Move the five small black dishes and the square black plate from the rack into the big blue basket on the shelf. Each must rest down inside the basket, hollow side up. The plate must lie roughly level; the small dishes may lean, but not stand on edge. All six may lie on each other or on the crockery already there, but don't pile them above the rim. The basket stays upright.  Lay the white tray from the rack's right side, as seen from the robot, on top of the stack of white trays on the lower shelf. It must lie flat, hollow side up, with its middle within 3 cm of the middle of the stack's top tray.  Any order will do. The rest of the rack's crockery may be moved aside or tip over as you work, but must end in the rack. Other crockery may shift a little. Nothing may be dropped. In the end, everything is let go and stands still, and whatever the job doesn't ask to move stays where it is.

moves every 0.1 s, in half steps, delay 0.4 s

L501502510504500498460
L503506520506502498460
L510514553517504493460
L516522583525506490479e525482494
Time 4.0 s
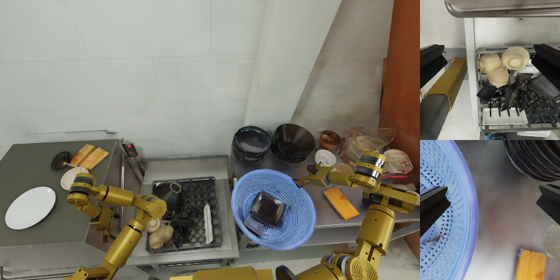C549 R616717376494583556578469554092e668684336 L383765321500600503491497600091e431713334

L521524604531508488495e531480490
L528524618535512486500
L524520618533516490500
L522516616532518494500
L520516614532526500500
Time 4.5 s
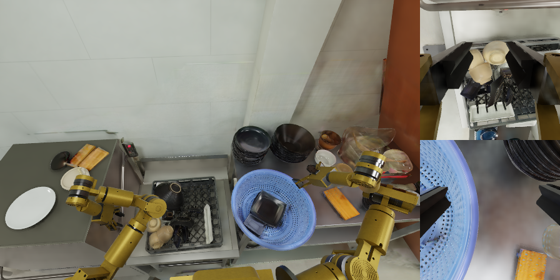C549 R616718376494583556578469554092e668684336 L385768336506598518494482598039e433711333

L516514611532534506500
L515512603533544516500
L514512593532552524500
L511510573528558534500e488568493
L510508553525562542500e485574491
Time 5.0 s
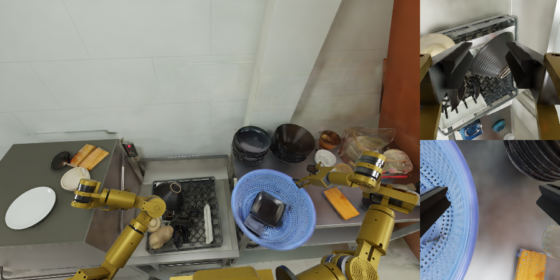C549 R616718376494583556578469554092e668684336 L391772369517587547511451586039e437712331

L508510535523564550500
L508506523521562550500
L511504515520564554500
L512506507518562555500
L514506499514560557500
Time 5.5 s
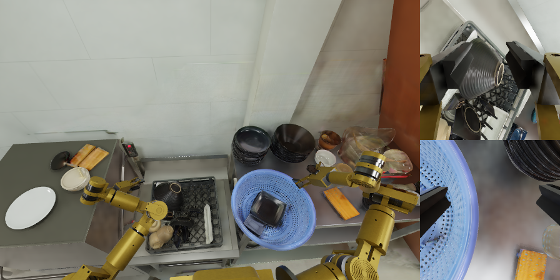C549 R616718376494583556578469554092e668684336 L395773391523577560566443548039e436724329

L519508493512560557500e490562473
L521510491510560557500e486566469
L519514487510560561500
L527518484508558561500
L535522480506558561500
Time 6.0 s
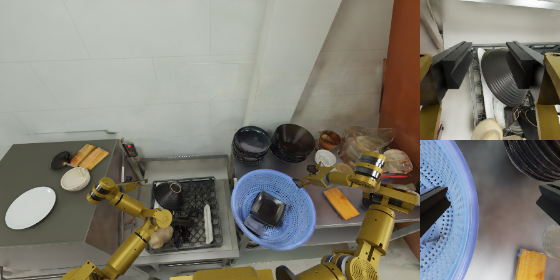C549 R616718376494583556578469554092e668684336 L399772395520576562598484489039e435737325

L544528473502558560500e488570447
L550534469502558560500e480574440
L555550456498556560500
L566556444496552556500
L577564433493550546500e489562421
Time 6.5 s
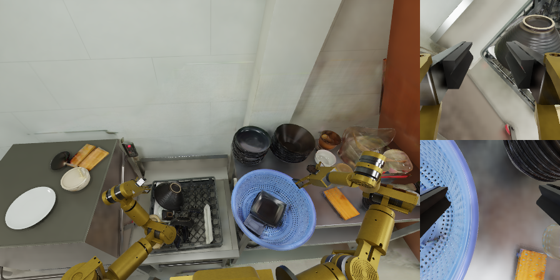C549 R616718376494583556578469554092e668684336 L407774392510579561570537439039e434751315

L580572421489544537500e479556424
L566576418488534531500
L568578415484526521500
L572580415483518511500
L570580417483514507500e485530435
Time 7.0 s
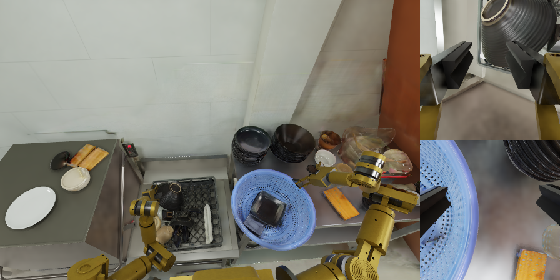C549 R616718376494583556578469554092e668684336 L425785380501582558510557419039e433767297

L566580418484508501500e482526441
L564582420484502497500
L559578426484500495500
L553570432486498495500e487514453
L533548452490498497500
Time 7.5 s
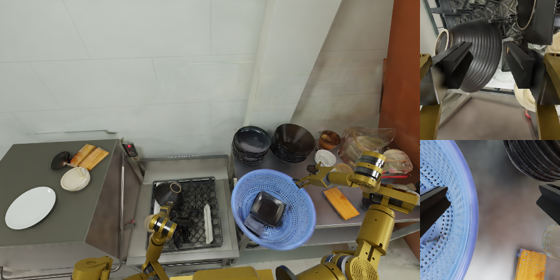C549 R616718376494583556578469554092e668684336 L444804360501588547488547413039e432776280

L514528471494500500500
L507514486e484506503
L501506492e483504511
L492502499
hold
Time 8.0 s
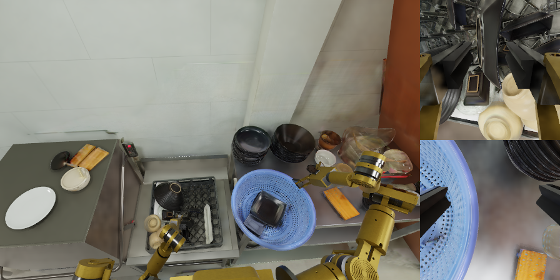C549 R616718376494583556578469554092e668684336 L457820345504592538492538408039e430779269

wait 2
L496506502502500500500
L494510506504500498500
L489524511508502497500e440518498
L487532517512502497500e418522492
L479536521512502501500
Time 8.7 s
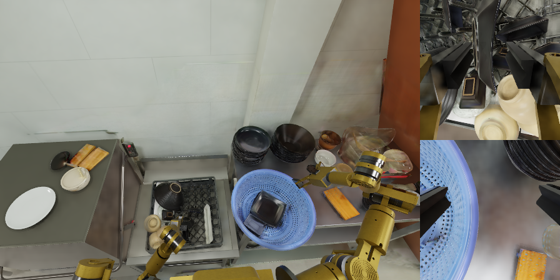C549 R616718376494583556578469554092e668684336 L458820344505592538492538408039e427780268

L487538517512500501500
L495536514510500501500
L495536510508500503500e452506493
L497530514508500501500e456504501
L495528516508502503500
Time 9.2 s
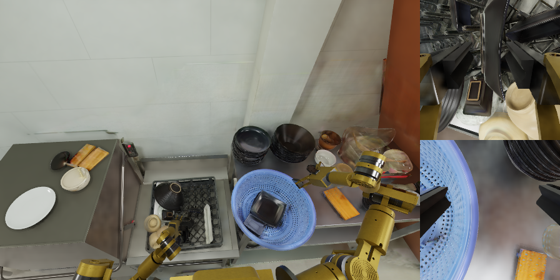C549 R616718376494583556578469554092e668684336 L457826350508587548493549413039e413784265

L496522506
L496512502
L498506500500500500461
L500502500500500500461e490500505
L500502498500500500474e492500505
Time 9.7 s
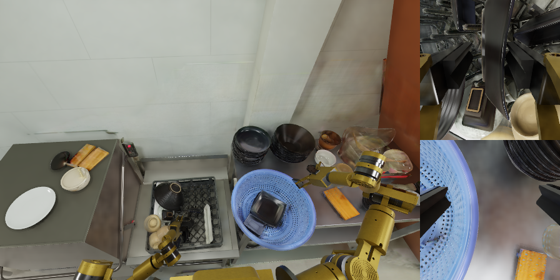C549 R616718376494583556578469554092e668684336 L457833354508584554493554416039e405785262

L498502500500500500481
L498502498500500500481
L498502498500500500481
hold
hold
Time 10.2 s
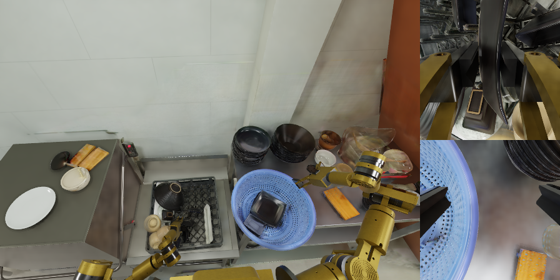C549 R616718376494583556578469554092e668684336 L457833354509583555493555417021e404786263

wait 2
R492498499500500502460 L500500498
R486498499498500506460 L500498498502500500490
R464494499495500512460 L502494498506502500490
R444490498493500518478e503484492 L504490496510504499490
R428488497490498521495e501480492 L504478494514504499484
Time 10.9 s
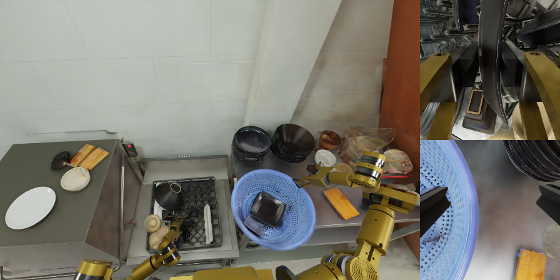C549 R616717376494583556578469554087e668684336 L457833354509583555493556417020e403786262

R428484497492500524500 L505472492516502499485
R422484495492498524500 L504458494516500497486
R420486494490498521500 L502446496516500497487
R420486494490498521500 L512428505510498499488
R420488492493496520500e479498511 L515420511504496500488
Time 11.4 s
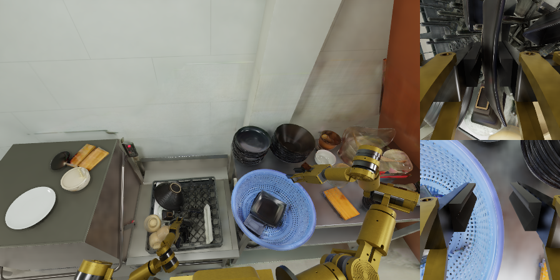C549 R601715376480584551582486555039e666682337 L457828355509576564491564424014e401786259

R420488490493496520500 L537408539501498492490
R424488491493498520500 L550412556495500486490
R420490492494498522500 L559406578490500471490
R420492490494496522500 L562410589485504461490e545458635
R420492490494496522500 L555394580479504452490e526444648
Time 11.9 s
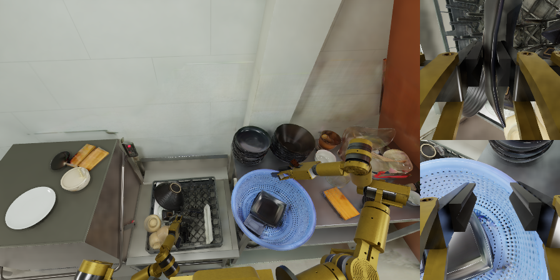C549 R580711374462581544582507557039e661683340 L460812356510573568493568428013e407784264

R420492492494498522500 L539372579476502448490
R420494492494498524500 L532358558472500448490
R422494491492496524500 L525354538467496450490
R424496491492496522500 L526348524465494453490e505392623
R422494493494496524500 L525348516461494457490e494384612
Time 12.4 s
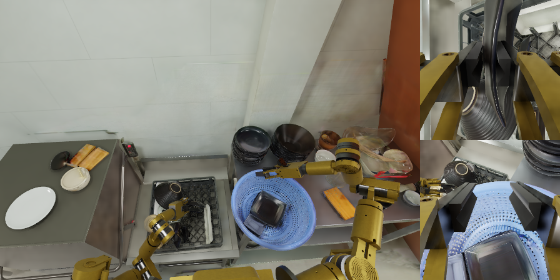C549 R561708372446574540578526558039e657686343 L473791372535576555510555417013e420775290

R420494492492496526500 L515346513456492463490
R422496493490498523500 L522346504452490465490
R430496491490498521500 L522350498450488468490
R437496490493496520500 L521352493448488468490e480384553
R456500493495498514500 L517360491454490471490e469400542
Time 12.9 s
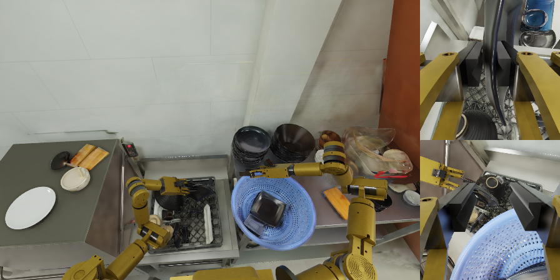C549 R539705370429562534568546558039e653693347 L480756378565570529530512405013e424750320

R476502496495500508500e502508500 L504380494458492477490
R490500499e506496496 L502422494471494486490
L500450496487498491490
L500480498494500496490e484494505
L500494500e486502503
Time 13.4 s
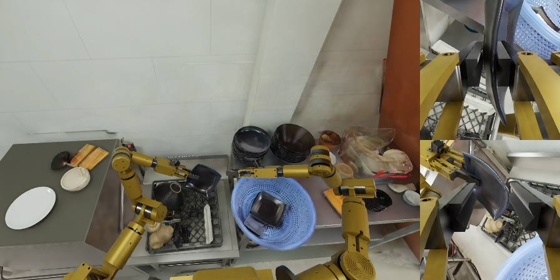C549 R524703369419551529558560555039e649701349 L486721375581558505535458416013e423722334

L496504502
hold
hold
hold
R494506500502500502500
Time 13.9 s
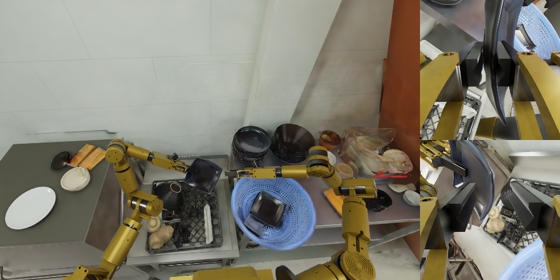C549 R523704369419551529557561555039e649701348 L486711374585553501533447422013e420714336

R488510501502502504500
R474524502501506508500
R462532505503508512500
R464534503503504508500
R464532505502502504500e490518501
R465524508e486508503
R469520508
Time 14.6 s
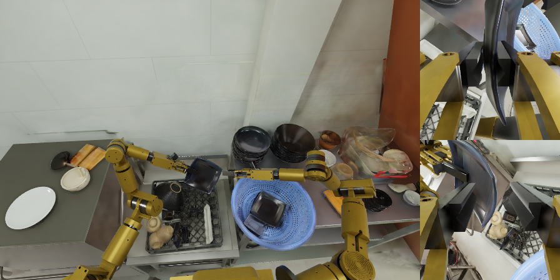C549 R519705370417545533556563554039e649703349 L486712374585553501534447422013e420714336

R478510504
R488506501
R494504502500500500460
R498502500500500500460
R500500498500498500473e506494498
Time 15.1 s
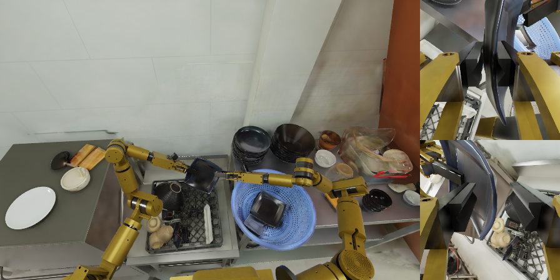C549 R510711372416542535555565553039e646708349 L486712374585553501534447422013e420714336

R500500498500500500493
R500500502500500500494
R498500500500500500494
hold
hold
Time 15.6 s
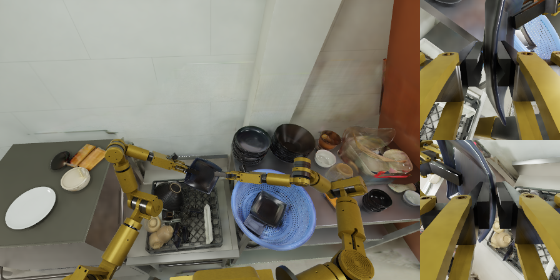C549 R509712373416542535555565553007e645708350 L486712374585553501534447423013e420715336

hold
hold
L500500500500500500522
L498498500500500500522
L482488501500500500519
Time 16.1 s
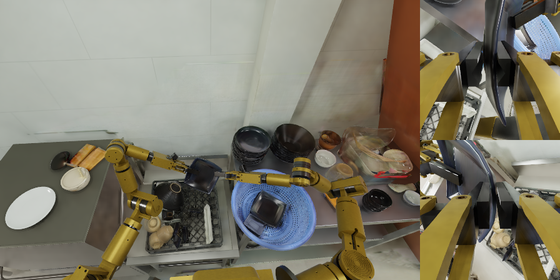C549 R509713373416542535555565553007e645708350 L486712374585553501534447422013e420714336

L466480500e461486509
R508498499496500500494e514484495 L446466502500498502500e447474512
R516496497492500499494e521478493 L425464507
R548488495480504497494 L425486517499486510500
R573484487468506494494 L430514529497478520500
R591476482464508493494 L447554534494472532540
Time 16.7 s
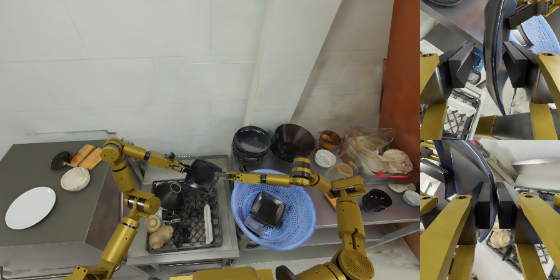C549 R509713372416543534555565553006e646707349 L482708374585553500533447422033e416712337

R604474477464508493494 L457582539493464540540
R610478478468506494494 L474602532491464543540e517526493
R610484478470504494494 L486612521489464545527e527530492
R610494478474506494494 L491620509491466547516
R612498478476506494494 L498626502491468547506
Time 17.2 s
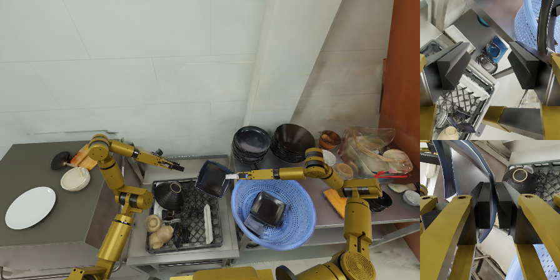C549 R526711367420555524560573533006e655700346 L464713381572568513557453432054e409707338

R610508476480506493494 L493628489491472545500
R610510474482506493494 L485634479491472545500
R608520471483506491494 L476634472491474541500
R606526469483506491494 L468632466491476539500e520564473
R598538469483506489494 L462628463490478533500e506564474
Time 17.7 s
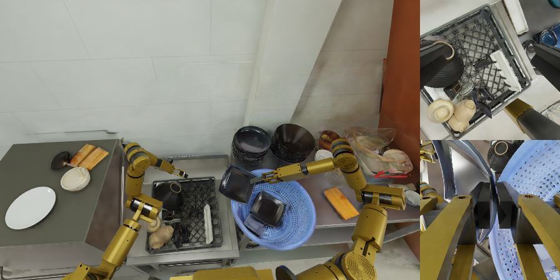C549 R554709358425565511566575512006e670696337 L460743385532592524590480461090e418716335

R592552470483508487494 L451626462490478531500
R578560475483508485494 L451626458488478527500
R568564481483506485494 L453626457488480525500
R543546487489502491494 L453628457488478523500
R525528492492502495494 L455628457486478523500
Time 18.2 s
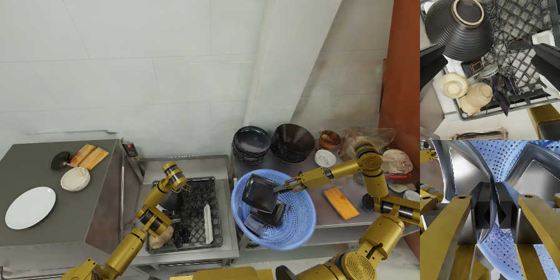C549 R581716349431572503572569497006e684697325 L452776379492598520598511485090e426731328

R510512497 L455624459488478521500
L455622461490480521500e504532474
L456612465493482520500
L456598473495482520500
L467566478495488514500
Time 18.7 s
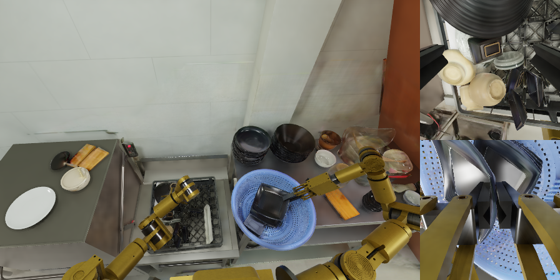C549 R593727345438578497578561488006e689698318 L440809369468595506595531503090e427746320

L481532485497494508500
L492514493
L498504498
hold
hold
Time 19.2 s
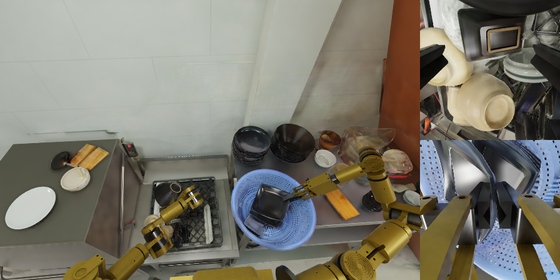C549 R593728345438578497578561488006e689698317 L430834362454589495588546515090e431751315

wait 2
R498504500502502502494 L498502498
R498510498504502502494 L498504496502500502500
R500526496506506506494 L498512494504500504500
R498536496509508511494 L497518492504502504500
R506542494506508506494 L494520494
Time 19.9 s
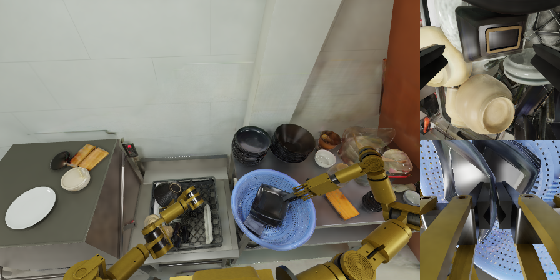C549 R593728346438578497578562488006e690698316 L430834362454589495587546515090e431751315

R506540494502506504494 L492520495
R504530496 L490516497e485500507
R504520498 L490514499e485498509
R504508500498500500516 L486506505
R506500500500500500516 L494504502
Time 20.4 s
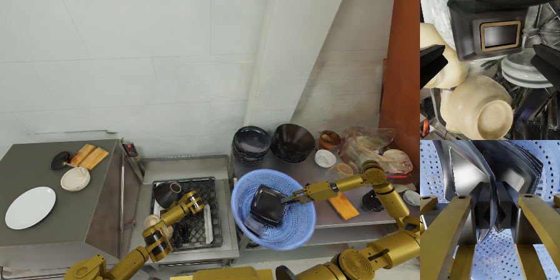C549 R592734345432573505573568489006e698698302 L430838361452588498586548515090e431753313

R510490499500500500514 L498504500500500502480
R514484497 L498502500500500502480
R516480499 L500498500500500500486e491494507
R518478501 L500500500500500500493e487494509
R518474501 L494498504502500500493
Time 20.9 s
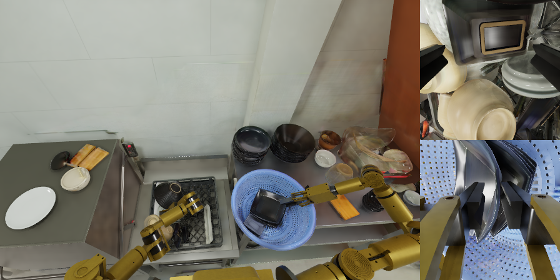C549 R593737344432573505572568488020e699698297 L428840360451587498586548515088e429754313

R520468499 L500498502500500500493
R522456500
R524446500
R514458501
R508472501
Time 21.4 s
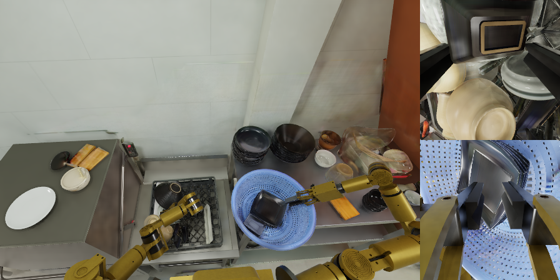C549 R599731344432573505573568488021e699698298 L428841361451587498586548515078e428753314

R504486500 Le491496507
R500496502 Le491496507
L496498502
hold
hold
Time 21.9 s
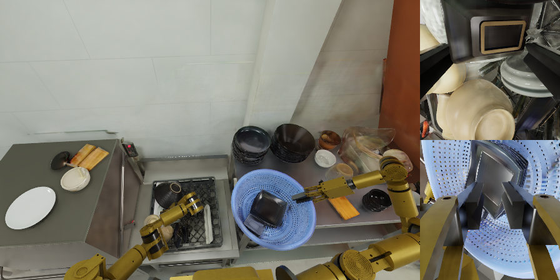C549 R603723344432573505572568488021e698697301 L428841360451587497586549515078e428753314

hold
hold
hold
hold
R494498500500500500540
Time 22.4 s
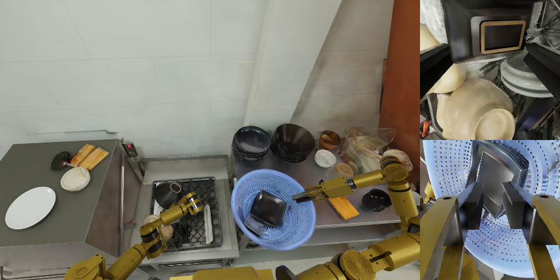C549 R602722344432573505572568488021e698697301 L428841360451587498586548515078e427752315

R490496501500500502540 L500498498
R474490506498498504540 L498494494498494500490
R459484511496498506536 L499492492498492500490
R447482512495498508524 L499482490498494500504
R441480512495498508512 L497478486498494500500
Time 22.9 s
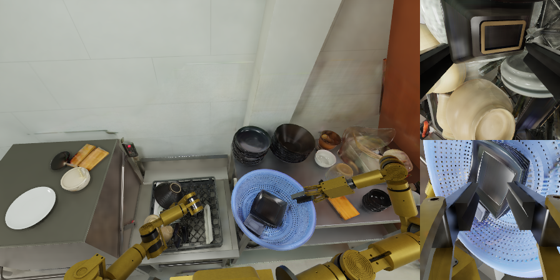C549 R602722344432573505572568488043e698697302 L428841360451587498586549515078e427752315

R439480512496498506500 L495472486500494500500
R437480512495496508500 L491466481500496498490e465502514
R435480509495496508500 L490454475e457506511
R437482510494498506500 L482444473498502500504
R437484510494498506500 L496436472500502496500
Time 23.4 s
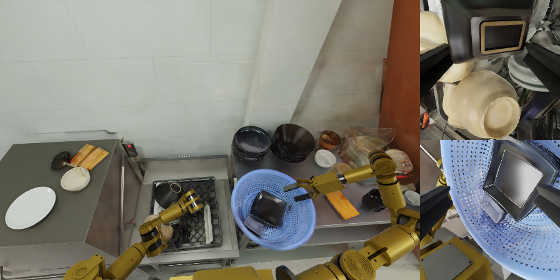C549 R589717347428569501568572485088e692698313 L427836357451587493585549520078e425751317

R435484511494498506500 L506428472501504490490
R435488511492498503500 L532434494504508476490
R435488511492498501500 L557444514507512464504
R437490512492498501500 L574446529509516455500
R435490511492498501500 L585446540512518449490
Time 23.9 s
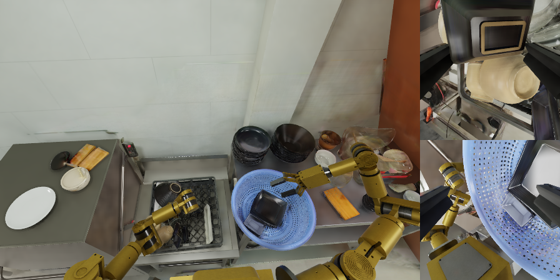C549 R574713350424565497564574482088e683699325 L425822350453588493586547519078e417753318

R435494511492500499500 L581440542514516449490
R435494513492500499500 L580436538516516449490
R435494513492500501500 L574436531518514449504
R433496511490500499500 L570436525518512449500e453518491
R435498511490500499500 L565436519518512449490e453528483
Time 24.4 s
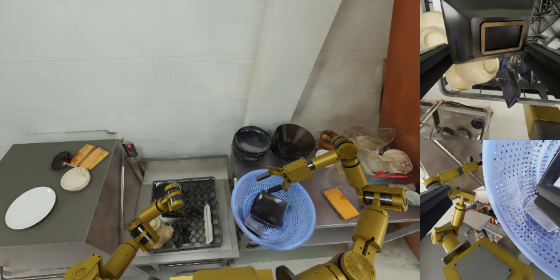C549 R558711354423564492563574476088e670699337 L442807355488599503599512509078e410753320

R435496511490500499500 L561436516520512449490
R435500511490502499500 L557436512520512449490
R433500509490502501500 L554436508517512451504
R435502509490500501500 L548434507519510451500
R435504511490500501500 L544432507521512451490e498558438
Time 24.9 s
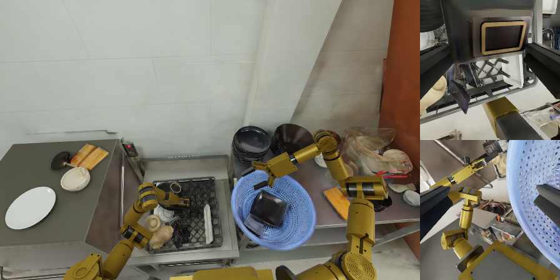C549 R542710359423563488563571468088e655697346 L463789362537591518593464493078e400757318

R435506511488502501500 L536434505521512451490e509558432
R435510509488502501500 L538430505522510449504
R435512509490500501500 L530434504525510452500
R437514510490502501500 L528436504525510454490
R437518508490502503500 L524436502525508454490
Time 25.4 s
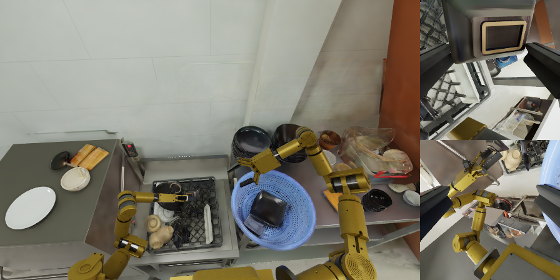C549 R524710363422561484561568459088e639697351 L478768366578556527562428468078e394770304

R439522508490502503500 L524434502527506454504
R441528508490502501500 L522434500527502454500e556524444
R441528508492502501500 L520432497527502452500e561518452
R445528506492502501500 L516436497525500456500
R454528503492500499500 L512444499519498461500
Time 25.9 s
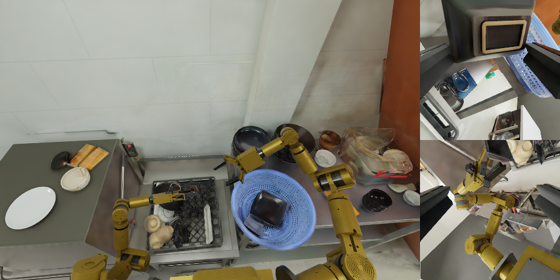C549 R509713367421558481559565452088e627698353 L485750367595514528528422444077e398780290

R468520502 L508460499512498473500
R480510499498500500500 L504478500505498484500
R492504499 L502490500503500492500e488502495
Le482504497
L500506498
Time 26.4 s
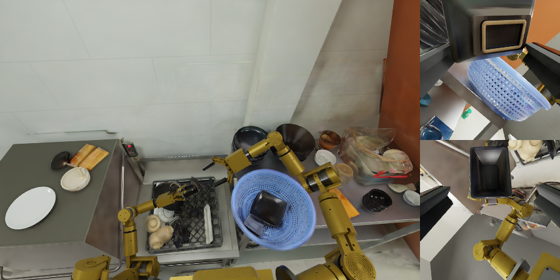C549 R496720369420556478557562447088e617701353 L489734367592471526500433426077e411783280

hold
hold
R494504500
R486506499498498502500
R470514496
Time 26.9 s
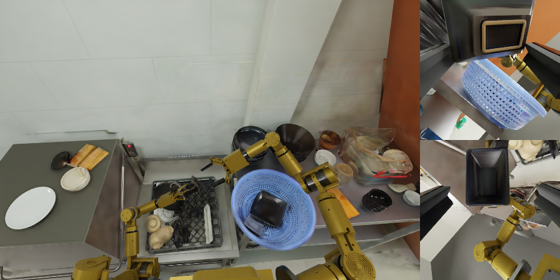C549 R494721369420555478557562447088e614702353 L489732367590465526496434425077e412784279

R456522495498496500500
R457524491
R459522489
R465520488
R469520488
R481514491
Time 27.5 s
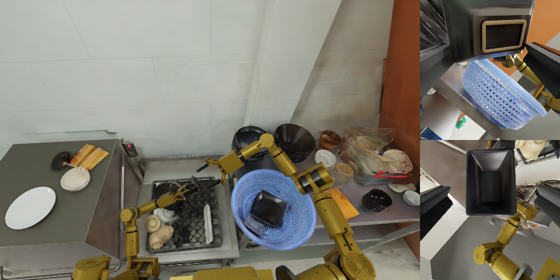C549 R488724369420555476558562447088e609703352 L489732367590466526496434425077e412784279

R488508493
R496504498500498500460
R500502500500498500460
R500498500500500500460
R498498500500500500460
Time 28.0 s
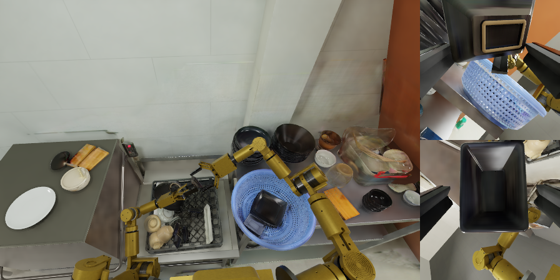C549 R480729367420555476558562447088e603704351 L489732367590466526496434425077e412784279

R500500500500500500460
R500500500500500500460
hold
hold
hold
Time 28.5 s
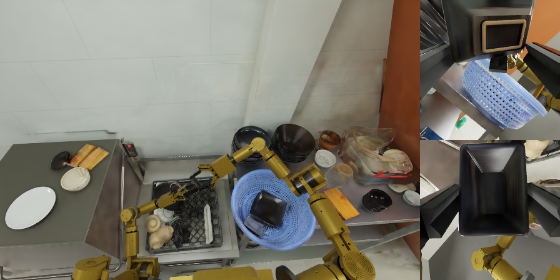C549 R480729367420555475559562448066e603705351 L489732367590466526497434425077e412784279

hold
L498500500500500500515
L496500500500500500515
L480508495500500502512
L465516490e459508485
R508494497504496500490 L461544485489500509500e445510478
R518490495510492501490 L465572482481502517500
R545476491526480502490 L489592479468504526500
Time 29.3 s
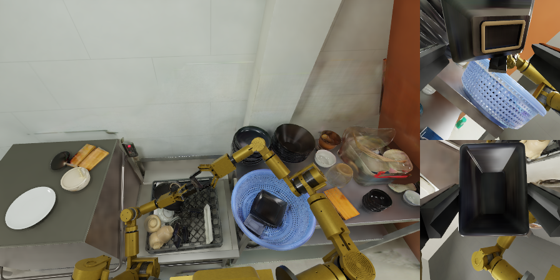C549 R480729367420555475559562448066e603704351 L489732367590466526497434425089e410784278

R571462487540468505490 L511606481453506535500
R591450486552462506490 L518606475447506536460
R601450485556458504490 L516598477443504534460
R609454484558456504490 L512592475441500534460e496492526
R609458484558456506490 L506584476441496534468e509488539
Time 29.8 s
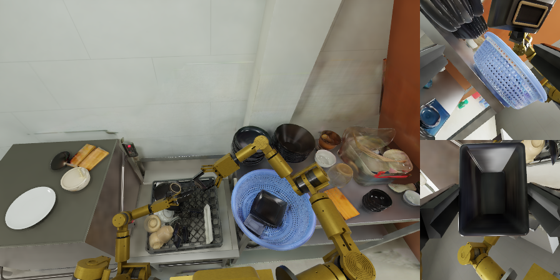C549 R487727364423558473564568464066e606702352 L483748363595485528505420440090e400786274

R609468484556456506490 L498572478445494534485
R614476480556456506490 L490570477447492536495
R612490480550456505490 L473570478453492541500
R618502480548456503490 L463570477457494543500
R614518480544458501490 L451568479461496545500e519462575
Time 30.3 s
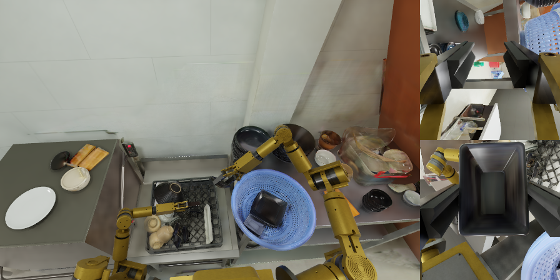C549 R514716358431568475561573531066e622694352 L486774356592531523533406493032e395783279

R612530482542458501490 L444570474463498546500e527460570
R610544482538456499490 L444564470465500546500
R603554483536458499490 L438570466465502546500
R597564483538456499490 L436570465465500548500
R593574484538456497490 L435574459463496548500
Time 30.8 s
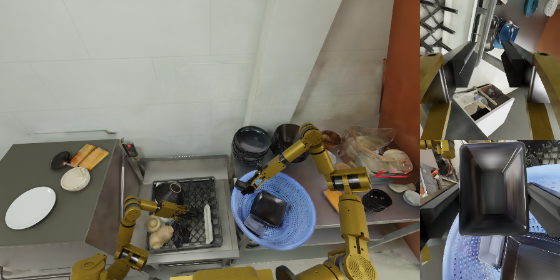C549 R543716351438576480531548582066e642693350 L476796348570571505565433535029e396775297

R581574486532460494490 L443568460465496544500
R569570487528464494490 L451560460469494540500e537480519
R545548491520476497490 L470538474480496527500e527488510
R526528496510488499490 L487518485489498513500
R512514497504494498490 L492508493496498506500
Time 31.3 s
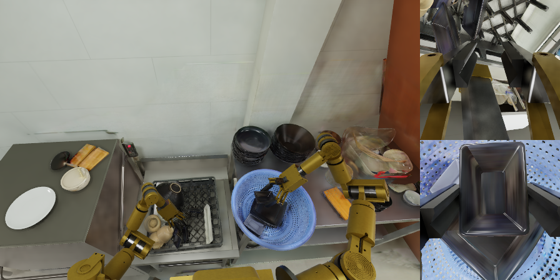C549 R569732346447583484491513599066e660700344 L459815338535591477584481552029e401766310

R504504498
hold
hold
R500504498 L500506498
R498510498498502502490 L502512496
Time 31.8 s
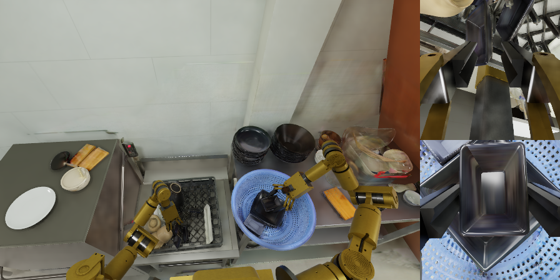C549 R577741344452586487474500597066e668704339 L453823332519592465583504555029e406764312

R498520496 L505524488500502502500
R498530494496504502490 L505534484
R500528496 L505536482
R504524498 L505536482
R502512500500500500515 L505532484
R502502500500500500515 L503528486
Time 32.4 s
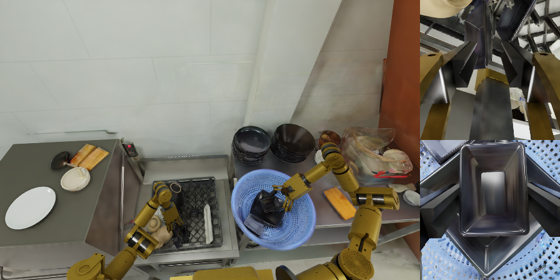C549 R577743344450586486475501597066e669706338 L453826332518592465583504555029e406765311

R510484503500500500514 L503518490
R518472503 L500510494
R522460508 L500504496500500502472
R525452510 L500502498500500502472
R518462507 L502500498500500500484
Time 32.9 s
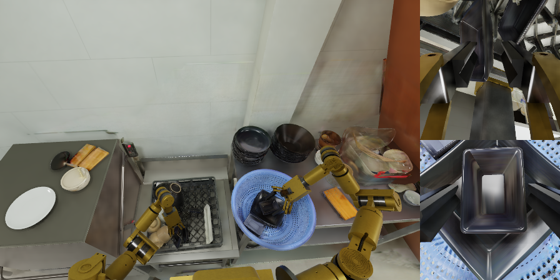C549 R577747343450585486476502597077e672707336 L455834328518592465583504555029e406768307

R510474505 L500500500500500500493
R504488502 L500500500500500500493
R500496502 L500500498500500500493
hold
hold
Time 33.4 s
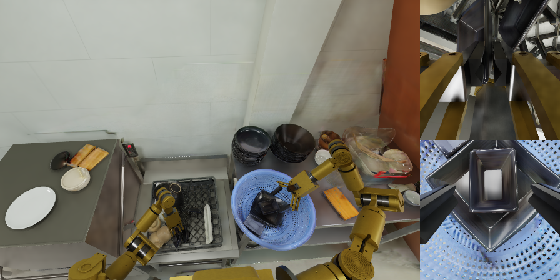C549 R583738345450586486477503597079e672704337 L455835328518592465584505555009e406768306

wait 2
R494498502500500500508 L500498500
R488494503500500502508 L502496500500500498493
R471484508500502504506 L506480500502498494493
R455478513500504504500 L506466500504498494493
R441470516500504504500 L514446501504500494493
R433466517500502506500 L522430502504502494493
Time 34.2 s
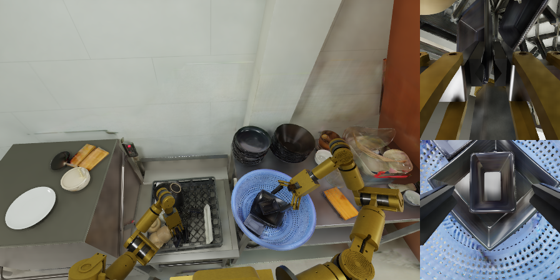C549 R582736345450585486476502597083e670703338 L455835328518592465584505555009e406768306

R433466515502502506500 L533418514513518493493
R431466515502504504500 L542410523519532489493
R431466517500504504500 L544408535529550486493
R431466517500504504500 L541410545537566485493
R431472515500506504500 L539412547541570487493e506436555
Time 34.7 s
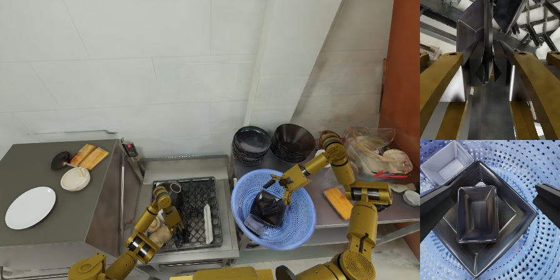C549 R569730349446583487480502598086e660701343 L458823327521592468585499553009e408767308

R427474515498506504500 L539408547543572489493e500430554
R427480517496506504500 L531408548545572493493
R427484517496508504500 L535406547545570493493
R429494515492508501500 L537406543542568495493
R425500515490508501500 L535402543544570497493e499420540
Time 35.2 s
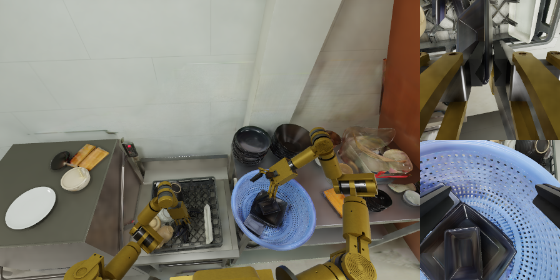C549 R550721355442581491486502599086e645696349 L470797336520597487597478490009e414752320

R425506515490510501500 L535400543546570499493e495416538
R427510515488512503500 L531402544548566501493
R427516515488512503500 L535400543548566505493
R427520515488512501500 L537400541550566507493
R435522511488510501500 L539398539550564507493
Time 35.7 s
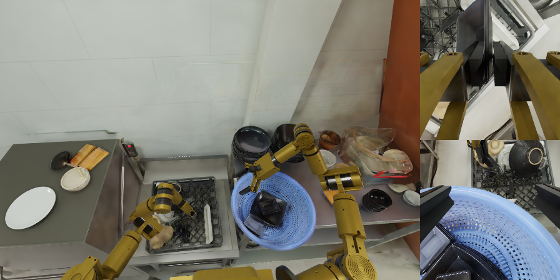C549 R533720360440579490494508600086e632694352 L479776346523597510571490430009e416736329

R441522508488510501500 L540400537549564509493
R462516505492508499500 L536406535547556511493
R478510502496502500500 L530414532543548511493
R490504501 L521442521530532508493
L509466513516516503493
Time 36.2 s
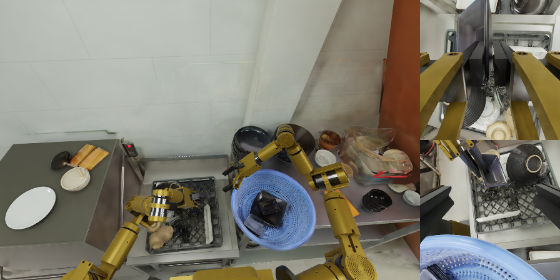C549 R515723365437577489505518598086e620695353 L489751355533588534514531406008e416718334

L504484506506506502493
L500494502
L500498500
hold
hold
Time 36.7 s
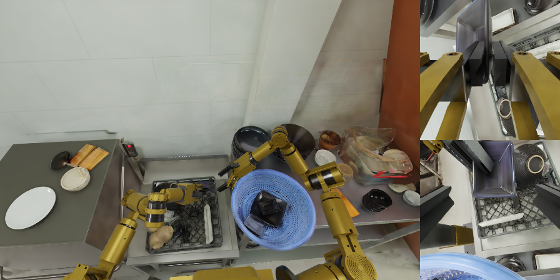C549 R510725365436576489508521597086e616696353 L495736361540580546482555419009e415708336

R494506500
R488512501500500504500
R476526500500500506500
R468538502498498506500
R468540500498498506500
R468538496
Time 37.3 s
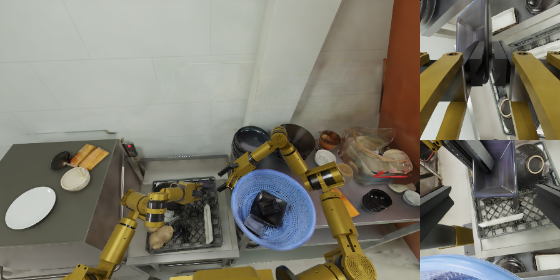C549 R509726365436576489508521597086e616697353 L495735361539580546482556419009e415707336

R472532494
R476526492
R482518495
R490512497
R496504498500500500460
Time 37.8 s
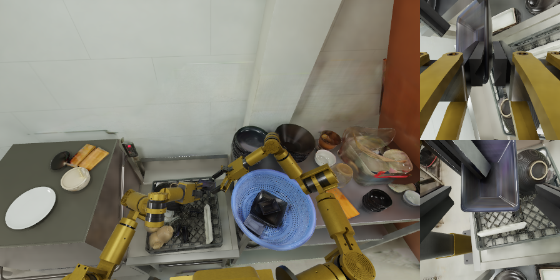C549 R502734366432573488507522597086e614704353 L495735361539580546482556419009e415707336

R500502498500500500460
R500500500500500500460
R500500500500500500460
R500500500500500500460
R500500500500500500460
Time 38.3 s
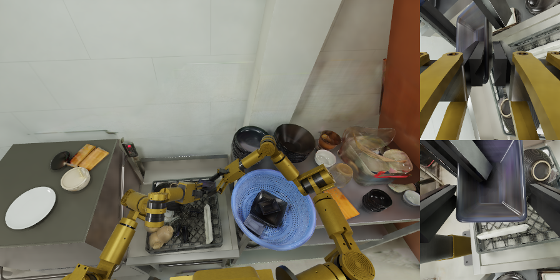C549 R498738365432573487506522597066e612706353 L495735361539580546482556419009e415707336

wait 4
L498500500500500500522
L498498500500500500522
L493484491500500500518
L485470483
R510496503 L472454476498498494500
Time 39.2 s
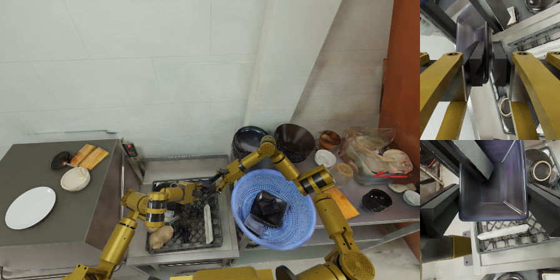C549 R498738365432573487506522597066e612706353 L495735361539580546482556419010e415707336

R518490507 L462442471495496490500
R543472513502500494490 L439454478479486479500
R567458517503500490490 L420470490468476466500
R581438516506500494490 L416512498458464463507
R590428508510498497490 L416548498450454466507
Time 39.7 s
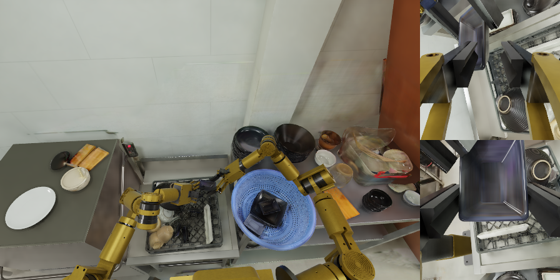C549 R500738365433573487506523597066e614705353 L489727356541580544485554417028e411705336

R595430495512494497490 L438588494451452481505
R595432485514492499490 L461614491454452493500
R600448475514490499490 L479628483458456501500
R604464469512490499490 L487634479461458507500
R605486467508488497490 L494634477465460510500
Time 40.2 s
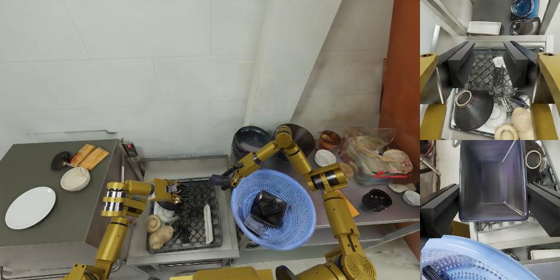C549 R519725366438577489505518598066e622697353 L471730354551580532524522405034e398714337

R611502466508488497490 L494636474465460510500
R609522466506488494490 L492636471467460508500
R606534469505488492490 L492634475470458506500
R602548471507488492490 L490634473470456506500
R596560469509488493490 L488638473472452506500
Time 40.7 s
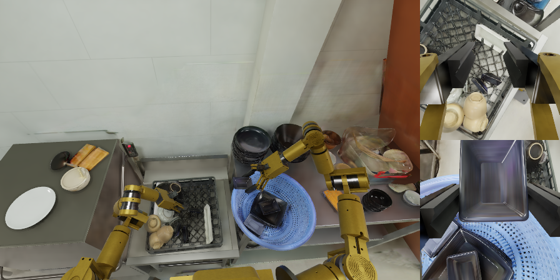C549 R545716357440580490494508599066e640692350 L466762351538590520562491422034e397734332

R584566472507490490490 L490638473474452506500e513586433
R574564473507490490490 L490636471473452508500e519582427
R547544483507492492490 L499634464475452508500
R527526492502498496490 L496632466481454509500
R510510495 L497622464485460509500
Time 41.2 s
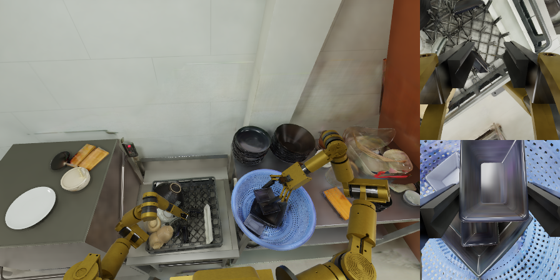C549 R571727348447584488481502598066e659698344 L464796347528596510589478460034e397754320

R504504498 L497610464487464511500e527546436
L498572474489478507500e527530454
L504540478494488502500
L501516492498494502500
L500506494
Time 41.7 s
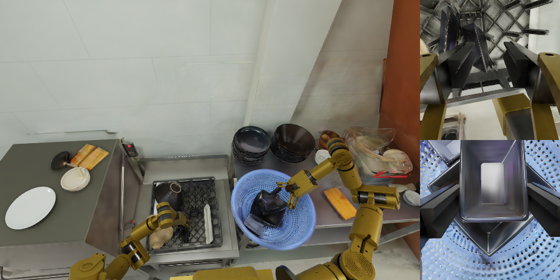C549 R580735344452587488476500597066e668701339 L463829341517598504598482506034e400770304

hold
hold
hold
hold
R500504502 L502506498
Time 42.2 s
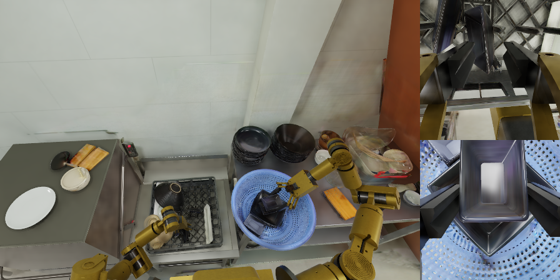C549 R580735344452587488476500597066e668702339 L463837338515599502598485515034e403774298

R498510504502502500490 L502514498
R498520504504502502490 L504528496
R500530504502502502490 L506542494
R502530502 L504544494
R502524500 L502544496
R502512500 L502540498
R502504500 L502538498
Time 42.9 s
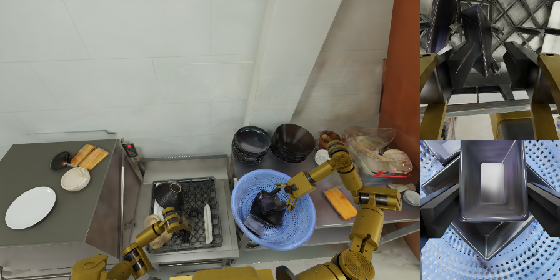C549 R579739345450586491477497597066e670703338 L465842338515599502598485515034e403775296

R508486501500500500514 L500526498e509508485
R516472501500500500514 L498516496e509506487
R522458506502500502512 L504506494498498500467
R526452508 L500502498500500500467
R522462506 L500498500500500500479
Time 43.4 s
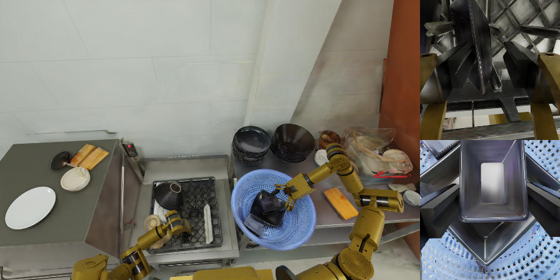C549 R580741345450586490478498597066e672704336 L466851338515599502598485515034e403776294

R512476503 L500496500500500500486
R504490502 L500496500500500500486
R500496502 L500500500500500500486
hold
hold
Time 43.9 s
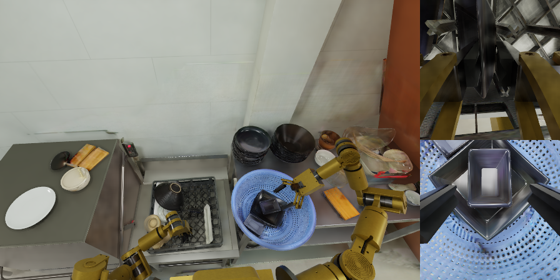C549 R585733346450586491478498597078e672701336 L465853337514599502598486516015e404777292

hold
R494498502498502500510 L500498500
R488496503498504500510 L500496498500502498490
R468490506498506502507 L500490498501502492490
R451484511496508502500 L498484498501502488490
R439480512494510502500 L496470498503500488490
R433476511494510502500 L494458498503500488490
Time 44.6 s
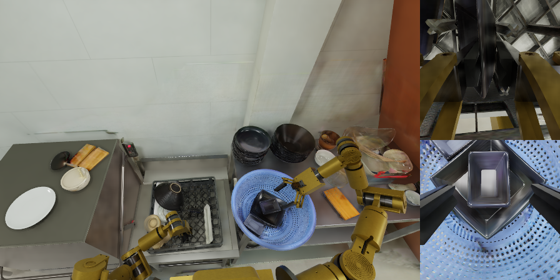C549 R585731346450586491478498598083e671700337 L465852337514599502598486515015e404777292

R431476513494510502500 L500440498501502490490
R431476511494510504500 L502426500501502492490
R429476509494512502500 L514410507506510496490e531488522
R429476511494512502500 L519396511510518499490e550480536
R429476511494512502500 L535386520520540501490
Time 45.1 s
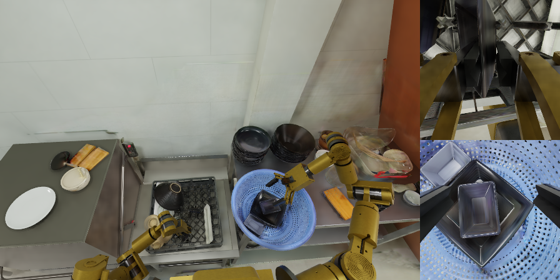C549 R571727350448585492488503599087e660698343 L466844336524597503596476513015e400778291

R429480511492512501500 L538384535530558506490
R427482511492512501500 L537382543535570509490
R427484511492514499500 L537380547539574511490
R429490509490516499500 L535382549541574513490e537420573
R425494509488516501500 L537378547541576515490
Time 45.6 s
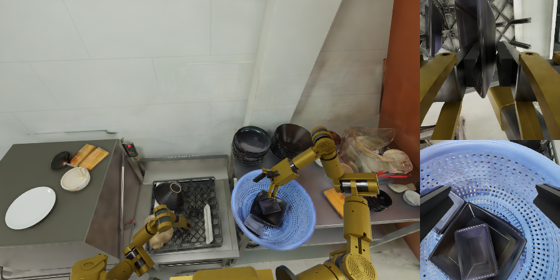C549 R553721354445583493501509600087e646693349 L469819338525597506596475489015e406772301

R427500507486516499500 L535380543539572517490
R427504507484518499500 L535376543541572519490
R427508507484520501500 L535376543541570521490
R429514507484520501500 L535376541543570521490
R429522505482520499500 L533372542542568523490
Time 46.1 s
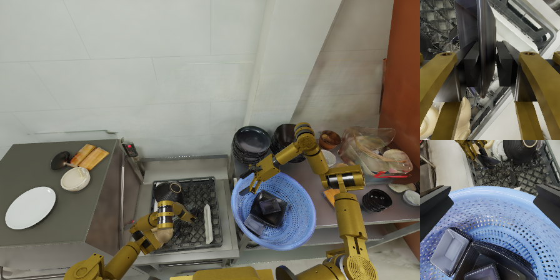C549 R535718358444583493517519597087e631690351 L478790348524595522565502424015e415752320

R429524505480522499500 L531372540542566525490
R438524502482520501500 L530382534541558523490
R444524502484518501500 L526392530537552521490
R464520501488510499500 L517426519525534516490
R480512499494504500500 L507456513514516507490
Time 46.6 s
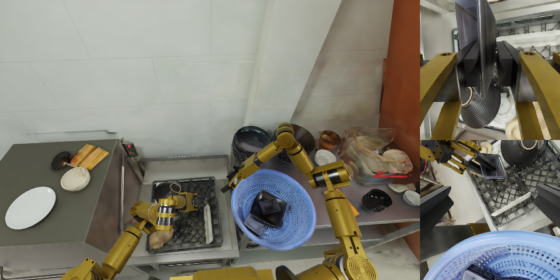C549 R516721361442581492536534587087e617689352 L487759357526588540498542409015e420725332

R492506499 L504482504506508504490
L500494502e494486502
Le494492502
hold
hold
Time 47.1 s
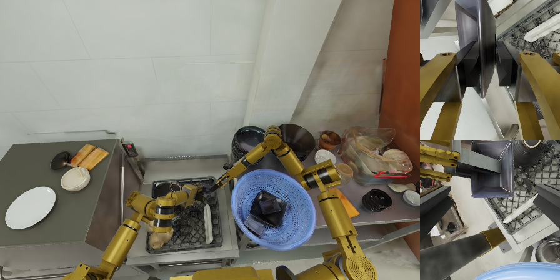C549 R506725362441580490545543578087e610691351 L493739362530581550463558428015e420708335

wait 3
R494506498
R488514495502502502500
R478530492504504504500
R470544492504502504500
R472546494
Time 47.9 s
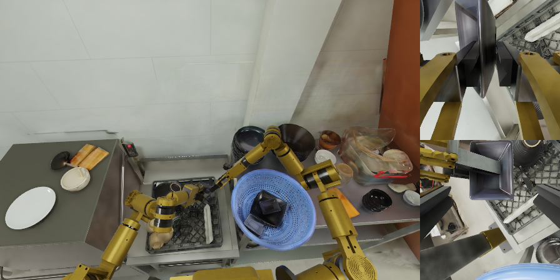C549 R506726362441580490546543578087e610692352 L493739362530581550461558429015e420707335

R472542494
R480528495
R488518495
R494508498500500502460
R498502498500500502460
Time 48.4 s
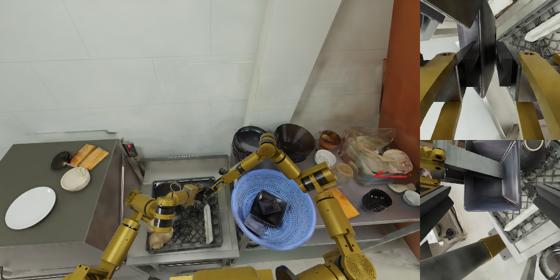C549 R499734361439579494546542578087e610698352 L493739362530581550462558429015e420707335

R500502500500500500460
R500500500500500500460
R500500500500500500460
R500500500500500500460
hold
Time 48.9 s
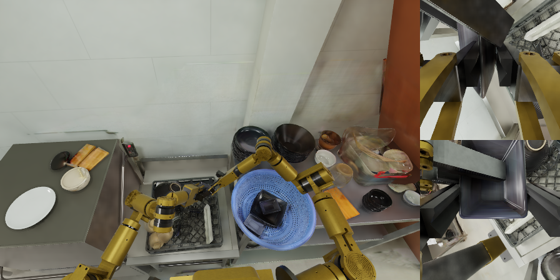C549 R497738360438578494546542578066e608701352 L493739362529581550461558428015e420707335

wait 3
L500500500500500500522
L500498498500500500522
L493482489500500500519
L487466479
R502500500 L482450467
L477446458500498500500e496436500
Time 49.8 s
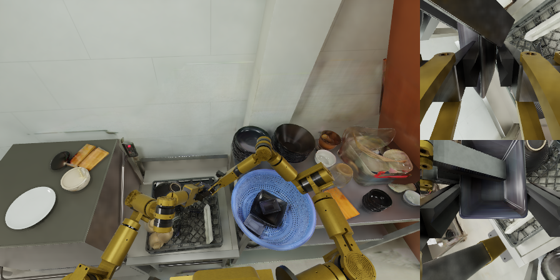C549 R497738360438578494546542578066e608701352 L493739362529581550462558428024e420706335

R516486505502498500490 L464486463496492506500e488452501
R530474506504496498490 L448524472495488510500
R555456510506492498490 L440570474491482513511
R573438513510488501490 L432604473487476519511e490536503
R585432512514486501490 L434620469483470521508e494538502
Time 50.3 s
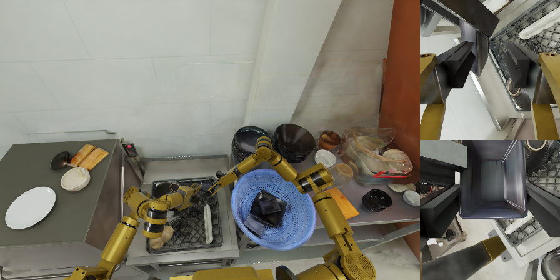C549 R497737360439579493545542578066e609700352 L488731354527582550463557426035e421699335

R592432506516484501490 L434620473485464519500
R596440499518482501490 L454622475487454517500
R599452491518480501490 L471622478487444515500
R603466485518478499490 L491620491489432509500e535540484
R608476481518476499490 L506620504496422504500e539534481
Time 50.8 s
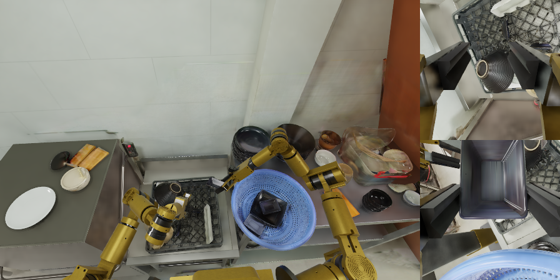C549 R514725361440580493536535586066e619694352 L471753348504590544475544413045e420703335

R610492478516476497490 L501618518500416500500
R608504475514478497490 L497622516498418496500
R606516475512478497490 L481628507498422496500
R604524475510478495490 L468632500496422496500
R598540477512476495490 L464634493498424496500
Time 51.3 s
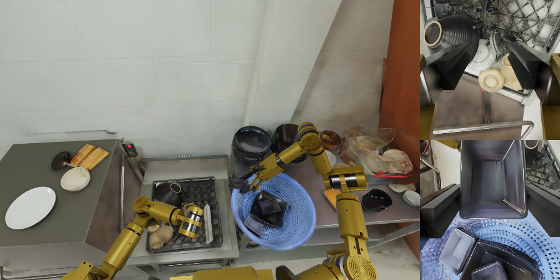C549 R541715356442581492515520597066e636690351 L466784347475592529531536412045e427717331

R594552478514474495490 L462634493500426496500e490580469
R581560482513478493490 L462622495502432498500e490572469
R569562483511480493490 L466616494504436498500
R545544487506486494490 L476576498504460498500
R525526494504494496490 L484540497500480500500
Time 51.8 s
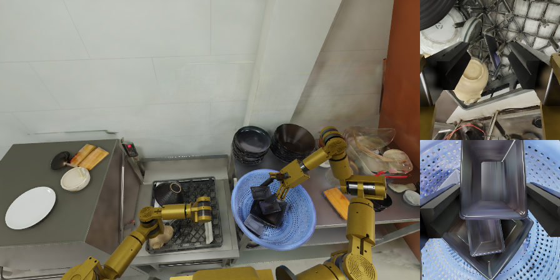C549 R567721348447584489491507599066e654694346 L462817350467594507585533458045e429732326

R512512497 L492516499500490500500
R506504498 L498504498
hold
hold
hold
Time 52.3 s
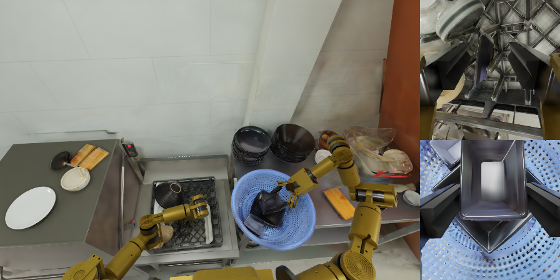C549 R580732344453588489477500597066e665700341 L455838351468595496595532497045e428743321

hold
R498506502 L498506500
R498510502498500500490 L494512500500500502500
R498522500 L488526497
R496532502496502500490 L484536497502500502500
R498530500 L482538495
R500524500 L484538495
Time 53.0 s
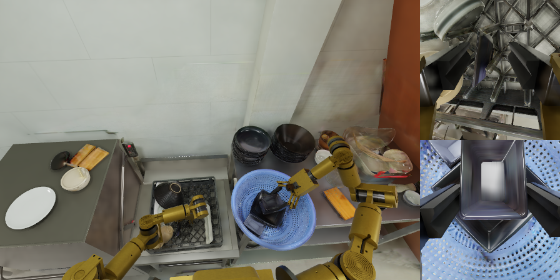C549 R580733344453587489477500597066e666700341 L455839350468595496595532497045e427744321

R502514500 L486534497
R502506500 L486532497
R510486501500500500514 L490520497
R516472503500500500514 L494512498
R522458508500500500512 L498504500500500500460
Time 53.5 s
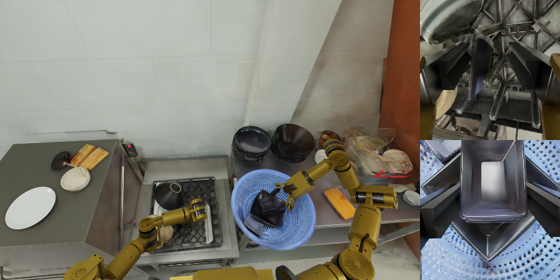C549 R579739345453587488478502597066e667703340 L452847350468595497595532498045e426748319

R526450508 L498500500500500502460
R516460507 L498498500500500502468
R508474505 L502496498500500500474e495490508
R504488502 L502496500500500498474e493490510
R500496500 L498496506500502500474
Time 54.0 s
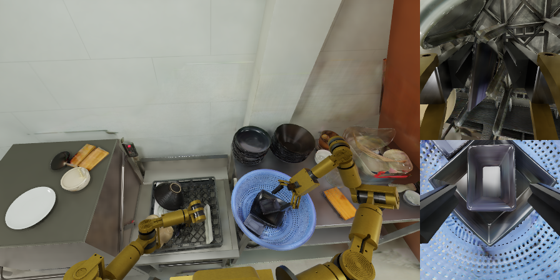C549 R584734345453588487478503597078e667701340 L450851350467594497594533498030e426749318

hold
hold
hold
hold
R496498502500498500510 L500496500500496500490
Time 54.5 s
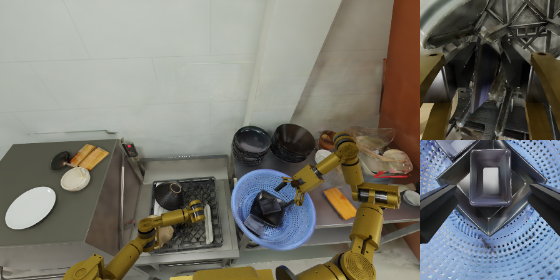C549 R585729346453587487478502597078e666698340 L450851350467594496594533498027e425748319

R492498503502498500510 L500494500
R478494504506494502507 L498482504500488500490
R468490506510490503500 L498470504500480500490
R457486507512488503500 L502456506500480496490
R453486509512486503500 L502446506500480494490
R453486509512486503500 L506440506501484486490
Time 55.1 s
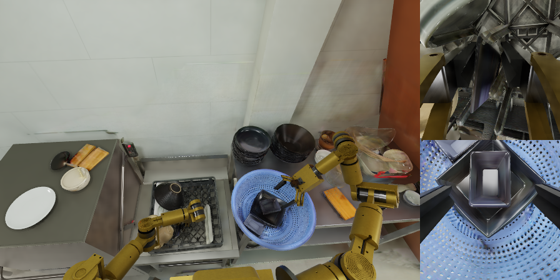C549 R584729347453587487476501597086e665698341 L449850350467594495594533501027e425748319

R451484507512488505500 L512436503500488476490
R451484507512488505500 L518432501500496472482
R451484507512488503500 L526426500500502472484
R451486507512486503500 L534420502500522476486
R449486506512486503500 L536416507501538482488e493484510
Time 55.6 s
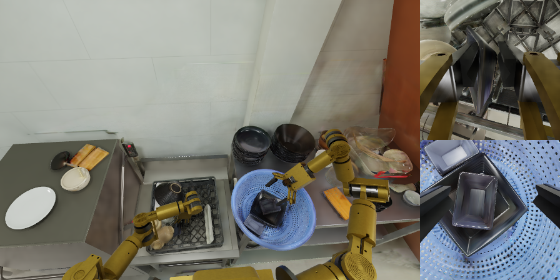C549 R572725349451587492465489593087e655696346 L452835349479597489596523517018e417743324

R451486507512488503500 L535418510505562484488e507480511
R451484507512488503500 L537422511505580484488
R451486507512488503500 L529422514507584486490
R451486507512488503500 L525424518509584489490
R451486507512488503500 L525422518511586489490e505472510
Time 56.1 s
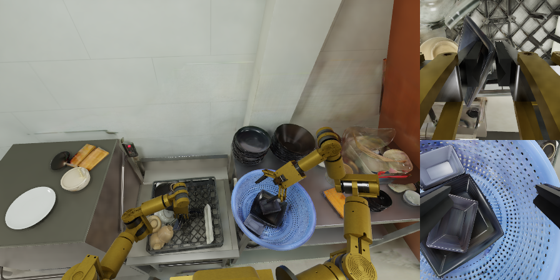C549 R561722351450586495456479587087e647693349 L459817350494599492600505495014e407740328

R451486507514488501500 L525422516513586489490e507476509
R452486505514488501500 L531426510513586489490
R452486505512488503500 L529424512515584491490
R451486507512490503500 L527420514517584491490
R451486507512490503500 L525420514517584491490e501468508
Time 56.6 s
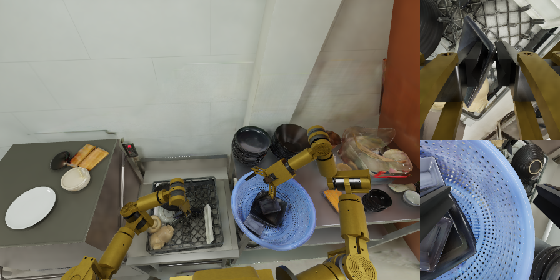C549 R548718354448585500448468579087e638691351 L466797353502600500563499423014e407731332

R452488505514488501500 L525420514519584491490e504472506
R452490505514488501500 L530422508521582491490
R450492504514488503500 L527420510523582492490
R450494504514488503500 L525420512525582494490
R449496506514488501500 L523420512526582494490e502468504
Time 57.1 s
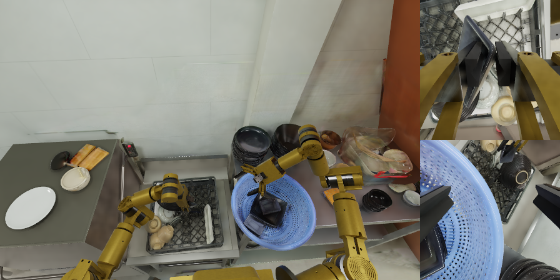C549 R535714357446584505440457568087e628687352 L474775355515598508477511403014e407721335

R449498506514488501500 L525420510526582494490e506474504
R452502505514486501500 L528424506526580494490
R454504505516486501500 L528422508530580494490
R454508505516488501500 L526422508533576492490
R453510507514488501500 L524422508535578492490e504474500
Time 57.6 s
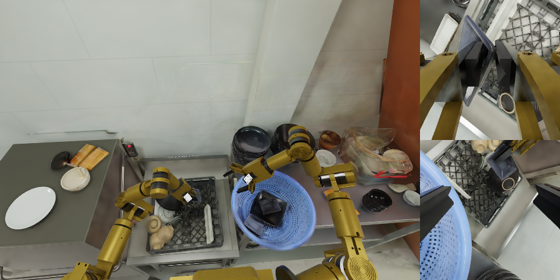C549 R523713359443582510435448556087e620686351 L480757357528595512420530448014e406712337

R456510505514488501500 L522428506532570494490e510478501
R462510503512490501500 L524436502528560494490
R474508500508494501500 L516456501518540495490
R484506499504496500500 L508474503510520497490
R494504502 L502490502504508498490
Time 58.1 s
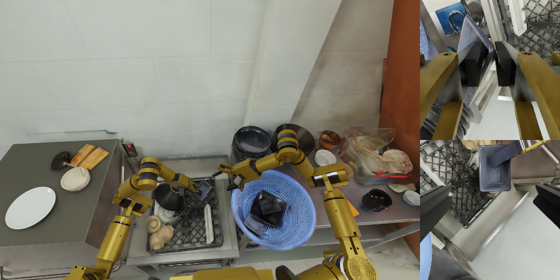C549 R510713361440579515430440539087e614686351 L487737359543589513412538528014e406704337

hold
hold
hold
hold
R500500500498502500500 L500500500498498498490
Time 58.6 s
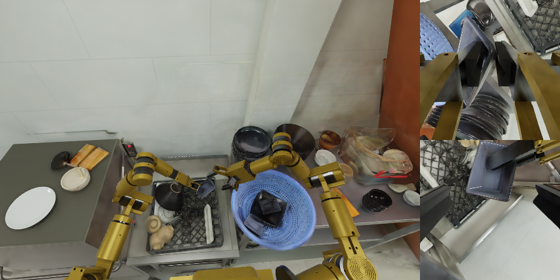C549 R505715361439578517429437533087e611687351 L490729359549587512424535555014e406701337

R498502502496504500500 L502500500494496496490
R496504504492510501500 L504502502487490491490
R495506508486516503500 L504504502481484489490
R489516509488514501500 L500506502487488491490
R481526509492510501500 L500504502490492493490
R475532506496504502500 L500502502494496498490
R475536506
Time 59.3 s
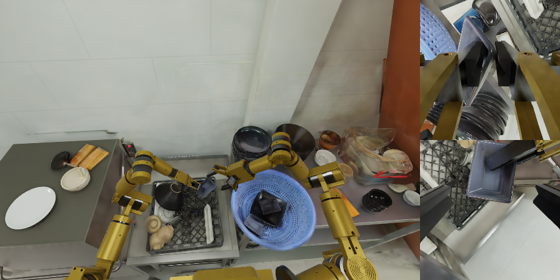C549 R505715362440578516431439539087e610688351 L491729359552585509424542549014e405702338

R478534504
R480530503
R486520501
R492512499
R498504502500502500460
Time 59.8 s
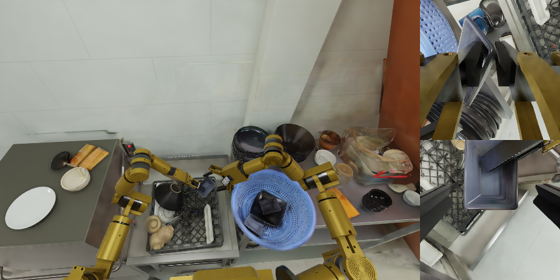C549 R499722365439578516435440546087e608692351 L491729359555583506423548542014e404705338

R500502500500500500460
R500500500500500500460
R500500502498502500460
R500500500498500500460
R500500500500500500460
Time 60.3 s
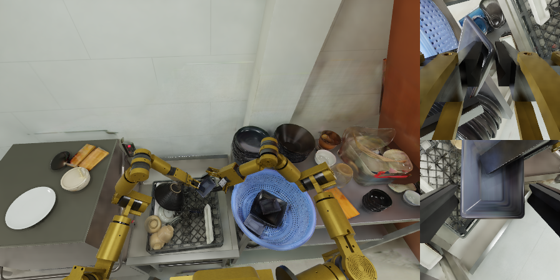C549 R497726365440578516435440547066e606694351 L491730359555583506423548542014e404705338

hold
hold
hold
hold
L500498498500500500522
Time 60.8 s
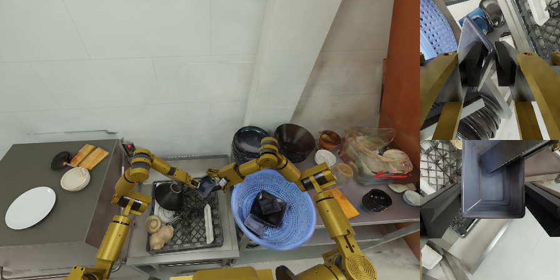C549 R497726365440578516435440547066e606694351 L491730359555583506423548542014e404704338

L498498500500500500522
L488484499500500500519
L480468497
R502498500 L466448498
R504498498 L454434499500498498500
R525486494492506499490 L451452515494482498500
R543472489486510499490 L446474528488468499500e480490501
R569458487482514499490 L447526542482450501500e482530503
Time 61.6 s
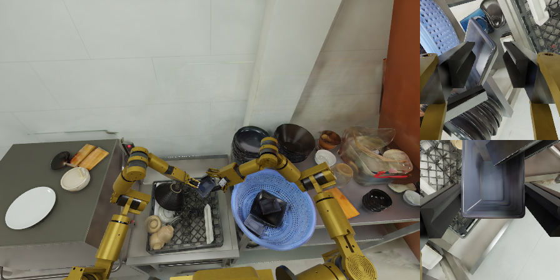C549 R497726365440578516435440547066e607694351 L488725358555583506423548542033e403702338

R590450480476520498490 L452566551476432500500
R602452481476522500490 L461604543476432502511
R608458479476520500490 L472620532475438506511
R616474480476520498490 L483632517479444509508e521596491
R616484480478520496490 L491636509483450509500e531602484
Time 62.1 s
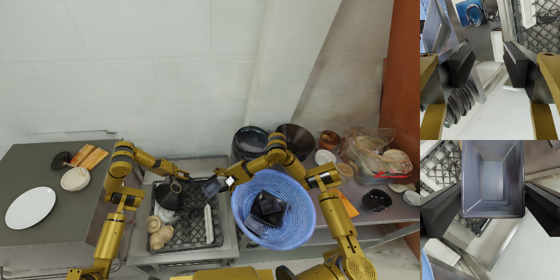C549 R508721361442581511439448560066e612691352 L475721365553584513415552511033e398700338

R618498480480520497490 L506640496484456505500
R616504480480520497490 L504640494486458505500
R616514482480518495490 L501636492488460505500
R616520480480518493490 L501638490490460505500e527598458
R610534480478522492490 L501638492490458503500e528598450
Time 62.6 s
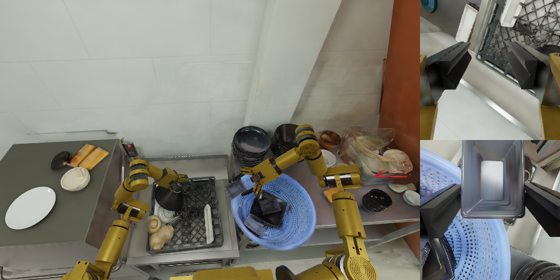C549 R537714354445584502451466580066e629687351 L469752373538589523423545454044e399722335

R606546479476524492490 L507642490488458501500
R591556484478522492490 L500640494490458501500
R575562487478522492490 L498638498492458501500
R549548491484516493490 L500640498494458500500e523574433
R528530494492510495490 L500640498496458500500e529570430
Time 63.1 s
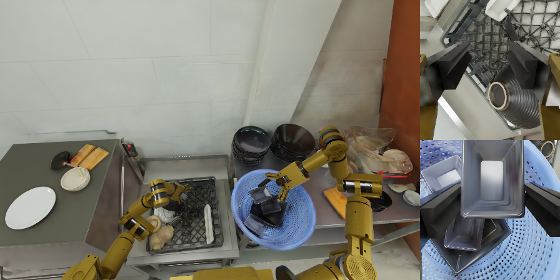C549 R566719347450586495465485592066e650691347 L470786374526592528448538423044e404746325

R512512497 L500626494496462500500
R506504500 L503614490496468500500
L501578492498478500500
L501546492498488502500
L500518496
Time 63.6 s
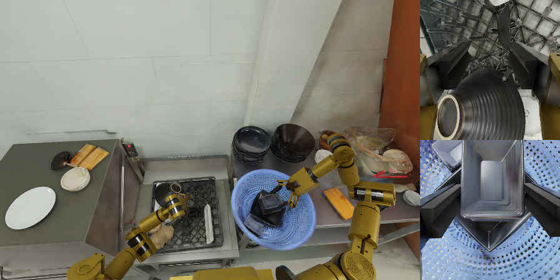C549 R580730344454588490478499597066e663698342 L470820377514593533484535408044e408763311

L500504498
hold
hold
R500506500 L502506500
R500510500 L504512502
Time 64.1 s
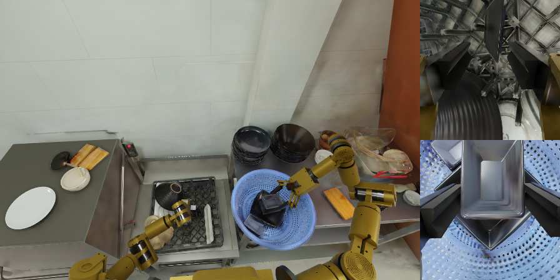C549 R580730344454588490478499598066e664698342 L470835376509594533498533406044e411768305

R502522502 L506526504500500498500
R502532504500500498490 L508536507
R502530502 L502540506
R500524498 L501538508
R502514498 L501534510
R502506500 L503532510
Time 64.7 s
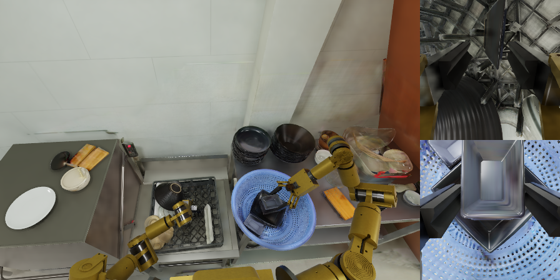C549 R580733344454588490478499598066e665700341 L472838377511594533498534406044e411768305

R508488503500500498514 L503528508
R514472503500500500514 L502524506
R520456505502500502513 L502516506
R524450506 L500504506
R518460505 L501498508500502500460e493492512
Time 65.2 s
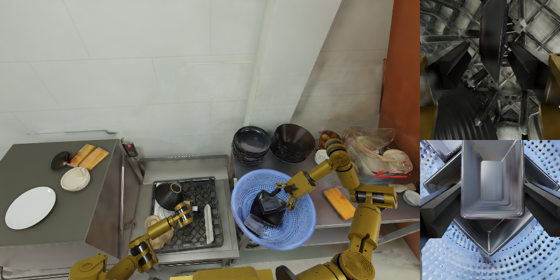C549 R581737344455589490478500598066e666702340 L472848380510594533498534406044e412769304

R510474505 L501496510502502500460e493490514
R504488502 L497496510502500502469
R500496500 L498500504500500500488
L500498502500500500488
L498498500500498500488
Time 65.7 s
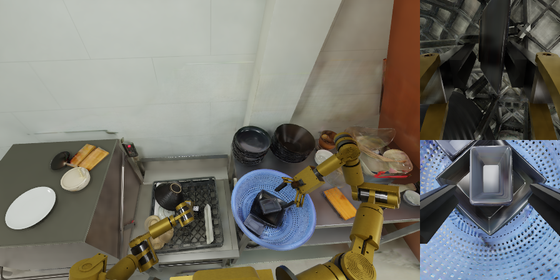C549 R586728346455589490479500598078e666697340 L473850381511594533497534406022e413768305

L500496500
L500496500
Re504490494 L502496500
Re504490494 Le495494508
Le495494508
L498498504
hold
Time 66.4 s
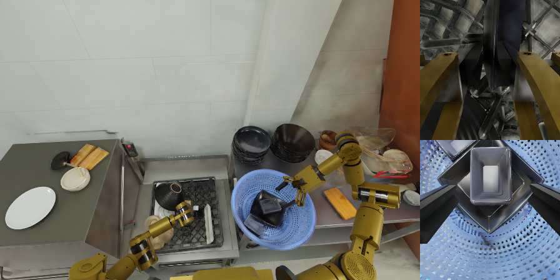C549 R586727346454588490478500598078e665696340 L473850382510594534497534406014e413767306

hold
hold
hold
hold
R492498501502498500509 L500496498
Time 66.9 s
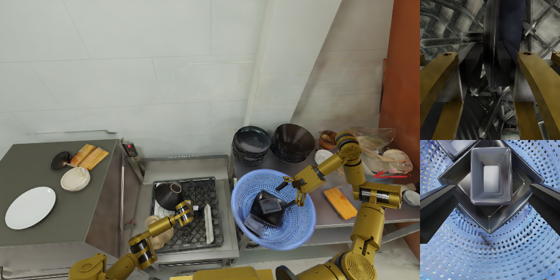C549 R586727346455589490478499598078e666696340 L473850382510594533498534406014e412767306

R486496503504496500509 L498492498
R465490508508488503507 L498476498
R445484510512482503500 L498462498
R431480511516480505500 L500442498502500500490
R423478511520478507500 L500426496
R423480511518478505500 L507410488500498496490
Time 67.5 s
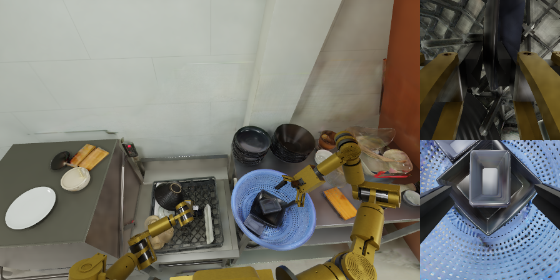C549 R584727346454589491476497597086e664695341 L473848381510594533497534406014e412766307

R421478511518478505500 L511396485496496496490
R421478509520478505500 L529388482485492489490
R423482509520478505500 L549378483477486482490
R421480511518478505500 L561368486475482480490
R423480509518480503500 L563368488475482478490
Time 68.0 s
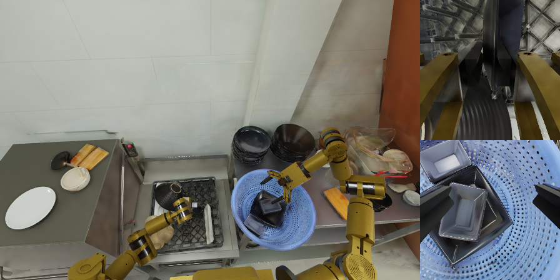C549 R566722350451587496459481589086e651692347 L472830379509594533499533406014e412762311

R421480509520480503500 L557364488478482476490
R419480508520480503500 L549360485478480476490
R421484507520480503500 L539358481479476479490
R421486507522480506500 L531358480483474479490
R421492507522480504500 L522360477485472479490
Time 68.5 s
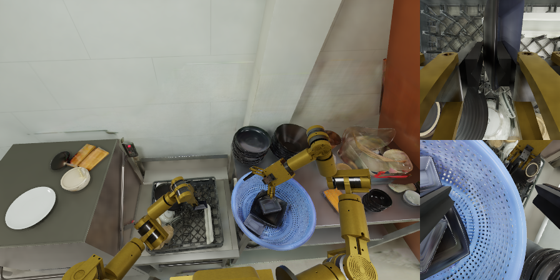C549 R546716354447585502444464575086e636689351 L484800373522597513517510402014e422745322

R421496507520478503500 L514362475487470479490
R421502509522478504500 L508362474489466481490
R421508509522480504500 L506360474491462481490e499438516
R429512505520482503500 L504372474493464483490e497438514
R435514506518482501500 L497384480495466488490
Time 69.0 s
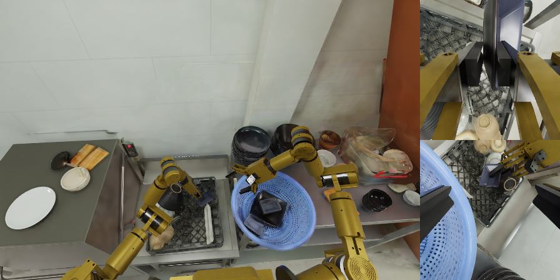C549 R525713357443582509434448554086e622686351 L491764366538592503542485410014e427727330

R458512503512488501500 L499420486499476492490
R476508498506494500500 L503452490500488496490
R490504499 L502482494e483486507
R496502500 L502494500e479494507
L494502506
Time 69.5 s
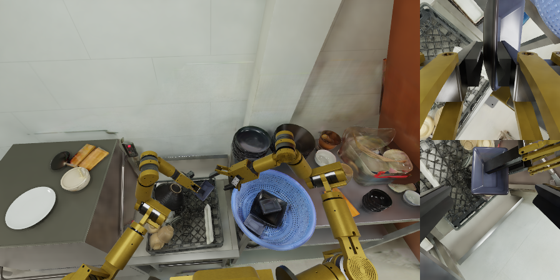C549 R507714360438577514428437531086e613688351 L491733360548587510566471431014e428713333

hold
hold
hold
R494506500500502498500
R488512499498506496500
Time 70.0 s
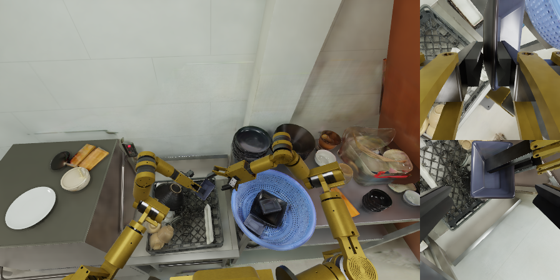C549 R505715360438577514428437528086e611688351 L492729358549586511568469433014e428710333

R474526500498508494500
R466538502498510494500
R468538502500506496500
R472536502
R482526501
R488518501
R494508502498500500460
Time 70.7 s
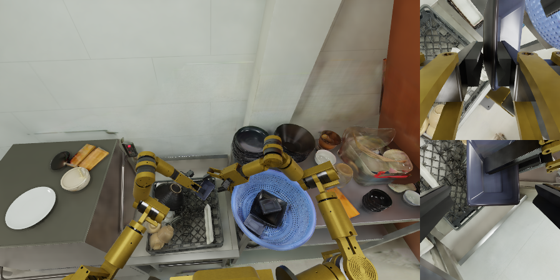C549 R499721361442580518427440533086e605689350 L492729358549586511568469433014e428710333

R498504500498500500460
R500500500500500500460
R500500500500500500460
R500500500500500500460
R500500500500500500460
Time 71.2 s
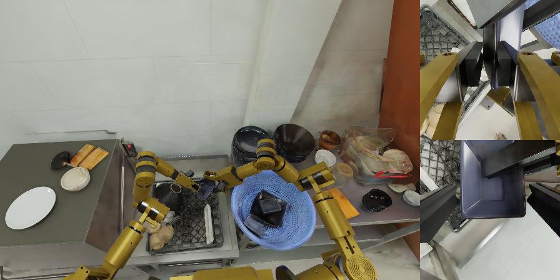C549 R496725362443580518427440534071e603691350 L492729358549586511568470433014e428710333

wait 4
L500498500500500500522
L498496500500500500522
L488478497500500498519e471480510
L480464497e459464513
R508496499498502500490 L458448501
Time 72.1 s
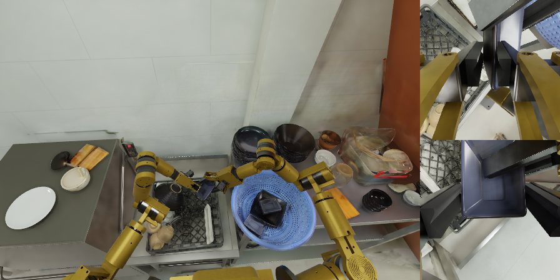C549 R496726362443580518427440534066e603691350 L491729358549586511568470433014e427709333

R514492497496504500490 L448436502500496498500
R539476493488510501490 L437466516495488492500
R563462488482516501490 L426502531489482485500e415526516
R583456490478520500490 L437558536485478481494e409584512
R595454487474522500490 L447600536483474481494
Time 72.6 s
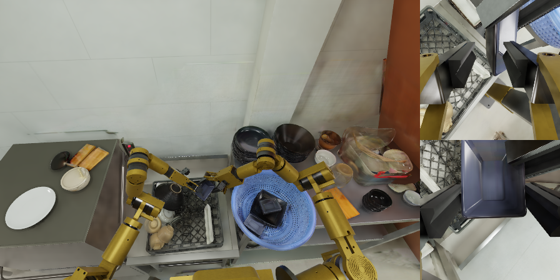C549 R496726362443580517427441535066e604690350 L486721357550586511568469433033e420705335

R603460485474524500490 L481632519481478483500
R605470485476524500490 L508642505483482485500
R609484486478524500490 L519646489483484489500
R611492486476524500490 L527646480483484491500
R611500488478522498490 L530644474482486495500
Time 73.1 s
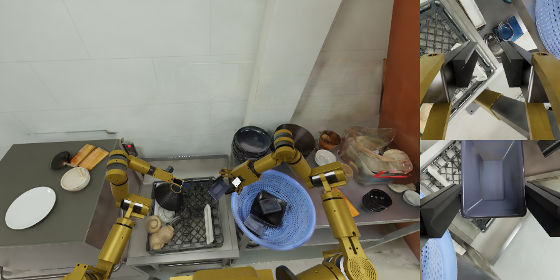C549 R516717357445583509435451558066e614686351 L472731364560579512572452450028e405719336

R613504486478522496490 L532646470482486495500
R611512486478524496490 L534646468482484497500e531606406
R611518484478524496490 L534646466482484499500e535596400
R607534485476526494490 L545642465482484495500
R601546485474528494490 L540642469482482497500
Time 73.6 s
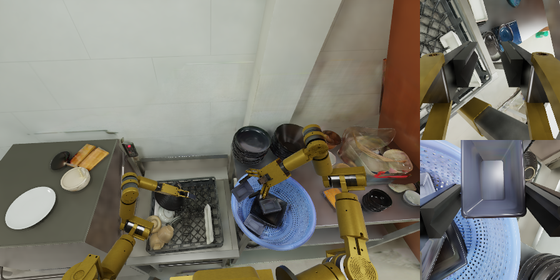C549 R548714350448585500450469581066e635687350 L479769363567574512573438471028e403755319

R587554486474528494490 L542644469484480497500
R575560491476528494490 L546640469486480497500
R549544493484518495490 L543628465488482497500
R526526498490510495490 L540610469492484495500
R510512499496504498490 L528578472492490497500
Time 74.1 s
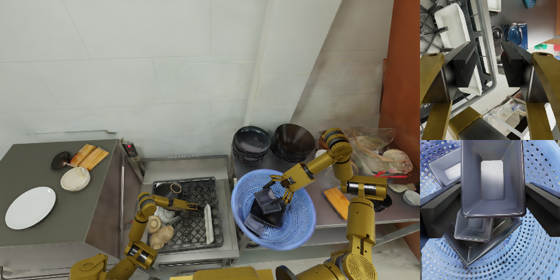C549 R571721346451587493468489594066e654693346 L488801359567573514574434491028e408774297

R504504500 L516546477494496498500
L507518490e484504493
L500508494e484502501
L496504500
hold
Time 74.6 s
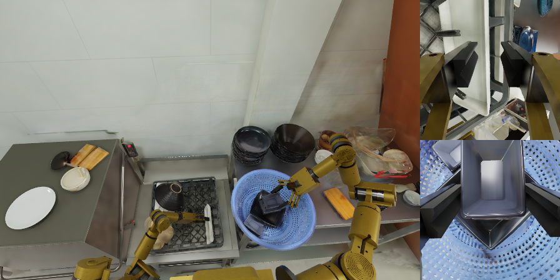C549 R580729344453588490479500598066e663698342 L497828354567572518572431506028e411783277

hold
R500506500498502502490 L502506500500500502500
R502510500496502502490 L506512502
R506522502492504501490 L516522505498500504500
R504530502490504503490 L522530506498500506500e497494520
R504530500492502501490 L524526506e491494519
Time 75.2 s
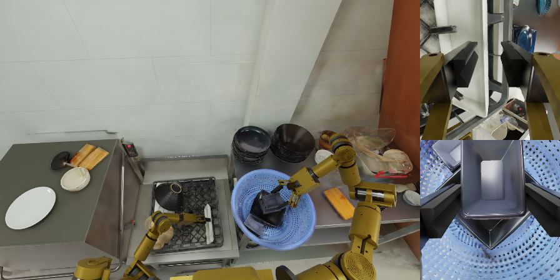C549 R580729344453588490479500598066e664698342 L498829353567572518572431506028e410783277

R504524500 L518526505
R502512500 L510518503
R502504500 L506508500
R508488503500500500514 L502504500500500502473e481498513
R516474505500500500514 L500502500500500500473e475498514
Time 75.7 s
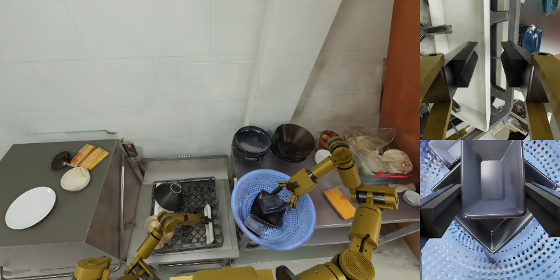C549 R581735345451586486481506598066e667702340 L503835354565574518574433507028e410782279

R522460508500500500512 L494504502502500502485
R526450508 L496500502500500500495
R516460507 L498500500500500500495
R508474507 L498502502500500500495
R504488502 Le485498509
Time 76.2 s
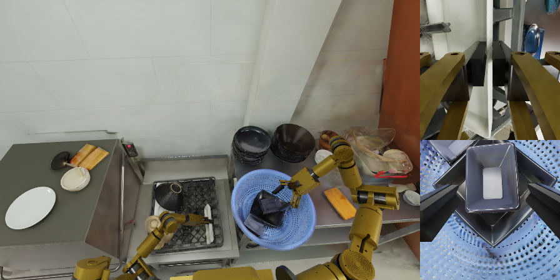C549 R584733345451586485482507598076e668702339 L504837354565574517574433507007e408782281

R500496500 Le485498509
L496500500
hold
hold
hold
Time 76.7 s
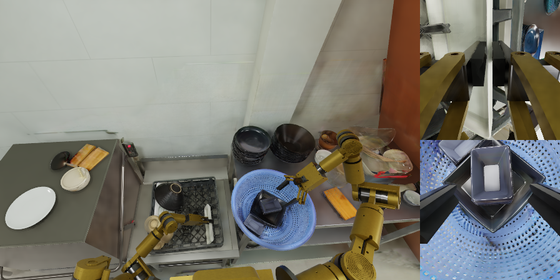C549 R587726346451586485482507598078e666698340 L504837354565574517574433507007e407782281

R506488498500500500462 L500498500
R510478497502500500462 L500494500
R529452488502502502472 L502480502502500494495
R550428479500504502492 L502466502503500490495
R575430463498522506500 L502450500501500492495
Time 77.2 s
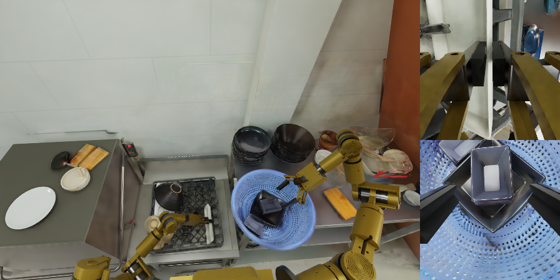C549 R587726346451586485482507598073e667697340 L504837354565574517574433507007e406782282

R590440448495536510500e600476413 L506434502500500494495
R605468437493554514500e638502361 L517420509
R609486427491566517500 L527410514504504498496
R610512421487570519500 L537414517516516503496
R604526417482572523500 L541424517523524510496
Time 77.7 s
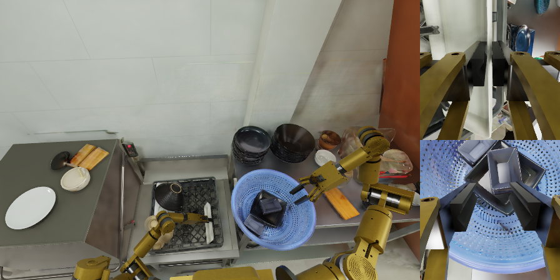C549 R602711338447584489494509599038e677693327 L505827354569570518570429506006e406781284

R590546412478568525500 L537444515531534516496
R576560411476564528500 L533458514539542519496
R554580412472552532500 L527470514541542519496
R534590416471542536500 L523480512539542519496
R511604427471536540500 L521488512541544521496e496460552
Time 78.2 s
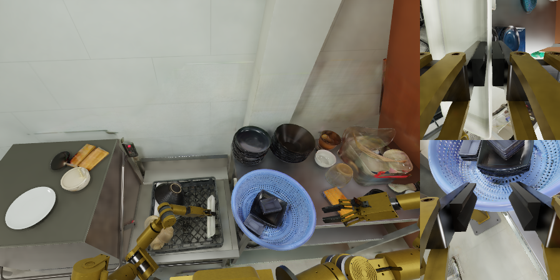C549 R625712319434574512543524587038e701701284 L510810358567572518574434488006e410776294

R494612437471530540500 L519492513541544521496e495462546
R475616454469526542500 L515502515541544521496
R464618471467524544500 L517504511539544519496
R453618491467524542500 L515508509539544519496
R447612506467524540500 L515512511537544519496
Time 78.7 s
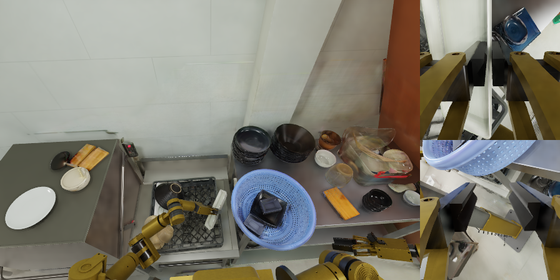C549 R635736297422558523560559554038e691729236 L518804360561577520568462437006e413766307

R440612524465526540500e410558474 L515516511537544519496
R435608538463526538500e417550482 L513516511539544519496
R431604543464526534500 L513518509539544519496
R430596553466526530500 L511520511537544521496
R425590563468526526500 L513520511537544521496
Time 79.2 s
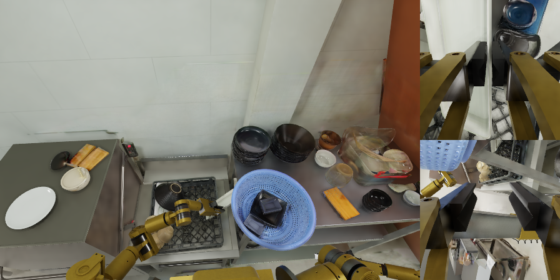C549 R625767294411536528541589518038e666754223 L523805363557579524536502407006e413759314

R425584569472524524500 L513518511537544521496
R421578573477522518500 L511518509537544523496
R416574578477520514500 L511518511537544521496
R410564582485516507500 L513518511537546521496e508488507
R408554584494512500500 L509522511537544523496e510488507
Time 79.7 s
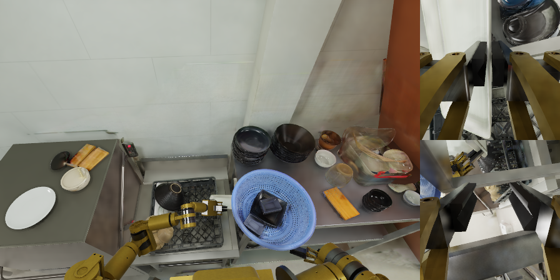C549 R606797309412522542514596477038e643767223 L528808366554579530486543411006e414753318

R404536581503506492500 L511522509535542522496
R398528583509500483500 L511520509535544522496
R400514577514498479500 L507518511531540520496
R409502572516496479500 L503520510529536520496
R439498546511496487500 L499516508517522513496
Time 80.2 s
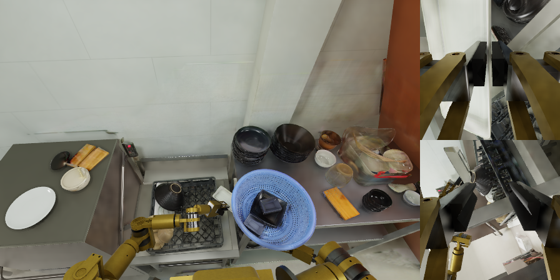C549 R586814328418526550507593464038e626774229 L531812369552578535447562442006e416749321

R464494528507498492500 L498512504508510507496
R485498511e504500496 L496510504
R494498504e511498493 L494510502
L494508500
L494510500
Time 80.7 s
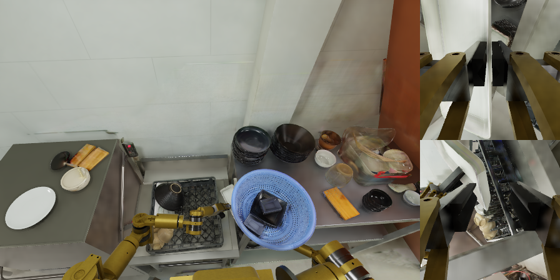C549 R566818345421534552523594473038e612778235 L535814370552577538424562479006e418745323

L494510500
L496504500
hold
hold
hold
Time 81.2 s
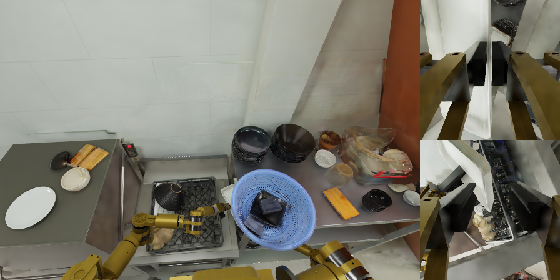C549 R564817346422534552524594475038e613778235 L535815370552577538424561481006e418745323

hold
R496500504502502496500
R491500507503502492500
R477502514503502488500
R468504524505504484500e491494487
R464506526505502492500e500498494
R463510517
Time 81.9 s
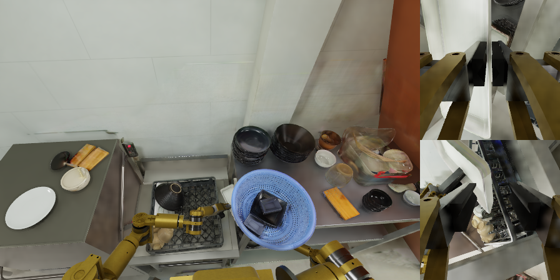C549 R564818347423536553527593475038e612777235 L535815370552577538423561480006e418744323

R475510516
R485504513
R494502506500500500461e516502497
R498500502500500500461e519500493
R500502498500500498474
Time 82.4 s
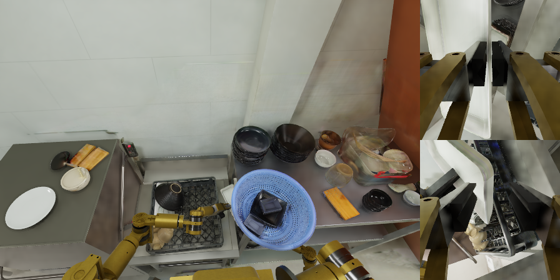C549 R557820352427541555533591476038e610777234 L535815370552577538424561480006e418744323

R500500500500500500489
R500500500500500500489
R500500500500500500489
hold
hold
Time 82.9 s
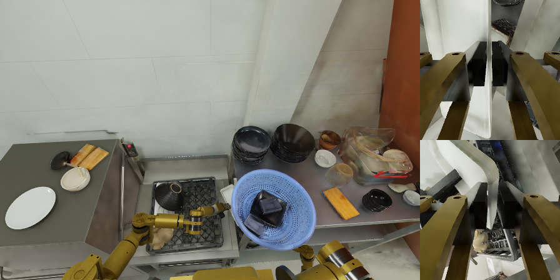C549 R555820353427540555533592477011e611778235 L534815370551577538424561479006e418744323

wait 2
L498500500500500500522
L498500500500500500522
L490486493500500500518
R500500500e523500494 L483474487
R503508510498504502490e522504500 L473458480
R507520519494506504490 L464448475
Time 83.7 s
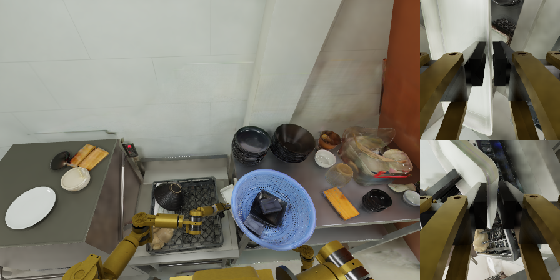C549 R555820353427540555532592476011e611778235 L534815370551577538424561480016e418744324

R513536547487516511490 L467450478
R519552572481524517490 L471454482
R522562588477528518490 L481470489500500500540
R525564598475530518490e495524572 L488484495500500500540
R523560602473528516490e502522580 L496492498500500500540
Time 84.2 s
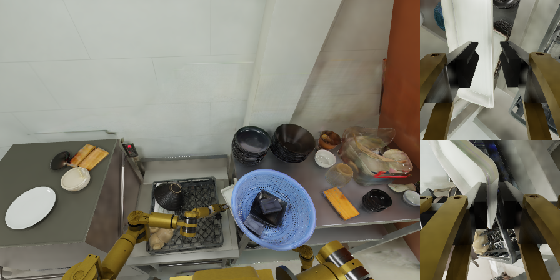C549 R557826357429541557528591469011e613779238 L527805364552577538423561481025e412743326

R527558608473526512490 L500496500500500498535e498508496
R525548600475522508490 L500500500500500498523e498510496
R523538596477520506490 L498504498500500500511
R517522569486514503490
R511506545494508500490
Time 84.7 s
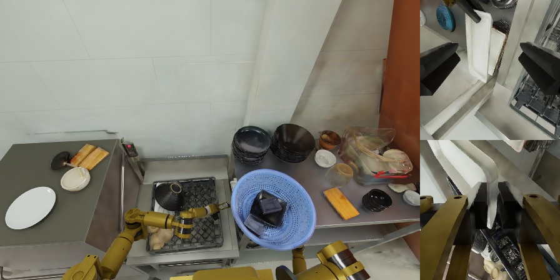C549 R563842378437546563505583444011e610783253 L525800363552577538423561481074e409741327

R507502521
R503498508
R504500504
R504500504
R504500502
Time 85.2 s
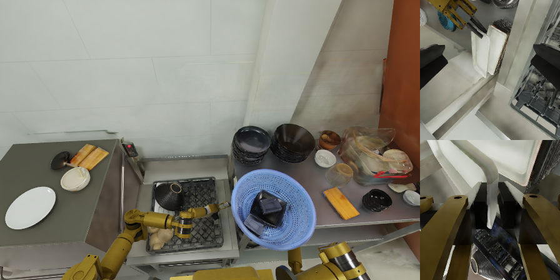C549 R566850394443553563494573432011e609785269 L525800363552576538424562481090e409742327

R504500502
hold
hold
hold
hold
R500508504
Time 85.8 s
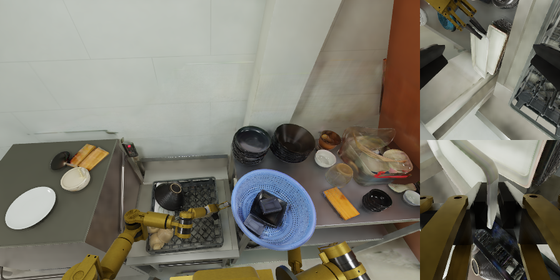C549 R567850395444553563493573432011e608785270 L525800363552576538424562481090e409742327

R496514506502502502490
R489530511504504502490
R485548515504504504490
R485548511
R489540511502502502490
R493532510
R496528506
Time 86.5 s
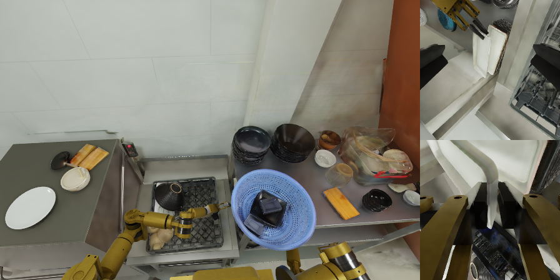C549 R566855397445551565492575434011e608785271 L525800363552576538424562481090e409742327

R498514504
R502502506
R502496502500500500514
R502492500500500500510
R501486490500500502508
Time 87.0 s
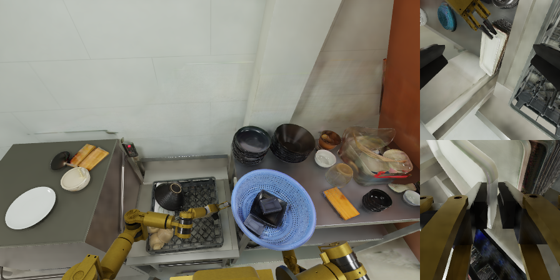C549 R564865399444550567490576435011e607785276 L525800363552576538424562481090e409742327

R501482482
R502482478
R500482476
R502482474
R504480470
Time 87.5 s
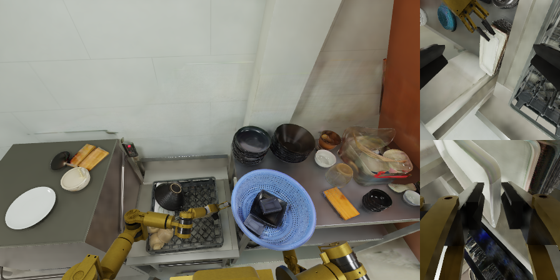C549 R565861399444549567489576436020e607785275 L525800363552576538424562481090e409742327

R511476457
R518472445
R522474437498500498520
R525474436498500498520
R517482453500500500513
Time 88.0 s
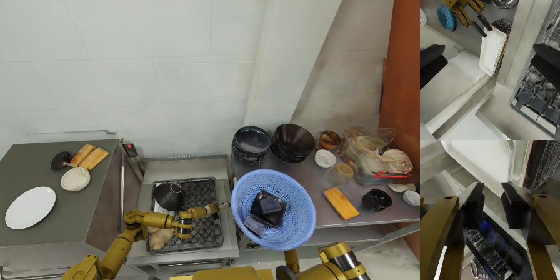C549 R566856393444549567489576436020e607785267 L525800363552576538424562481090e409742327

R510490469
R503496484e515498481
R500500494e515500489
R502504496
hold
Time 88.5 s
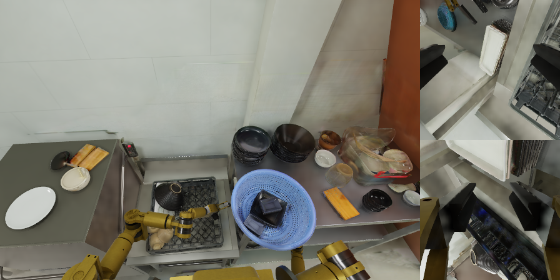C549 R571849380445549567490576436039e608783253 L525800363552576538424562481090e409742327

hold
hold
hold
hold
hold
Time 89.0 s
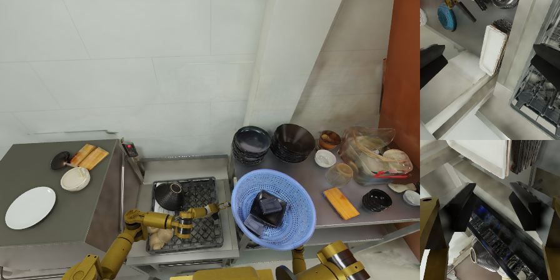C549 R571848379444549567490576436039e610783251 L525800363552576538424562481090e409742327

hold
hold
hold
hold
hold
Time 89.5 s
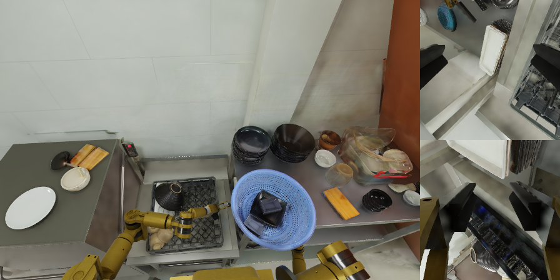C549 R571848379444549567490576436039e610783251 L525800363552576538424562481090e409742327

hold
hold
hold
hold
hold
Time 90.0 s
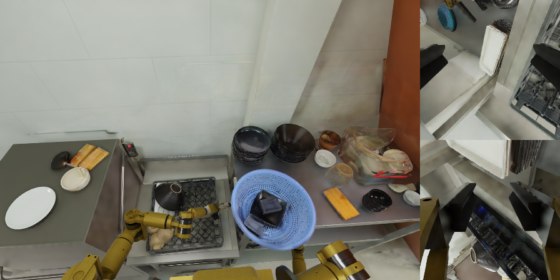C549 R571848379444549567490576436039e610783251 L525800363552576538424562481090e409742327

done
